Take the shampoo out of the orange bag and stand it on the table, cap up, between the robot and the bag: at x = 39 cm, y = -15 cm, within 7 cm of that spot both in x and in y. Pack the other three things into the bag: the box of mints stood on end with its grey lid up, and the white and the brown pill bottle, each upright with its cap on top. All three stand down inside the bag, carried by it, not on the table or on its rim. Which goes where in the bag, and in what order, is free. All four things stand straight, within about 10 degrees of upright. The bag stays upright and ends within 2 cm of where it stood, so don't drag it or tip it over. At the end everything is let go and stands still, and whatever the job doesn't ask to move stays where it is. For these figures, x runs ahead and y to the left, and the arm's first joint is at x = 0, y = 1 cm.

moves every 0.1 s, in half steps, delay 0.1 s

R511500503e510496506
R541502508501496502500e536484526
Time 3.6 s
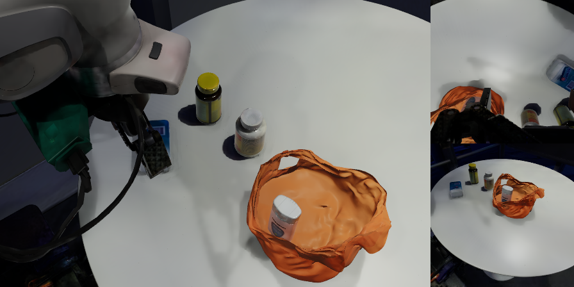C558 R474653341507600500443504582088e372577273

R587508514502492506500e575470550
R643518516502488508500e622460579
R693538511503486510500e666458605
R726562502501486510500e701470619
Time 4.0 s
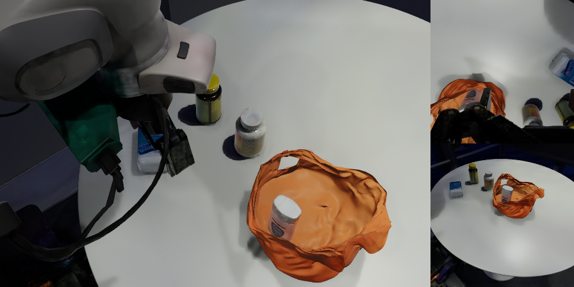C558 R484654342506600501440503580088e379575277

R736584492499486511500e717488618
R723594485497486511500e712508605
R690590483498488509500e686522585
R640566490500490506500e636526561
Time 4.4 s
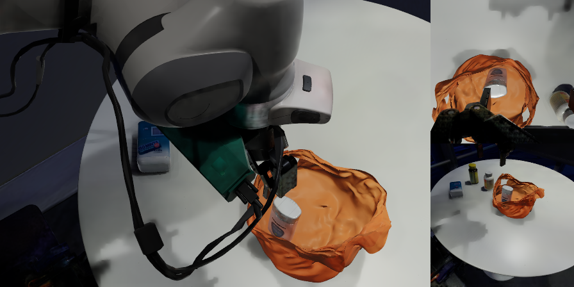C558 R514666338502600499436502576088e404572291

R587532502503494503500e582520536
R548504510504496501500
R524486512506496498500
R513480511506498498500
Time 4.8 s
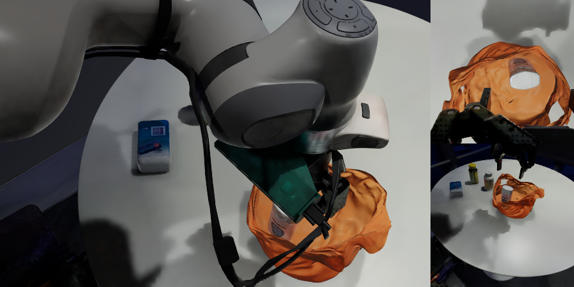C558 R527675336499600498434501575088e419575298

R506484509
R504488507
R501490504
R501494502
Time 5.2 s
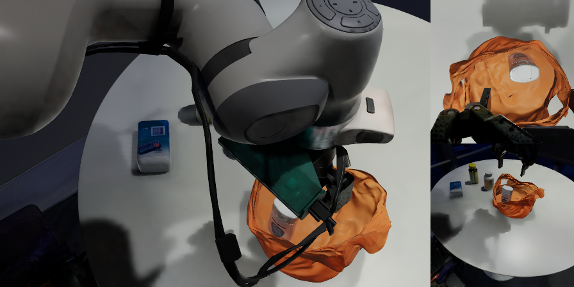C558 R528673337500600499433501574088e419575298

hold
hold
R496500499
R496500499
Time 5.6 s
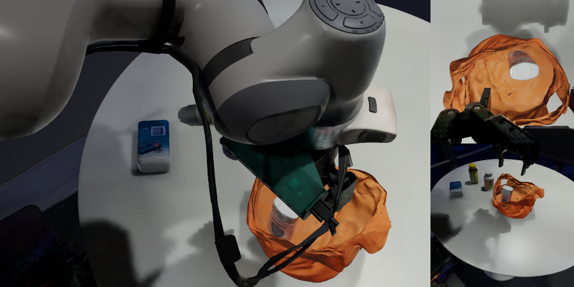C558 R528672338500600500433500574088e419575298

R496500499
hold
hold
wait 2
R498526499500494500485
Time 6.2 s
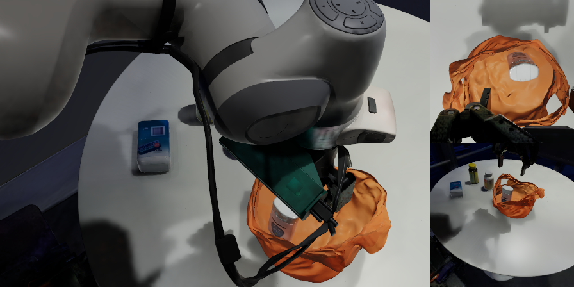C558 R528672337500600500433500574088e419575298

R496556499500488500485
R494584500500484500487
R496604501499482498500
R501604502501486496500
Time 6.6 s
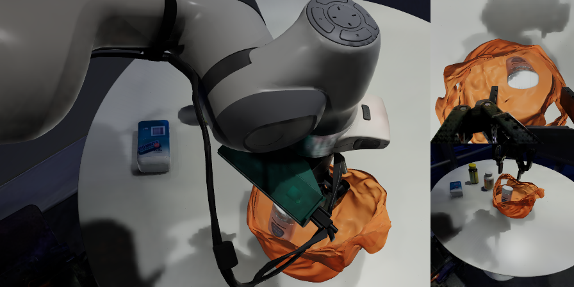C558 R526678337498600500429499570073e420575298

R503596503501492496500
R505574505501496496500
R507554504503498495500
R508534506503498495500
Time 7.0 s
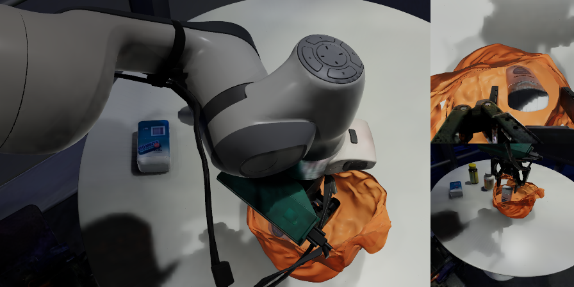C558 R526690336497600499426499568072e423576300

R508520506502498493500
R507514504502498493500
R507512504502500493500
R505512505
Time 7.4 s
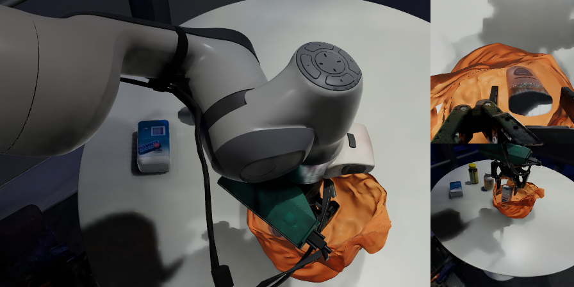C558 R526692337498600499426499567072e424577301

R505512505
R503510503501500498460
R501506502501500498460
R501504504500500500460
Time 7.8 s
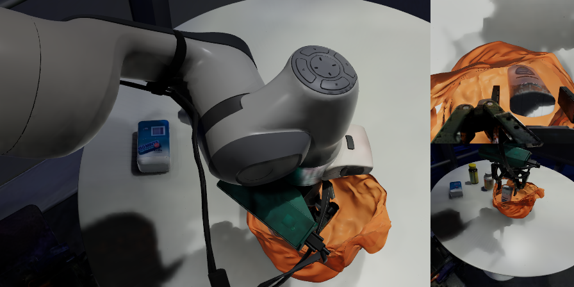C558 R526694337500600500426500567064e424577301

R501502502500500500460
R501500502500500500460
R501500502500500500460
R501500502500500500460
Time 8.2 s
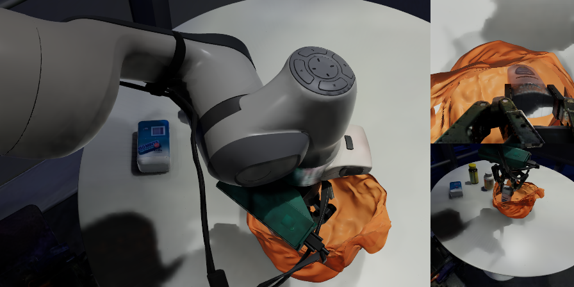C558 R526694337500600500426500567044e424577301

R500500500500500500460
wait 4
R500464500
R502426499
R500384500
R497352497
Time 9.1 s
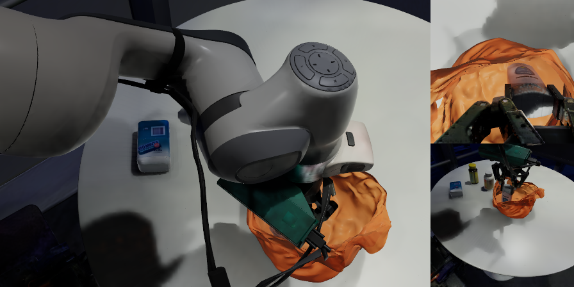C558 R527691338501600500426500567044e423576300

R492358494
R492378492
R491422490
R493458487
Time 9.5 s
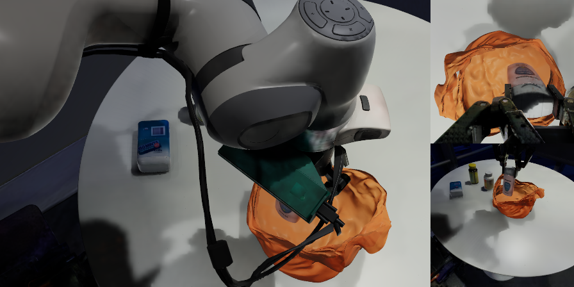C558 R527673339502600502425500567044e418574297

R493482487495500503490
R495490489495500503490
R495490489495500503490
R495490489495500503490
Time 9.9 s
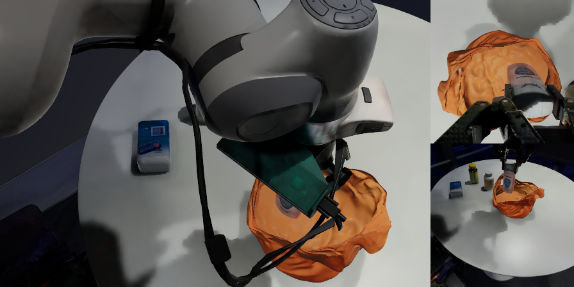C558 R527670339501600502425500567044e417574297

R497488490
R502488491
R502492491
R502496493
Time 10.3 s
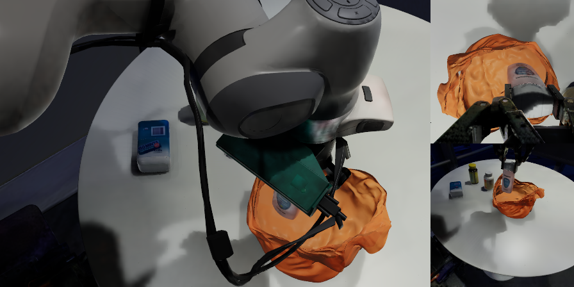C558 R526669338500600501425499566044e417574297

R501500496
hold
hold
hold
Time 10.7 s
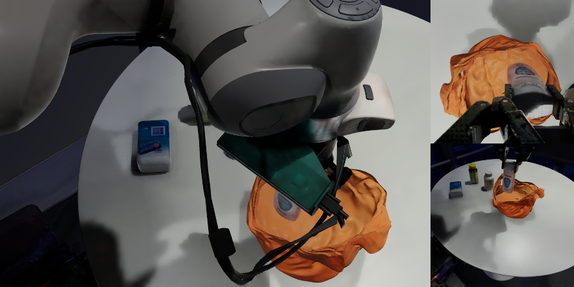C558 R527669337500600500425500566044e417574297

hold
R483500482500486500490
R464500466500470500490
R449500456500456500490
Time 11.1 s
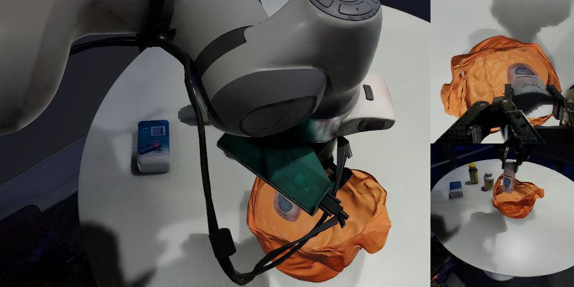C558 R526669337500600499424500565044e416574296

R439500450502448499490
R435498451502446499490
R436500453504444499490
R439504456504444499490
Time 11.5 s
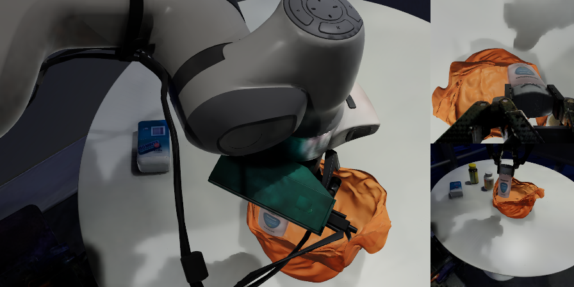C558 R520669330499600498411500546044e411573293

R441508456503442497490
R441514456505442497490
R441520458505442497490
R441530456505446495490
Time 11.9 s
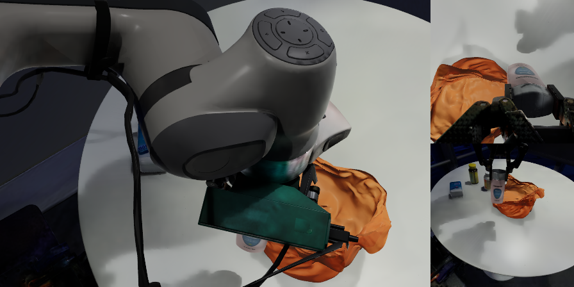C558 R512670323497600498402497520044e403572289

R441540456506450492490
R446556460506464492490
R450568466506478492490
R462578475506488492490
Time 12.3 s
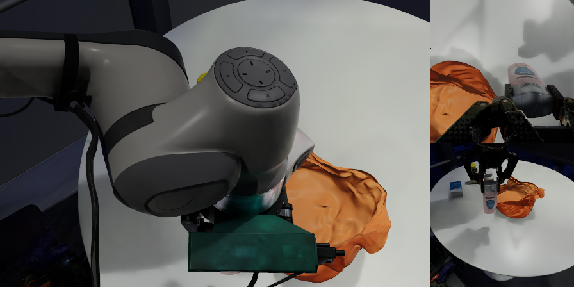C558 R504675316497600498400497500044e397571285

R473586482507492494490
R481580491505494495490
R489574497505494495490
R496560499504494493490
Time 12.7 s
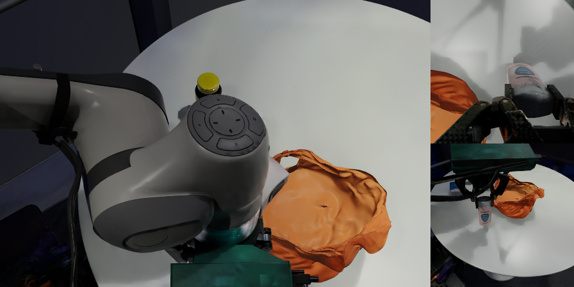C558 R499686313497600498400497498044e396571284

R500548500504494493490
R504532499503496495490
R506520498503496495490
R508512498503496495490
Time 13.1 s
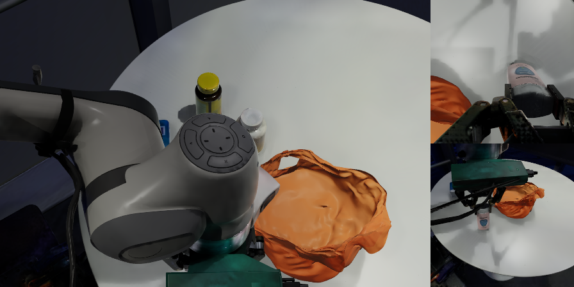C558 R498692313497600498400497497044e397571285

R508508500505496495490
R508508500505496495490
R508508500505496495490
R504508501503496495514
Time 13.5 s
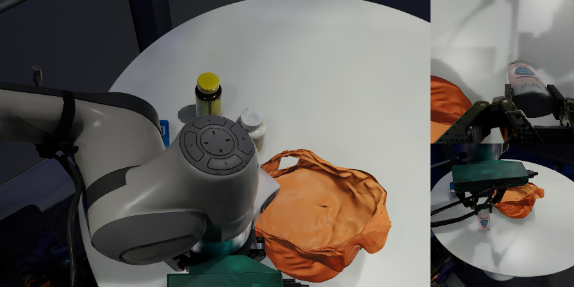C558 R498693313498600499400498497044e398571285

R501506502501498498513
R499500502502498499513
R499496502502500499506
R499472502
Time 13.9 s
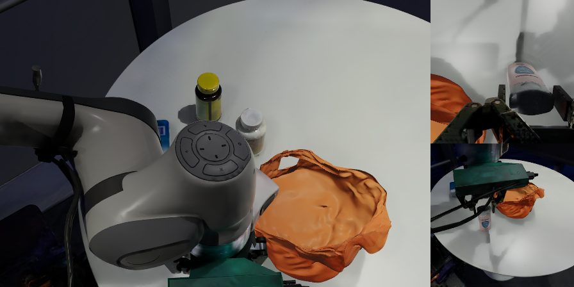C558 R499694313500600500400500495057e397571284

R498446501
R496408501
R494380500
R489370499
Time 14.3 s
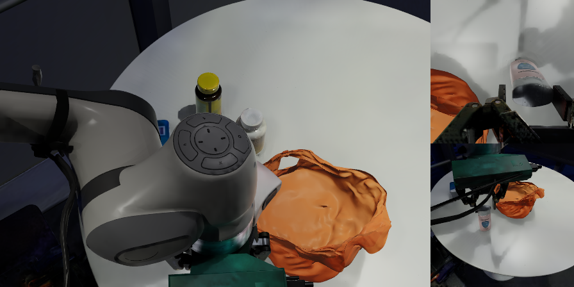C558 R500688313501600500400501495056e395572283

R487372499
R486396502497500505532
R486420502497500505532
R486452502495500505528
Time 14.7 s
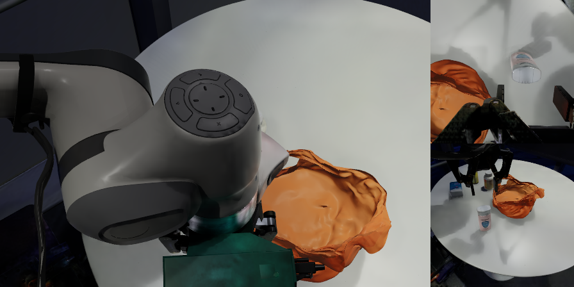C558 R500671313502600502400503495064e388572280

R488474501495500505519
R488486501496500507510
R488490501496500507500
R488490501495500505500
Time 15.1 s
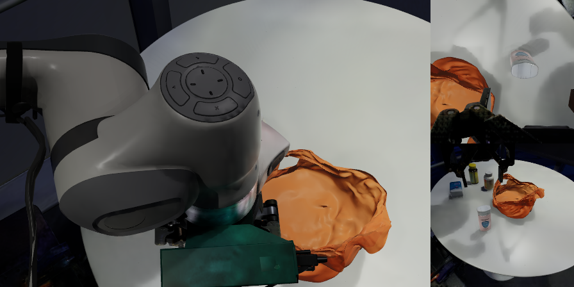C558 R500667313502600502400503495088e386573279

R490490501495500505500
R492492502
R496494499
hold
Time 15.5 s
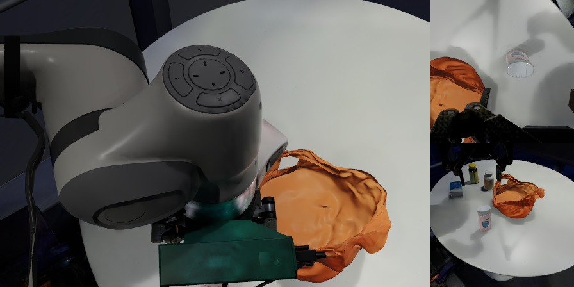C558 R499666313500600500400500494088e386573279

hold
hold
hold
hold
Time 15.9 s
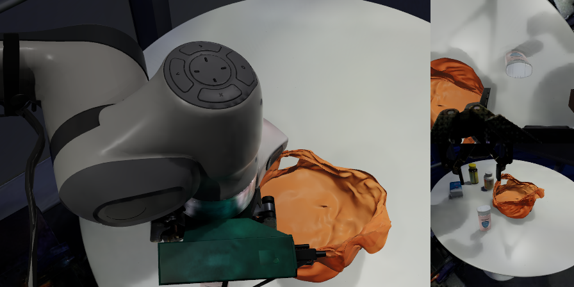C558 R499666313500600500400500495088e386573279

hold
R491502527494500500500
R481502555487498499500
R473500577482496496500
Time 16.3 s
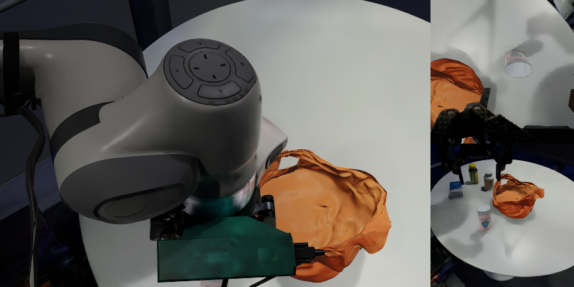C558 R498666314500600498400500495088e386573280

R468500589478494495500
R468500591476494496500
R468500589474496496500
R471500586474496496500
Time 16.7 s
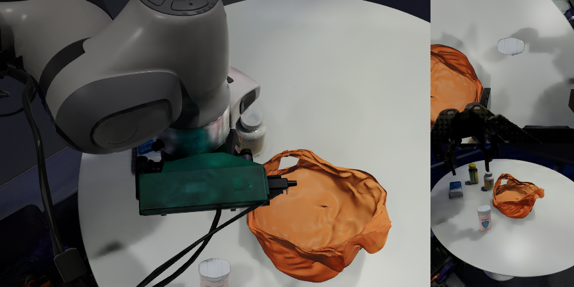C558 R493666327503599487400502493088e387572283

R473500586472496497500
R475498585470496497500
R475498587470496497500
R476500589470496496500
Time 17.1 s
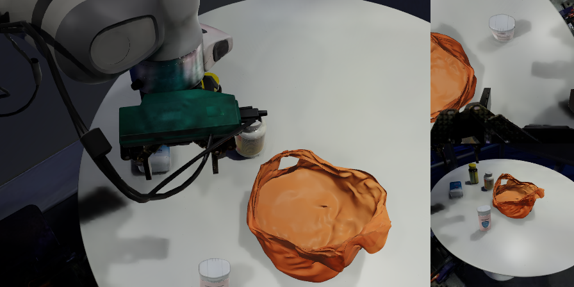C558 R487666340505596472401503490088e391572288

R476500591468496496500
R476500591468496496500
R477500593468496498500
R477504595468496498500
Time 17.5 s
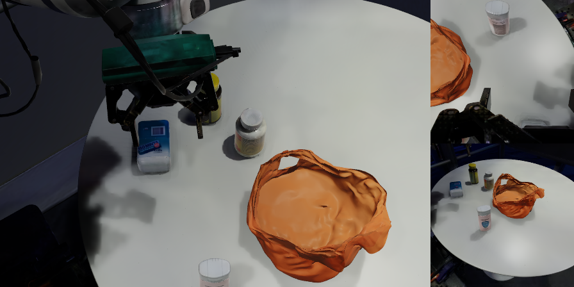C558 R482665353509590457401504487088e398572297

R477506595467496498500
R478514597466496497500
R478520597466496497500
R479532594467496498500
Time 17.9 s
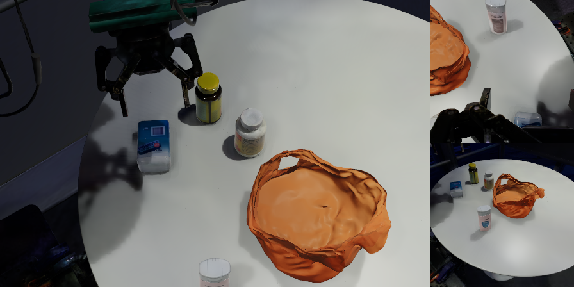C558 R477666365513581443402504483088e408575308

R479542592468496498500
R481552586468496498500
R482560581468496498500
R483570575468496498500
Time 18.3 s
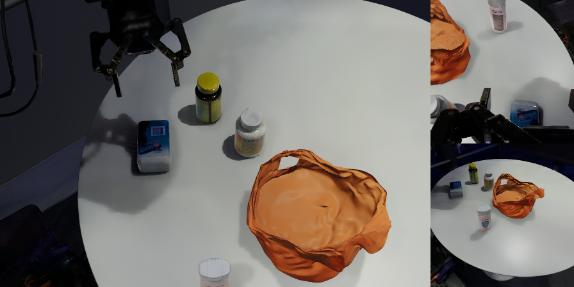C558 R473671377517570431402504479088e418582323

R483576571468498498500
R486582564470498497500
R488580557472498497500
R493560543479498499500
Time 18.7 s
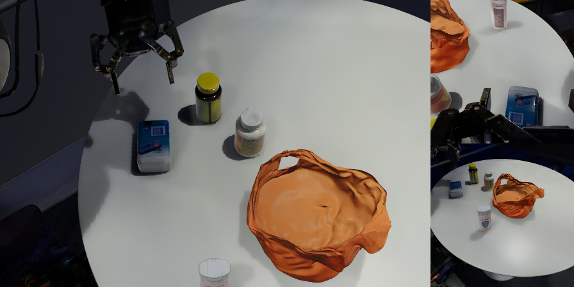C558 R470683386520558421403502477088e424594338

R493550537483500498500
R494540533487500499500
R496532530487500499500
R495530526489498499500
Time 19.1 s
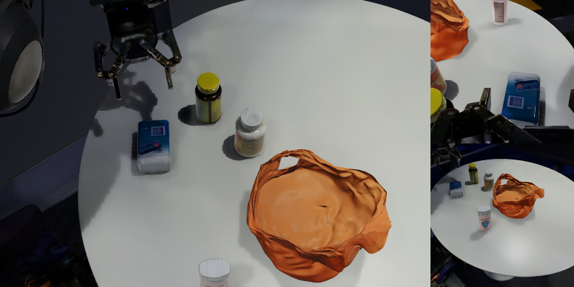C558 R469691390521551417403501476088e426603347

R495522522491498498500
R495520520494498500500
R496516516494500500500
R496514516494500500500
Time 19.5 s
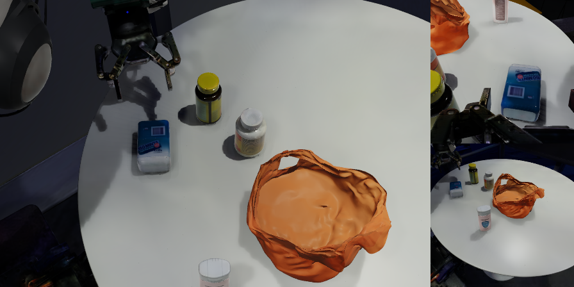C558 R468695393522547415403500475088e427610351

R496514516494498500500
R496516516494498500500
R495516514494498500500
R497510511
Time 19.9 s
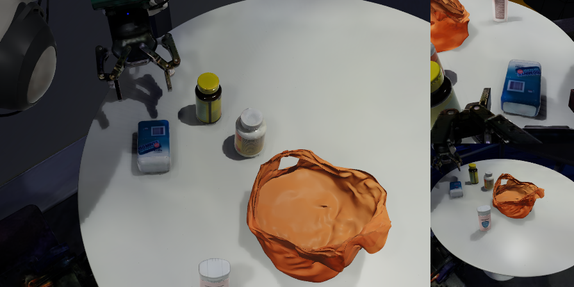C558 R468698394522545414403500475088e427613354

R498504509
R498500507
R500498506
R499496504
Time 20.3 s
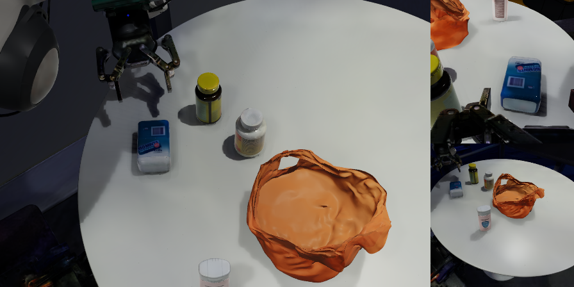C558 R468699395522544413403500475088e427615355

R497498505
hold
hold
hold
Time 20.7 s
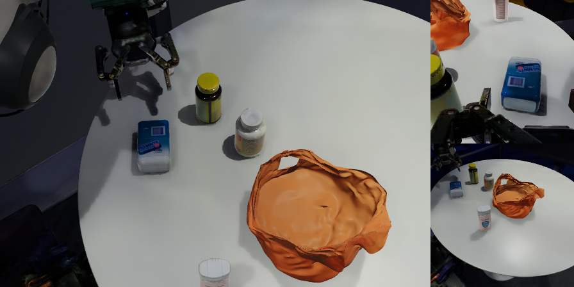C558 R468698395523543413403501475088e426616356

hold
hold
hold
hold
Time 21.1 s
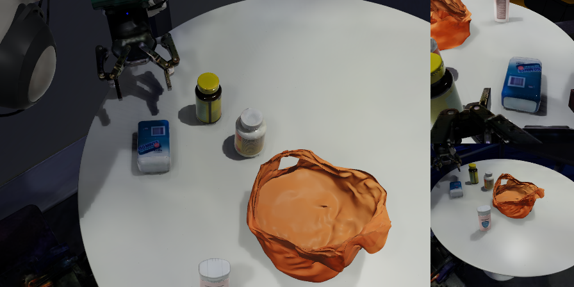C558 R468699395523543413403500474088e426616356

hold
R505516478
R510532460
R514550445502498499500
R518564435
R515562438
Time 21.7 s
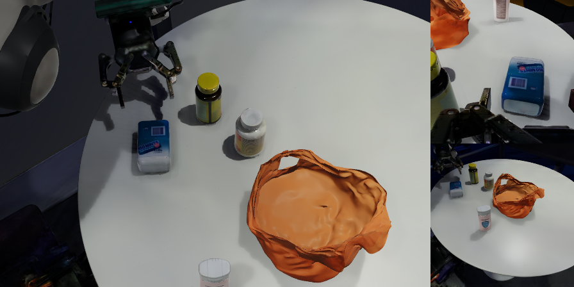C558 R469703392523542412403498474088e427616355

R510552446505498497500
R506536459505498497500
R504526470507496496500
R503514481507496496500
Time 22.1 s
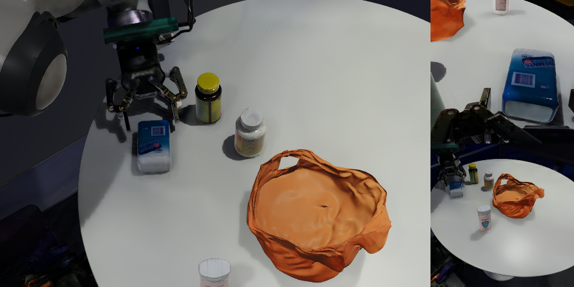C558 R471711386522541411403497475088e429616354

R503506487507496496500
R503500489507498496500
R504500491509498496500
R504500491509498496500
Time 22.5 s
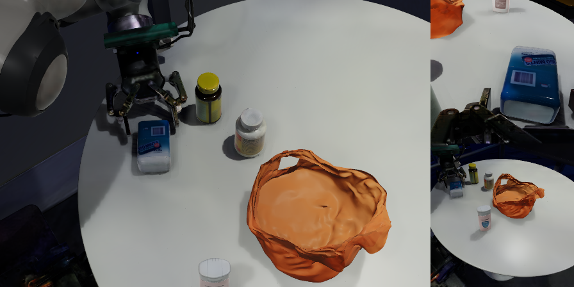C558 R471712384522541412403497475088e429615354

R502500491507498496500
R501498487505498497460
R499500488501498498460
R497504490499498498460
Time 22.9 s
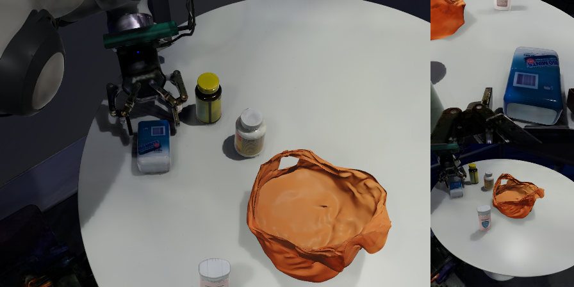C558 R472712384523544413403500474080e429613352

R497506495500498500460
R498506499500498500460
R499506502500500500460
R499506502500500500460
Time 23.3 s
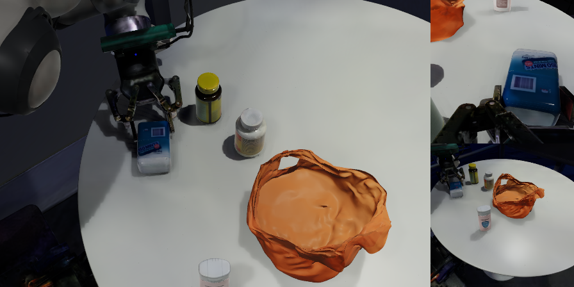C558 R471712383524544413404500473066e429611351

R501506502
R501506502
R501506502
R501506502
R501474504504500501490
R501444504507500502490
R502404501520496505490
R503366497531494508490
R514348484540490512490
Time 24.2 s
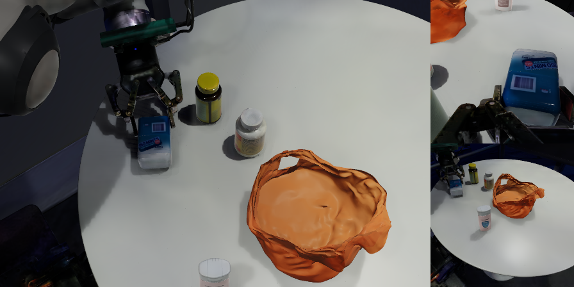C558 R472708385524548416404501473066e429607348

R520342468543490515490
R532356448546490517490
R539374436546490519490
R544388431544488519490
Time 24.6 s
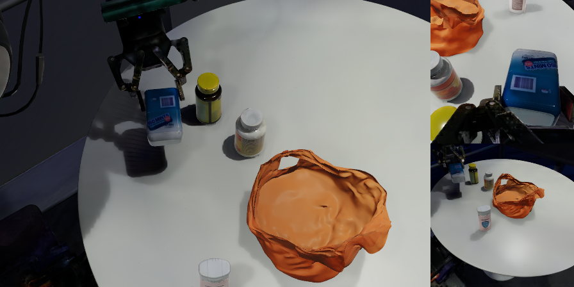C558 R478688384526567431405504469066e424589332

R546394430544488519490
R543398435541488516490
R542400439541490514490
R531414453532490512490
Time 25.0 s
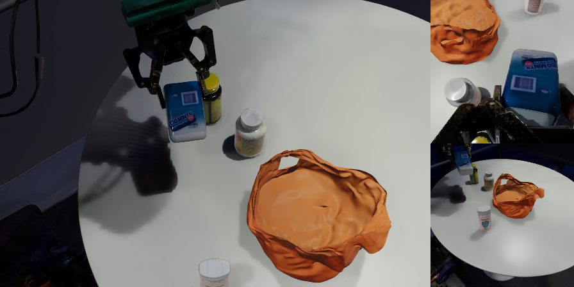C558 R488673376523582448406505465066e415578314

R521428463526492512490
R505454480517492510490
R494474493510494508490
R490488501506494507490
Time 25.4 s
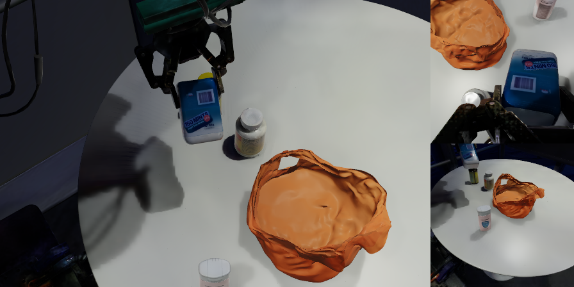C558 R493664370523588458407507464066e409574306

R488492503506496507490
R488490503504496507490
R491486504504496507490
R492484502503498505490
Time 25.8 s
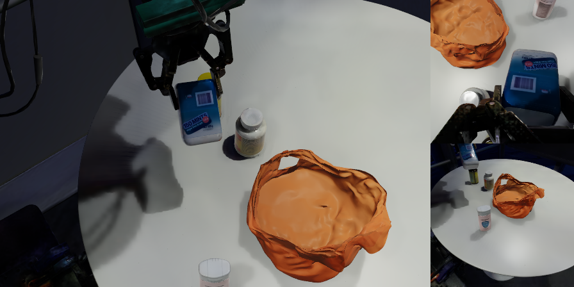C558 R493664370522589459407506463066e408574305

R496486501
R496490501
R499496502
hold
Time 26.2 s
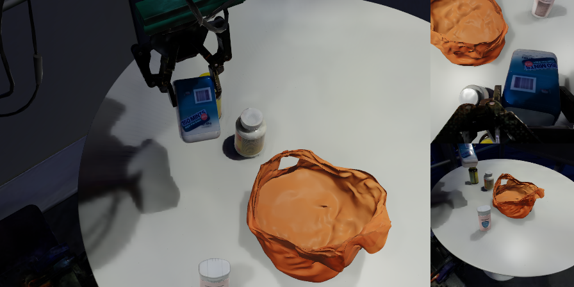C558 R492662370521590461408505462066e407573304

hold
hold
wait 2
R523502486512498505490
R546502471525496508490
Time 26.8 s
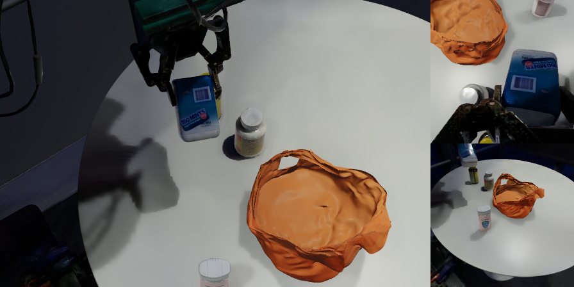C558 R492662370521590461408505462066e406573304

R568502459540492510490
R577498449548490510490
R572498444552488509490
R564496446552488507490
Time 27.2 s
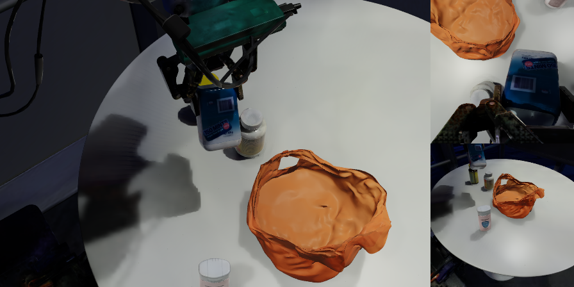C558 R502663366514597479408504460066e407573300

R558498452552488507490
R555500457552488507490
R555502459552488507490
R559502458551490505490
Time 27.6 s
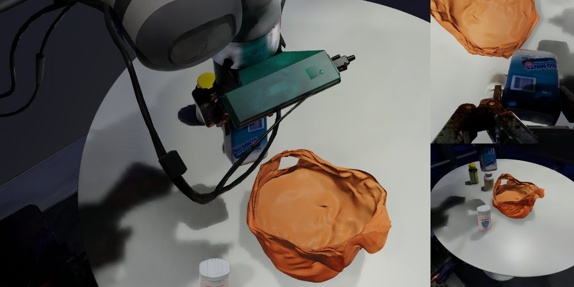C558 R512663359507600506410508457066e406572295

R565504456551490505490
R571508456551490505490
R576522457547490506490
R582534458543492507490
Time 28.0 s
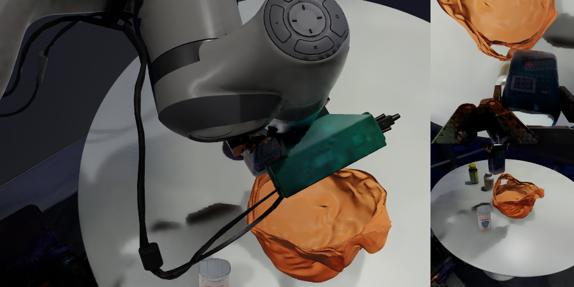C558 R520662352500594533411515456066e409572293

R568556470528494505490
R553574480515496502490
R531588494505496503490
R518592504
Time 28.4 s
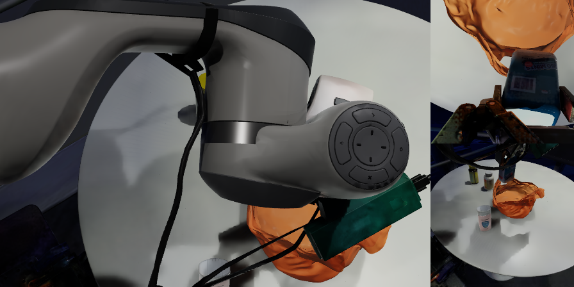C558 R528670346496588547412519456066e418574294

R516594504
R513596503
R508598500
R506598498
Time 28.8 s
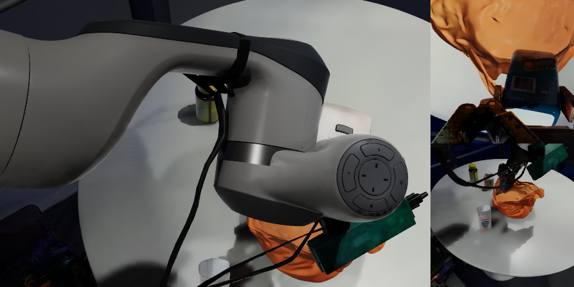C558 R530683347494588547412518455066e425577298

R503590497
R503582497
R503562497
R503548495
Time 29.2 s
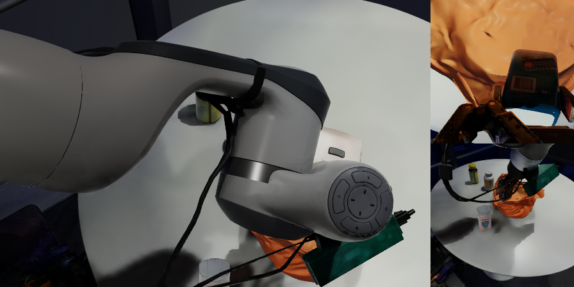C558 R530696347494588547412518455066e431579300

R503530495
R503516495500502494490
R501508496500502494490
R501506496
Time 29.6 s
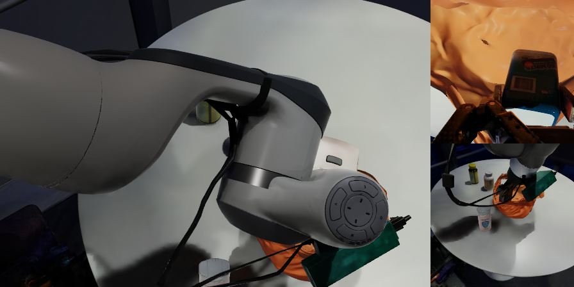C558 R530700347494588547413518455066e433581301

R498506494
R498506494
R497504495501502498514
R497500495502502499513
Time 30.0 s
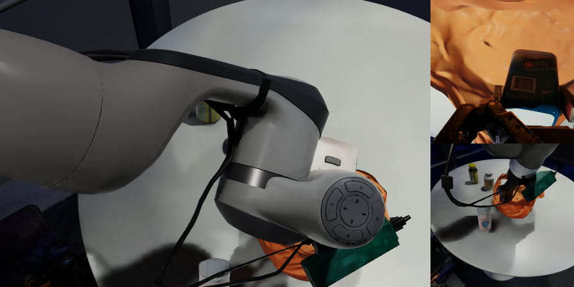C558 R531701347496588547413520455066e433581301

R497496495500502500513
R497494497500500500506
R494460502
R495428503
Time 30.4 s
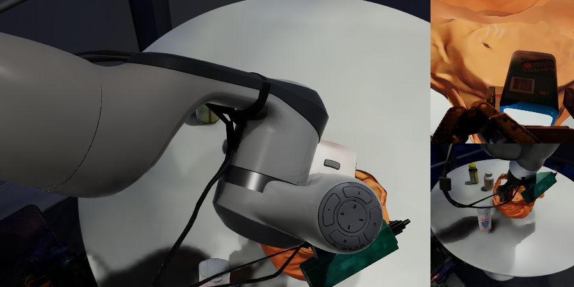C558 R531700347497588548412521456078e432580300

R488396518
R477374529
R472388536495500505490
R470410537495500505490
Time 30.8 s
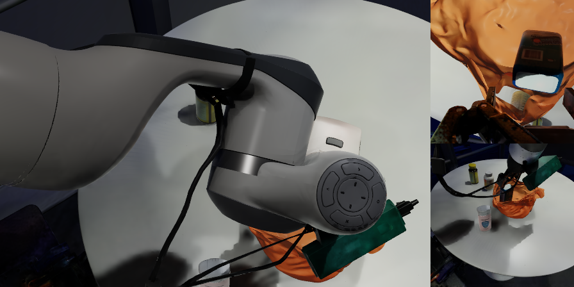C558 R531687350499587550413524457077e426577298

R478452525494500508493
R482484511494498508500
R489504497492498510500
R492510494492498510500
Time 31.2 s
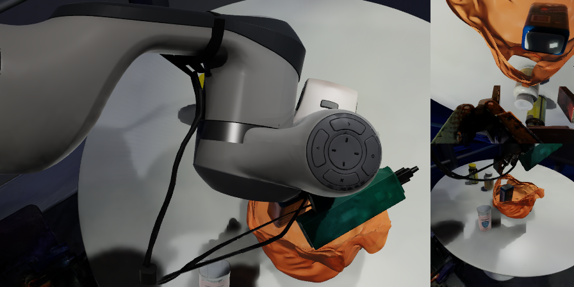C558 R528677355500586550413525457068e420575297

R492508492492500508500
R494508493492500508500
R498506494493500506500
hold
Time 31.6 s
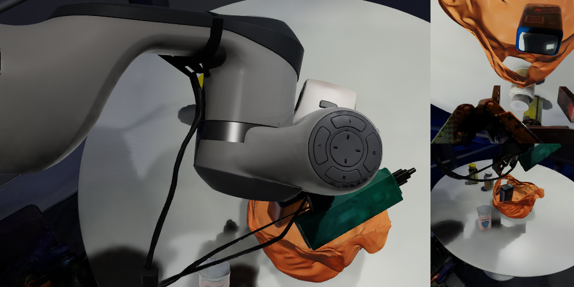C558 R527678354498587548413522457068e420575297

R504500501
R507500502
R505500503
R503500503
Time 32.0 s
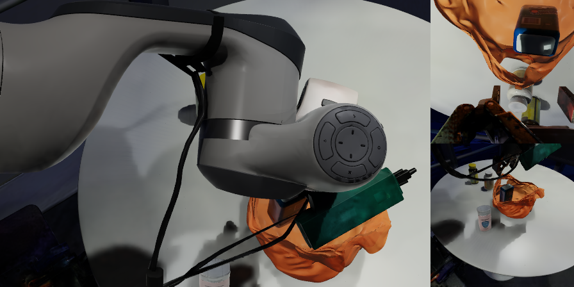C558 R527678353497588547412520456068e421575297

hold
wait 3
R497500503499500502500e501500502
R491504515493500504500e504502507
R484508533486500508500e506504515
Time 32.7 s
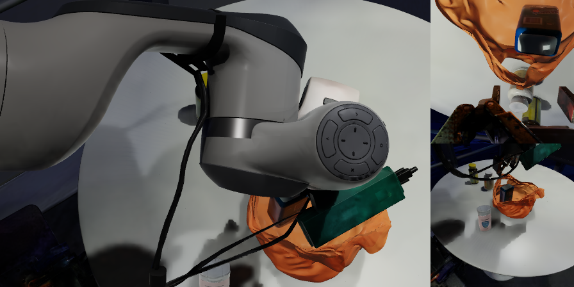C558 R527678354496588547412520456068e421575298

R477514554478502510500e510506524
R471518572470504510500e515510533
R468520583463506510500e517512541
R467520587458508507500e517514547
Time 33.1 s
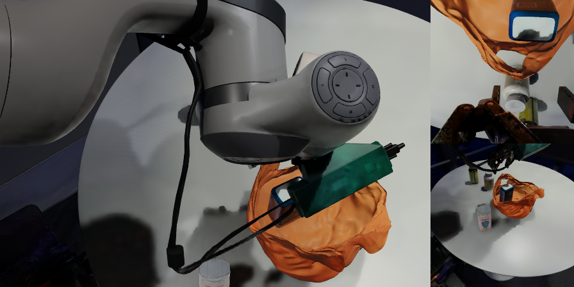C558 R523680361492593535411510455068e422576301

R470518589457512501500e515516550
R475516585459514494500e513516550
R479512578463514491500e511516549
R483508569468512490500e509516543
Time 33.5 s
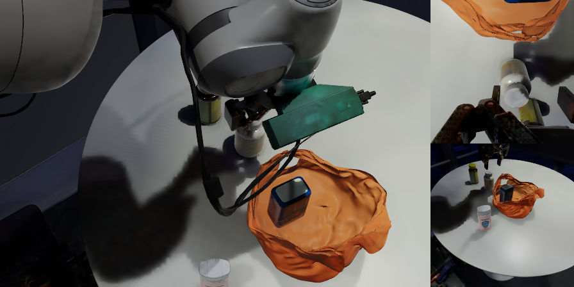C558 R517682374494599513409500459068e423578308

R490504554477510490500e507514535
R496502538485508491500e507510525
R501500520493506496500e506506513
R502500508
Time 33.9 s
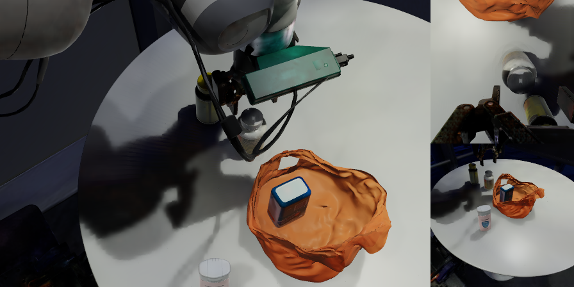C558 R515683382499600501407500464068e424580313

hold
hold
hold
hold
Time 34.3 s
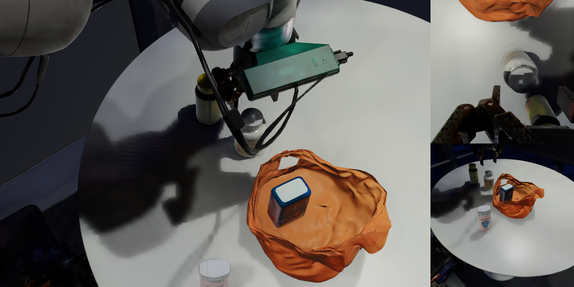C558 R515683382500600500406500465068e424580313

R501528502
R502556501
R502572501
R503580503
R502566506
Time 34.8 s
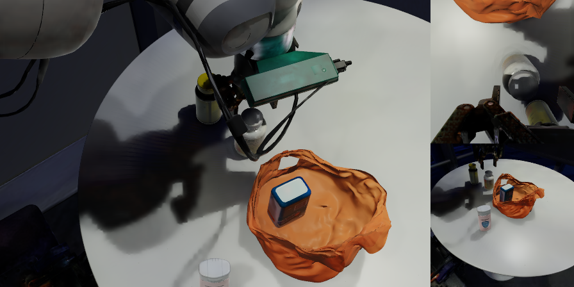C558 R515689382498600498406498465068e426581315

R500550506
R500528506505498497500
R499512504505498497500
R499504504505498497500
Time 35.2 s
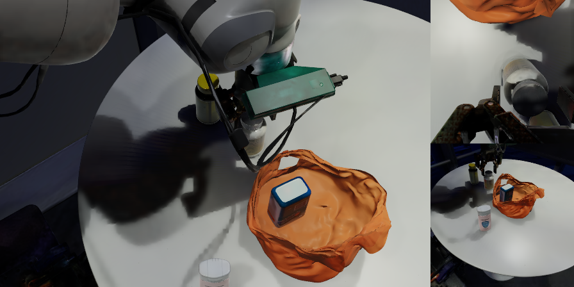C558 R515697382498600497406497465068e428583318

R499502504507498496500
R499502504507498496500
R499502504505498497500
R496502501505500497460
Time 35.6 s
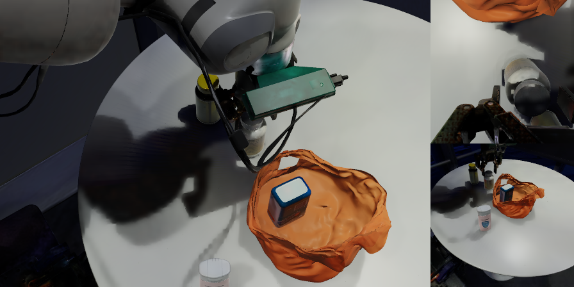C558 R516697383499600498406498465068e429583318

R494500500504500499460
R493496498502500499460
R493494498502500499460
R496494499502500499460
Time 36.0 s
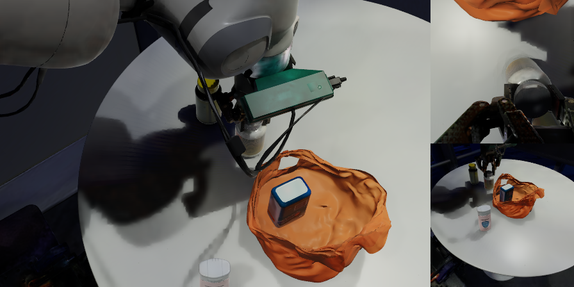C558 R516698383500600499406500465043e428583317

R496496499500500500461
R498498501500500500461
R501498502500500500461
hold
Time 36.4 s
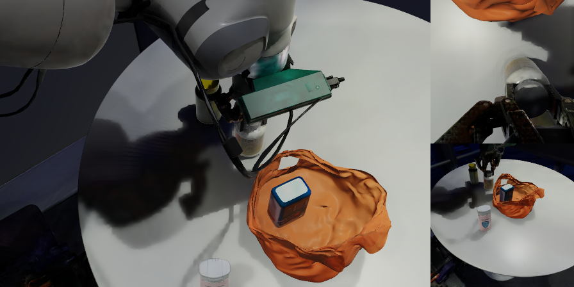C558 R515697382500600500406500465040e427582316

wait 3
R502466501
R502434501
R502392499
R499364496
R505352478
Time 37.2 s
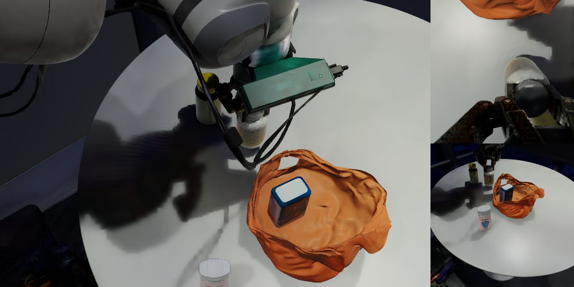C558 R516691383501600501406501465040e426581315

R512352460
R525370438
R532390425495500503490
R531418430495498503490
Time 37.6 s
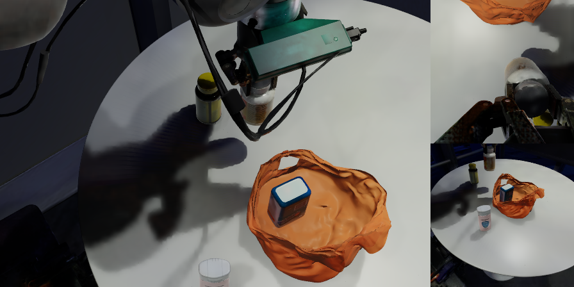C558 R517666379501600503406502465040e420577309

R526440441493498504490
R516468465493498504490
R508486483493498504490
R504498493492498502490
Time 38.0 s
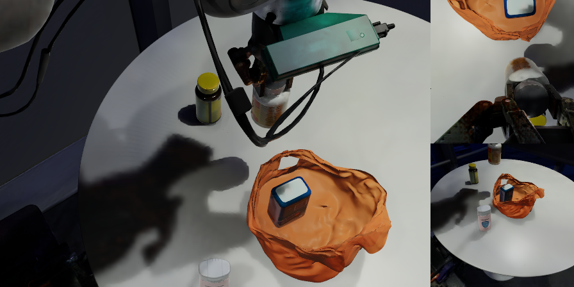C558 R520657371501600503406502465040e419576305

R504500493492500502490
R504500493494500502490
R504500493494500502490
R505500495494500502490
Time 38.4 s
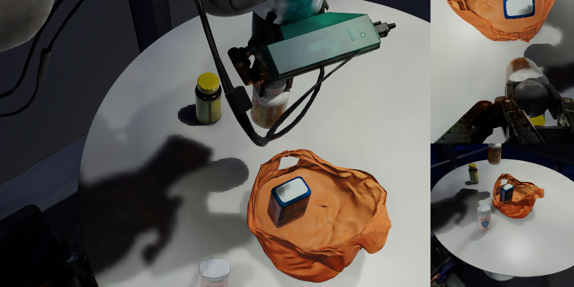C558 R520657371501600502406501465040e419576305

R506500498
R506502500
R507502502
R504502501
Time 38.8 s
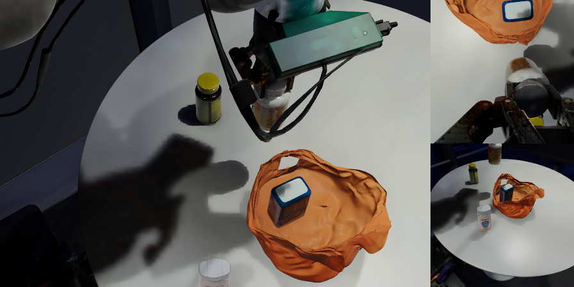C558 R521657370500600500407500464040e420576306

hold
hold
hold
hold
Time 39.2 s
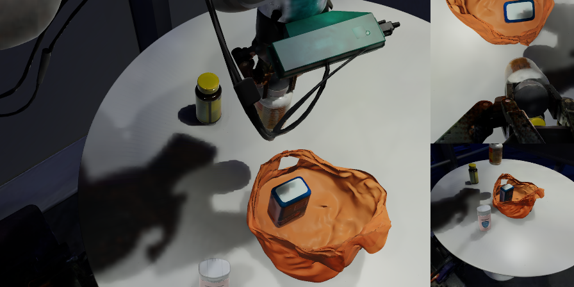C558 R521657370500600500407500464040e420577306

R510500475
R524500448
R534500427
R539500413
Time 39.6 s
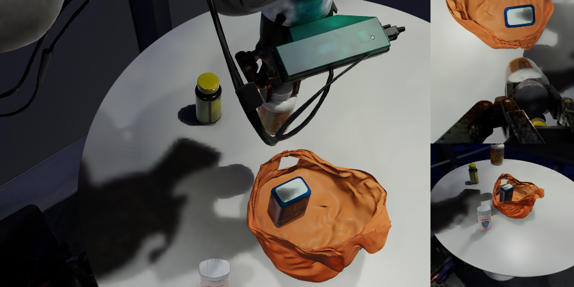C558 R523657369500600499406500465040e420577306

R540502409
R538504409
R537510412
R535516414
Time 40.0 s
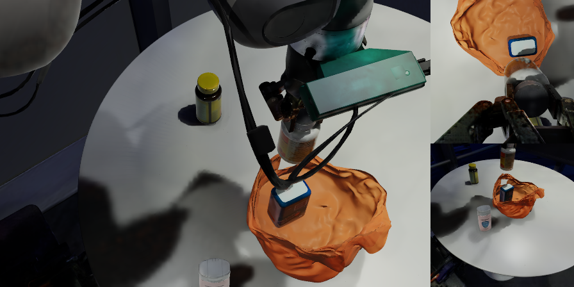C558 R531656354500600499406500466040e422577304

R532530419
R532542423
R528560435
R529572445504496499490
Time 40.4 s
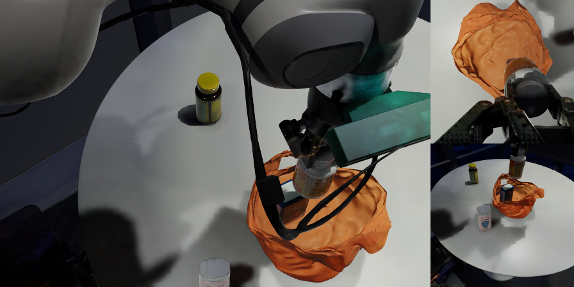C558 R536659341499600498406498466040e424577302

R525588460506496498490
R520596472505496497490
R511602489507496496490
R506604498507498496490
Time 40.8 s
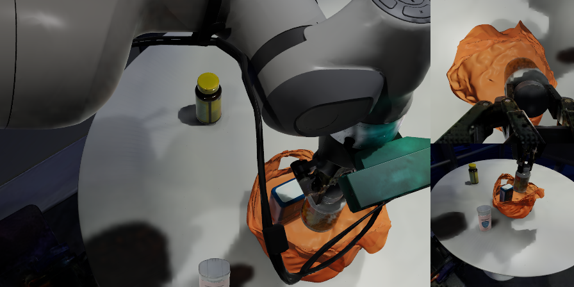C558 R539671333498600496406497466040e427578303

R501602504510498497490
R499600504510498497490
R498592507512498497490
R495584505512500497490
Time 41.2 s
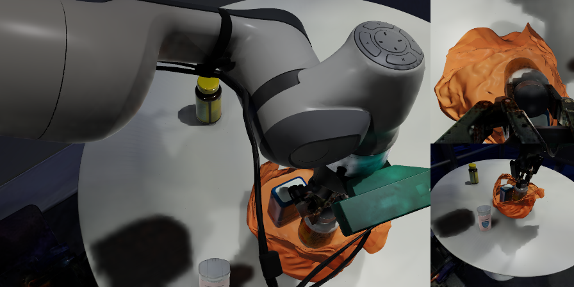C558 R540685332499600495406497465040e431580305

R493564506512500497490
R491550504510500497490
R493528506512500497490
R496516507512500497490
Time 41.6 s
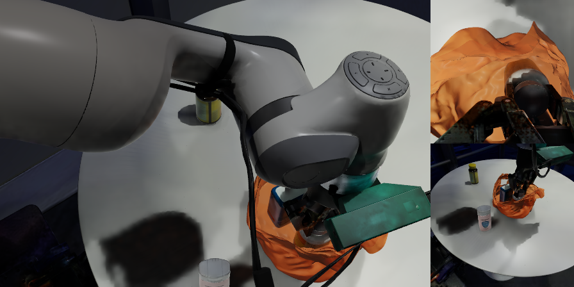C558 R539694332498600495406497465040e433582306

R496508509512500497490
R498506509512500497490
R498506509512500497490
R498506507512500497490
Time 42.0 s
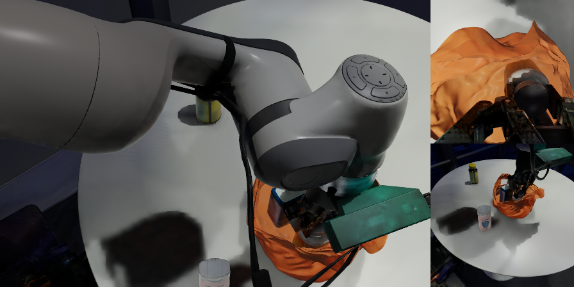C558 R539695332498600495406497465040e434582306

R495504503508500498514
R494502502506500498513
R492496502504500499513
R492492502502500499506
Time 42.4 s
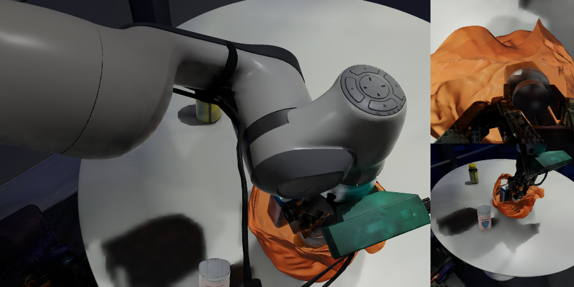C558 R539697333499600499406499465046e434582306

R491468504
R490448509
R482430519
R472420528
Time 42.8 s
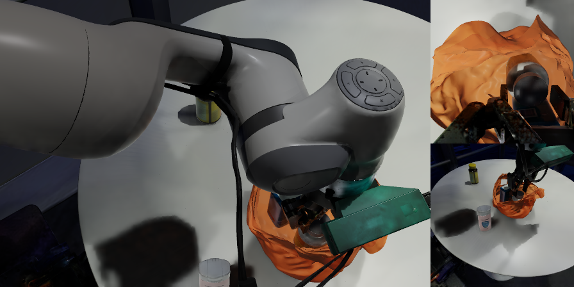C558 R539694334501600501407501465053e432581305

R470430529495500503516
R472444528493502504516
R481468515491504504513
R488486503491504504500
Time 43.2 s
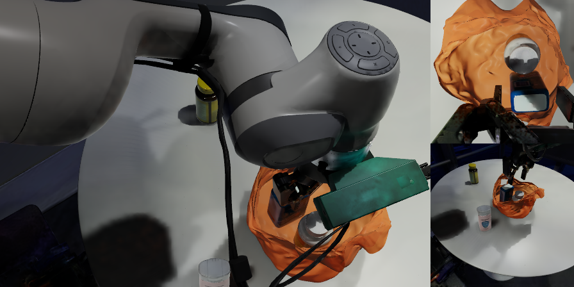C558 R536682340502600504407503463067e426578302

R496498493489504505500
R499502490489504505500
R499502490489504505500
R499502490489504505500
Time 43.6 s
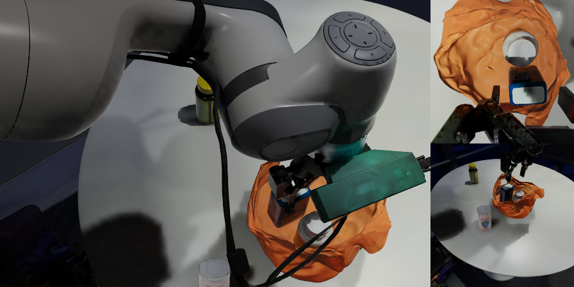C558 R534681341501600504407503463069e425577302

R502502491490502503500
R507502496492502502500
R508502498
R508504498
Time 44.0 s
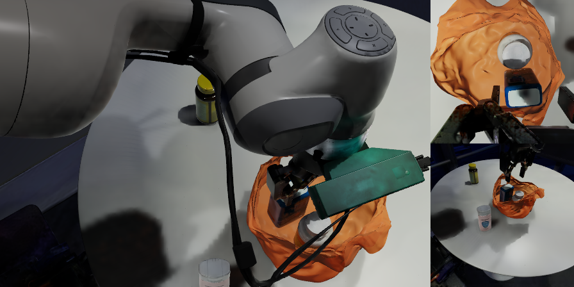C558 R534681339500600501407500464069e425578302

R506504498
hold
hold
hold
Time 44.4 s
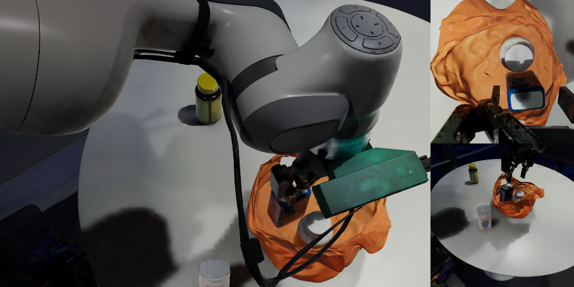C558 R535681339499600499406499465069e427578303

R498498501
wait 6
R483496523502502499500
R469496546502506499500
R455494566502510499500
R444496577502512499500
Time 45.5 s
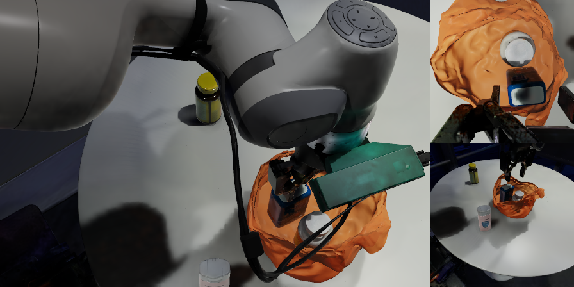C558 R534681343500600499406499466069e426578304

R439496576500514500500
R438498572500516500500
R439498568500516500500
R441498565499516498500
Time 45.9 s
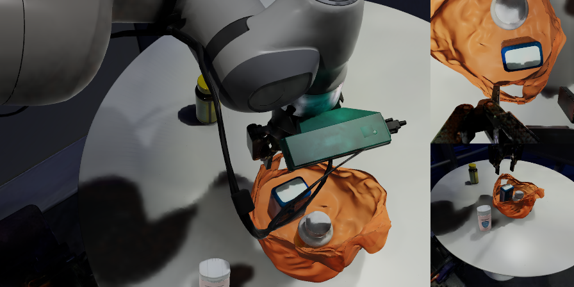C558 R526681356499600500404499472069e424578306

R443498565499518498500
R443500565499518498500
R443500565500518500500
R445500564500518500500
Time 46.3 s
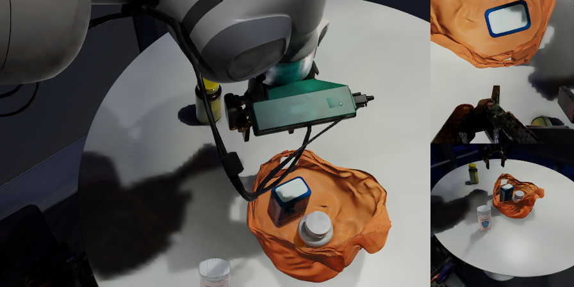C558 R519680367500600500402499480069e422577308

R445500564500518500500
R445500566500518500500
R448498568499518498500
R448498568499518498500
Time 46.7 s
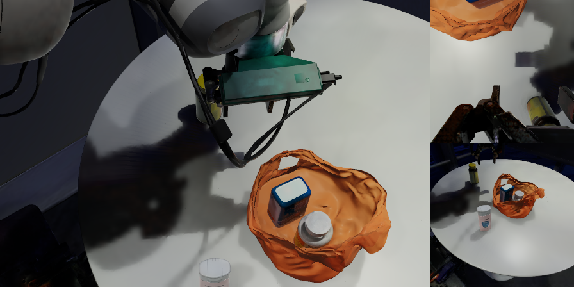C558 R511681378499600500401499488069e420577310

R450498569499518498500
R456498568500516500500
R472498549500512500500
R478500543500510500500
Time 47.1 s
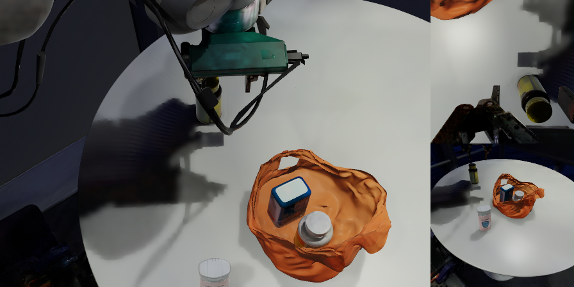C558 R503680388500600500400500495069e418577311

R485502537500510500500
R485506537498508501500
R484506535498508501500
R489508530498506501500
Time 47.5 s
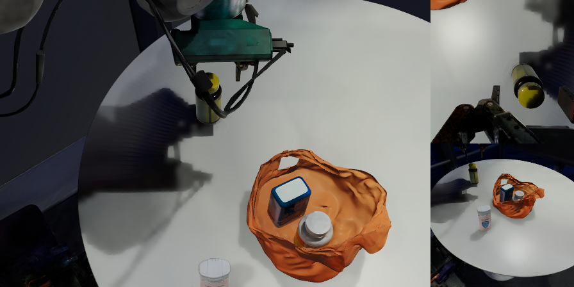C558 R499680393500600500400500499069e418578313

R494506524
R495506522
R495506520500504500500
R495506522
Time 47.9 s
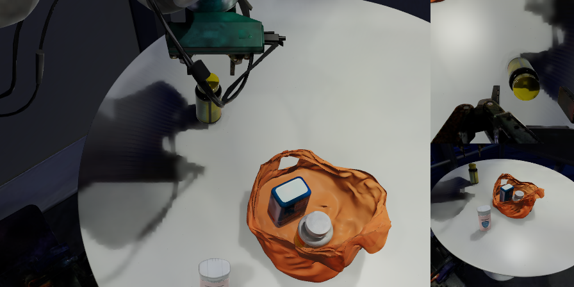C558 R497680397500600500400500501069e418578314

R493506522500504500500
R495506520
R498506517
R501506512
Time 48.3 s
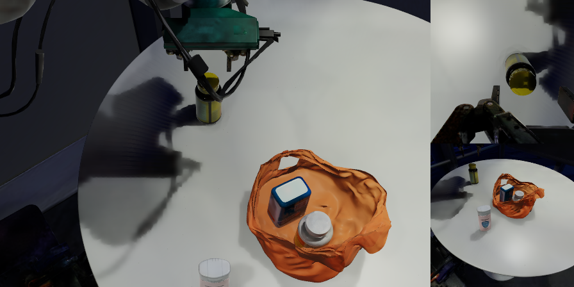C558 R496680399500600500400500501069e418578315

R504506509
R504506507
R504506507
R503506505
R503504503
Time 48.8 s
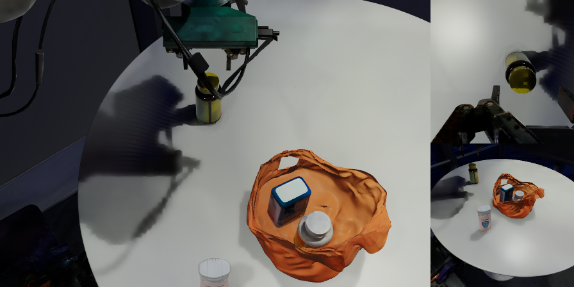C558 R496680400500600500400500502069e418578315

hold
hold
hold
hold
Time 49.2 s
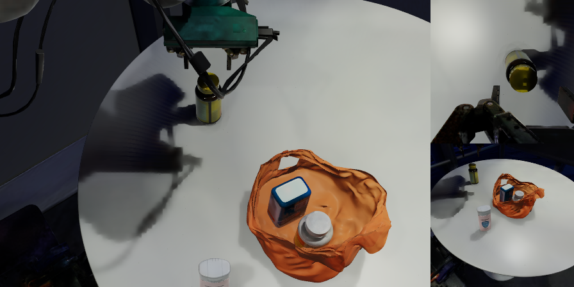C558 R496681401500600500400500503069e418579316

hold
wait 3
R498526499
R498554499
R498572499
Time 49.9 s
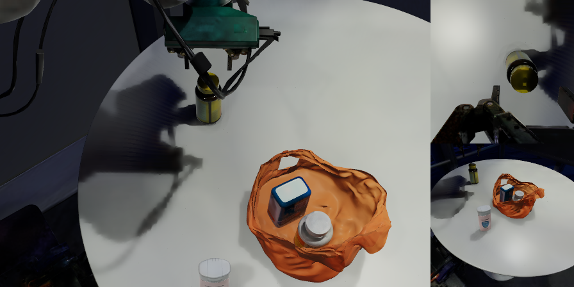C558 R496681400500600500400500503069e419579316

R501582502
R503568503
R503552503
R503530503
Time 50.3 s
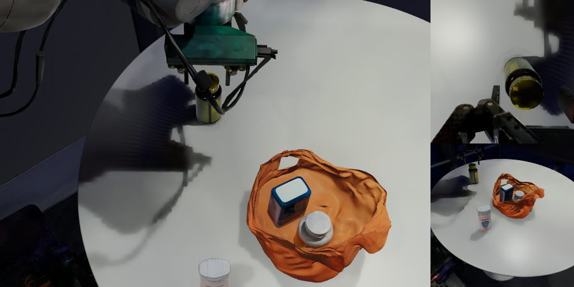C558 R496691400498600498400498502069e421581319

R503516503
R503508503
R503506503
R503506503
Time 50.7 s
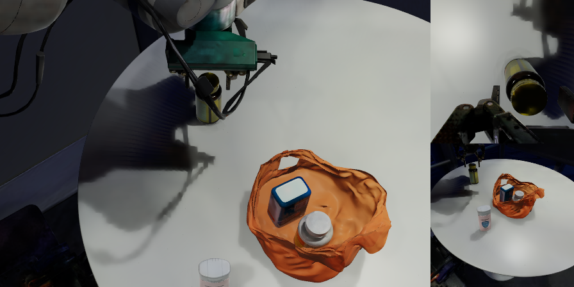C558 R496694400498600498400498502069e422581320

R503506503
R501504502503502497460
R498502499502502499460
R498500499502502499460
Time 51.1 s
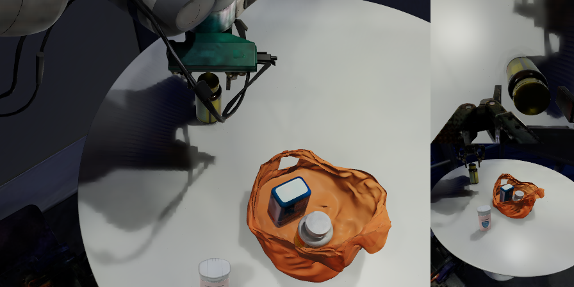C558 R496694400500600499400500502061e422581320

R498498499500502500460
R498496499500500500460
R498496499500500500460
R498496499500500500460
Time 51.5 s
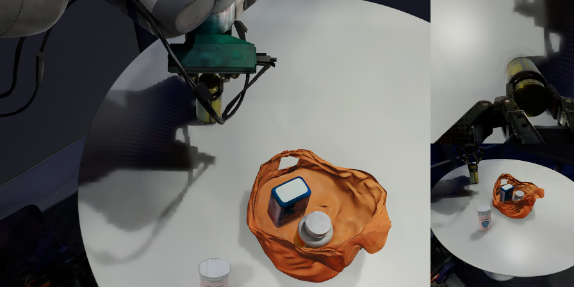C558 R496695400500600500400500503040e422581320

R498496499500500500460
R498496501
R498496501
hold
hold
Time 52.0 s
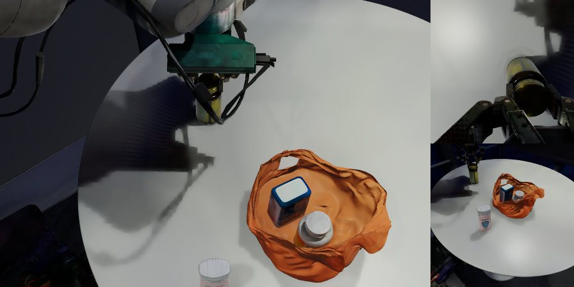C558 R496694400500600500400500503040e421581319

R503464495
R506428492500502500490
R524392473498504501490
R540366454499508502490
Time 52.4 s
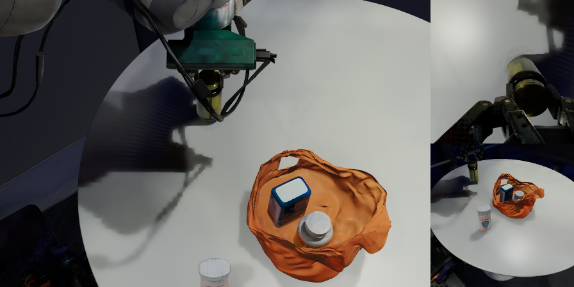C558 R497690400501600501400501503040e420580317

R560360437499510502490
R571366425497510503490
R573378425497506503490
R570390430497504503490
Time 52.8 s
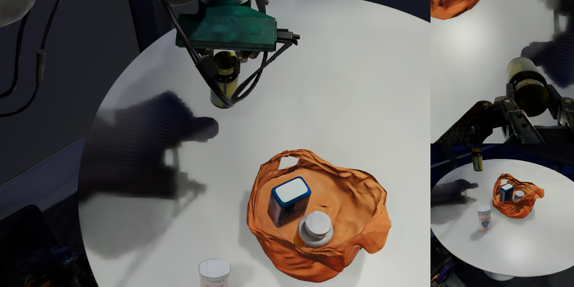C558 R503672393501600502400501509040e417577311

R558412445
R547432459
R529460478495498503490
R516482492495496503490
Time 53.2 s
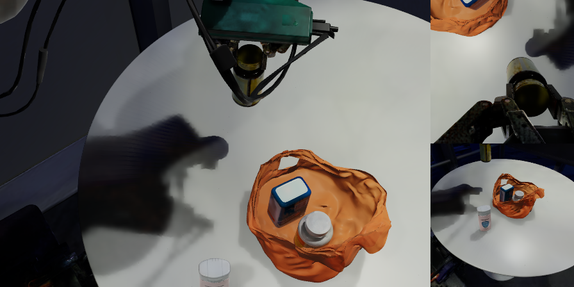C558 R513656382502600502401501514040e417576307

R510494499495496503490
R508500500495494503490
R508500500495494503490
R509500502495494503490
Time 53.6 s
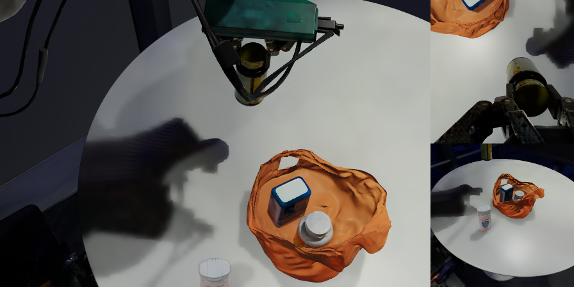C558 R513654381501600502401501514040e417576307

R511500501497496503490
R511502501
R508502500
R506502498
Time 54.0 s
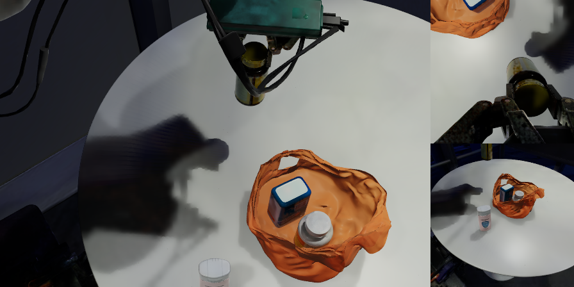C558 R514654382500600500401500512040e418577308

hold
hold
R498498499
R496498499
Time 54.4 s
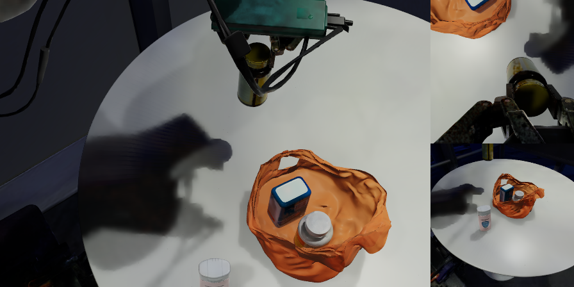C558 R515654382500600500401500512040e420577309

R496498499
R496498499
R496498499
R496498499
R496498499
R516498481500506500490
R535498462500512500490
R556498444500520500490
R566500435500524500490
R571502438500528500490
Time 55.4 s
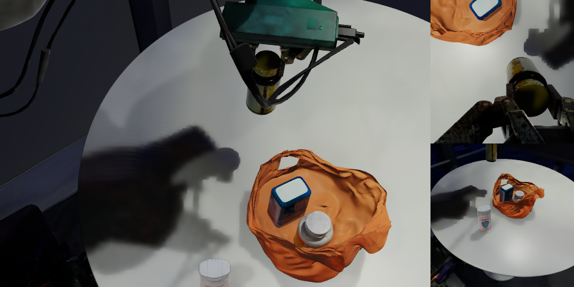C558 R519654376500600500401500517040e420577308

R570504444500530500490
R572506450501532502490
R573508454501532502490
R573510454501532502490
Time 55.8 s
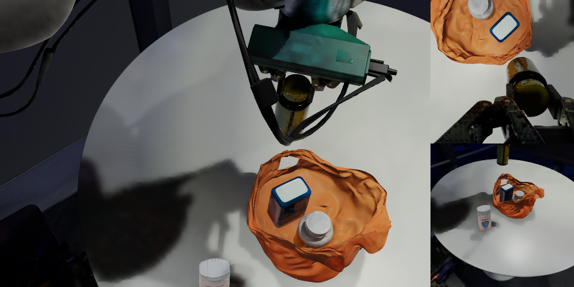C558 R528653366501600499404501528040e423578307

R571512456502532501490
R569520457503530503490
R568524459505530503490
R565536462505526503490
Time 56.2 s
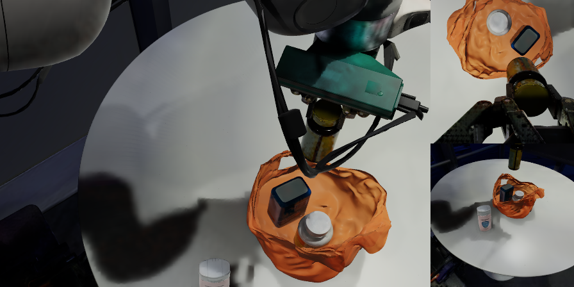C558 R539654354501600498409502542040e428580308

R563546465505524503490
R557562473504516501490
R555574481504512499490
R546586494506508498490
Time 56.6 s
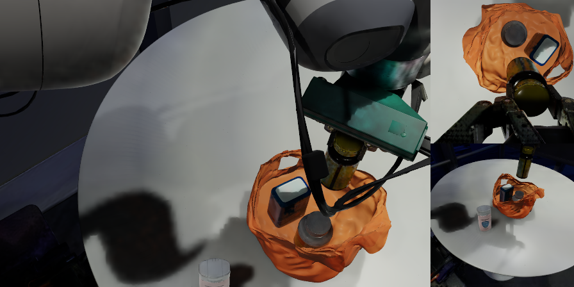C558 R546660346499600497414500550040e433582308

R538592502506504498490
R527598507506502498490
R519600509507502496490
R513600511507502496490
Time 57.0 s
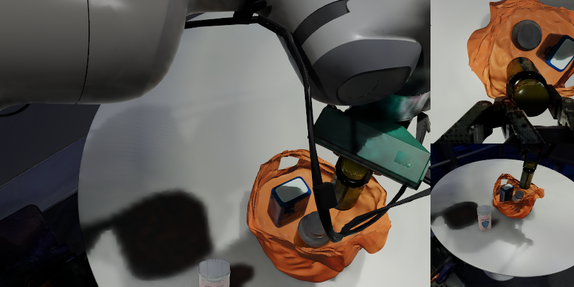C558 R550671344498600497415500552040e437585310

R509600510507502496490
R503590510508500498490
R501582510508500498490
R499564513507500496490
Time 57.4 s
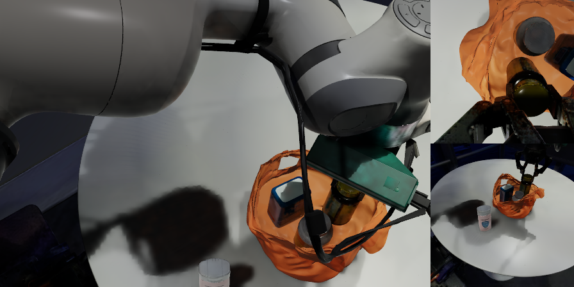C558 R550686344498600497415500552040e440588312

R499550513507502496490
R501532512507502496490
R501520512507502496490
R504512514507502496490
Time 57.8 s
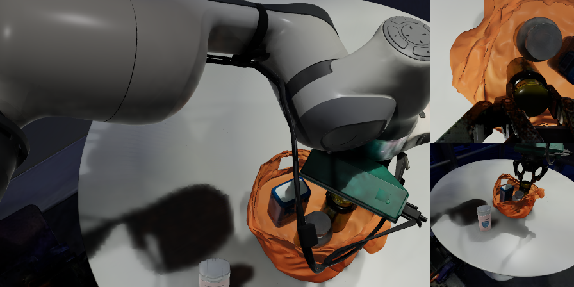C558 R550692343498600497415500552040e441588313

R504510514507502496490
R504510514507502496490
R504510514507502496490
R501508510506500498514
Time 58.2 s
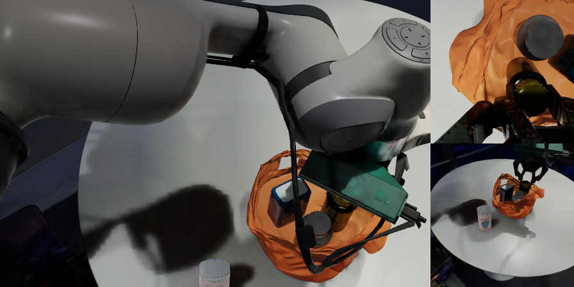C558 R550692344499600498415500552040e441588313

R500506506504500499513
R499500504502500499513
R501498502500500500506
R498468501
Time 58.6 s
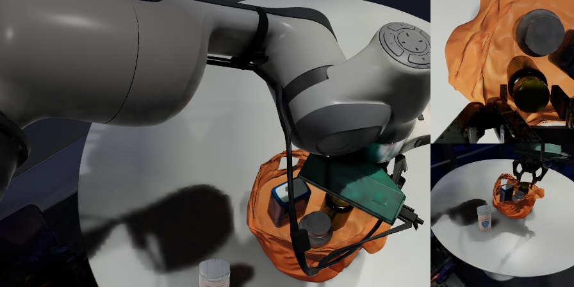C558 R550693345500600500415500553053e441588313

R498438501
R498404501
R495378497
R492386494497500503535
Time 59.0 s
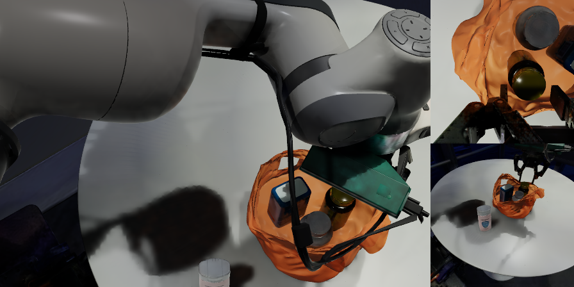C558 R551686346501600501415500552053e440587312

R493406487495500503535
R494444485493500504532
R495474483493500504523
R497492482491502504514
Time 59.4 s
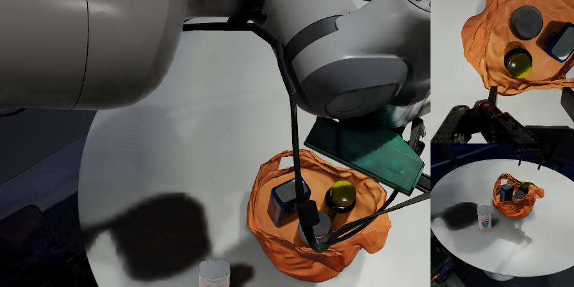C558 R550673347502600504415500552079e436584309

R497498482491502504505
R497498482491502504500
R497498482491502504500
R502496485492500502500
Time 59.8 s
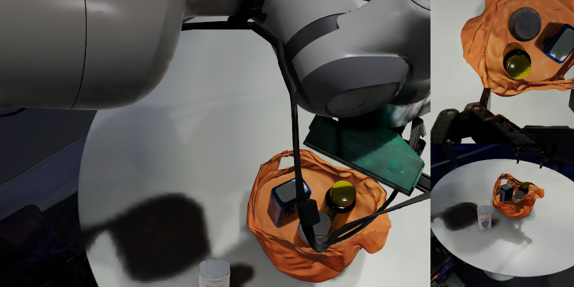C558 R550673346501600503415499552088e436584309

R504496491494500502500
R505498497
R504502501
R505504503
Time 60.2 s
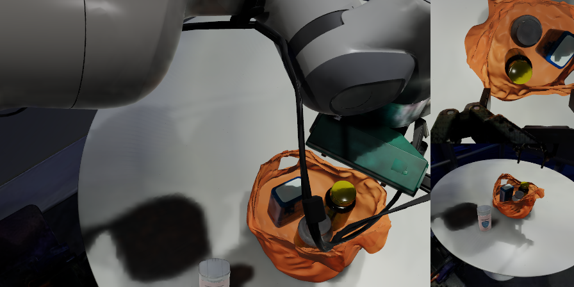C558 R550672345500600501415499552088e437584309

R502504501
hold
hold
hold
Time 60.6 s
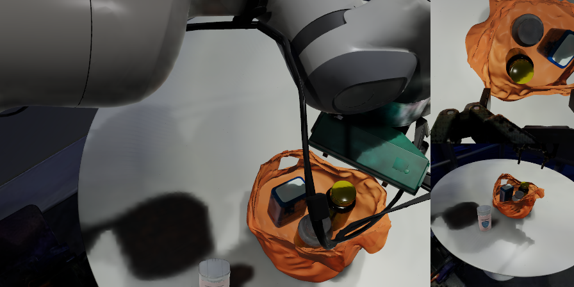C558 R550673345500600500415500552088e437585310

hold
hold
hold
hold
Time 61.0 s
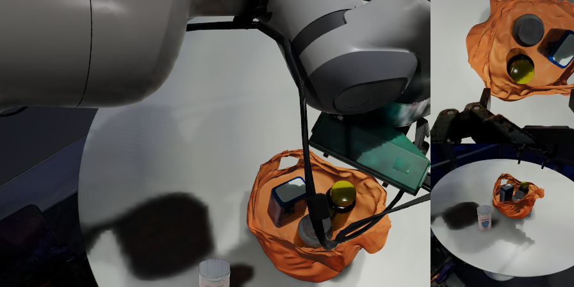C558 R550672345500600500415500552088e437585310

hold
hold
hold
hold
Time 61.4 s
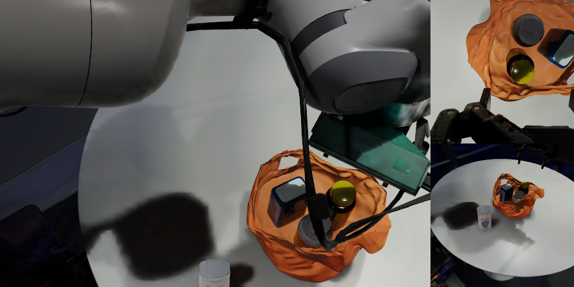C558 R550672345500600500415500552088e437585310

hold
hold
hold
hold
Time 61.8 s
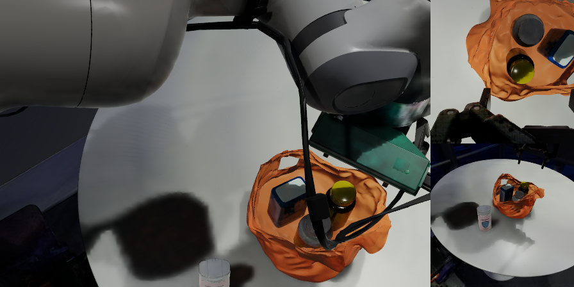C558 R550672345500600500415500552088e437585310

done
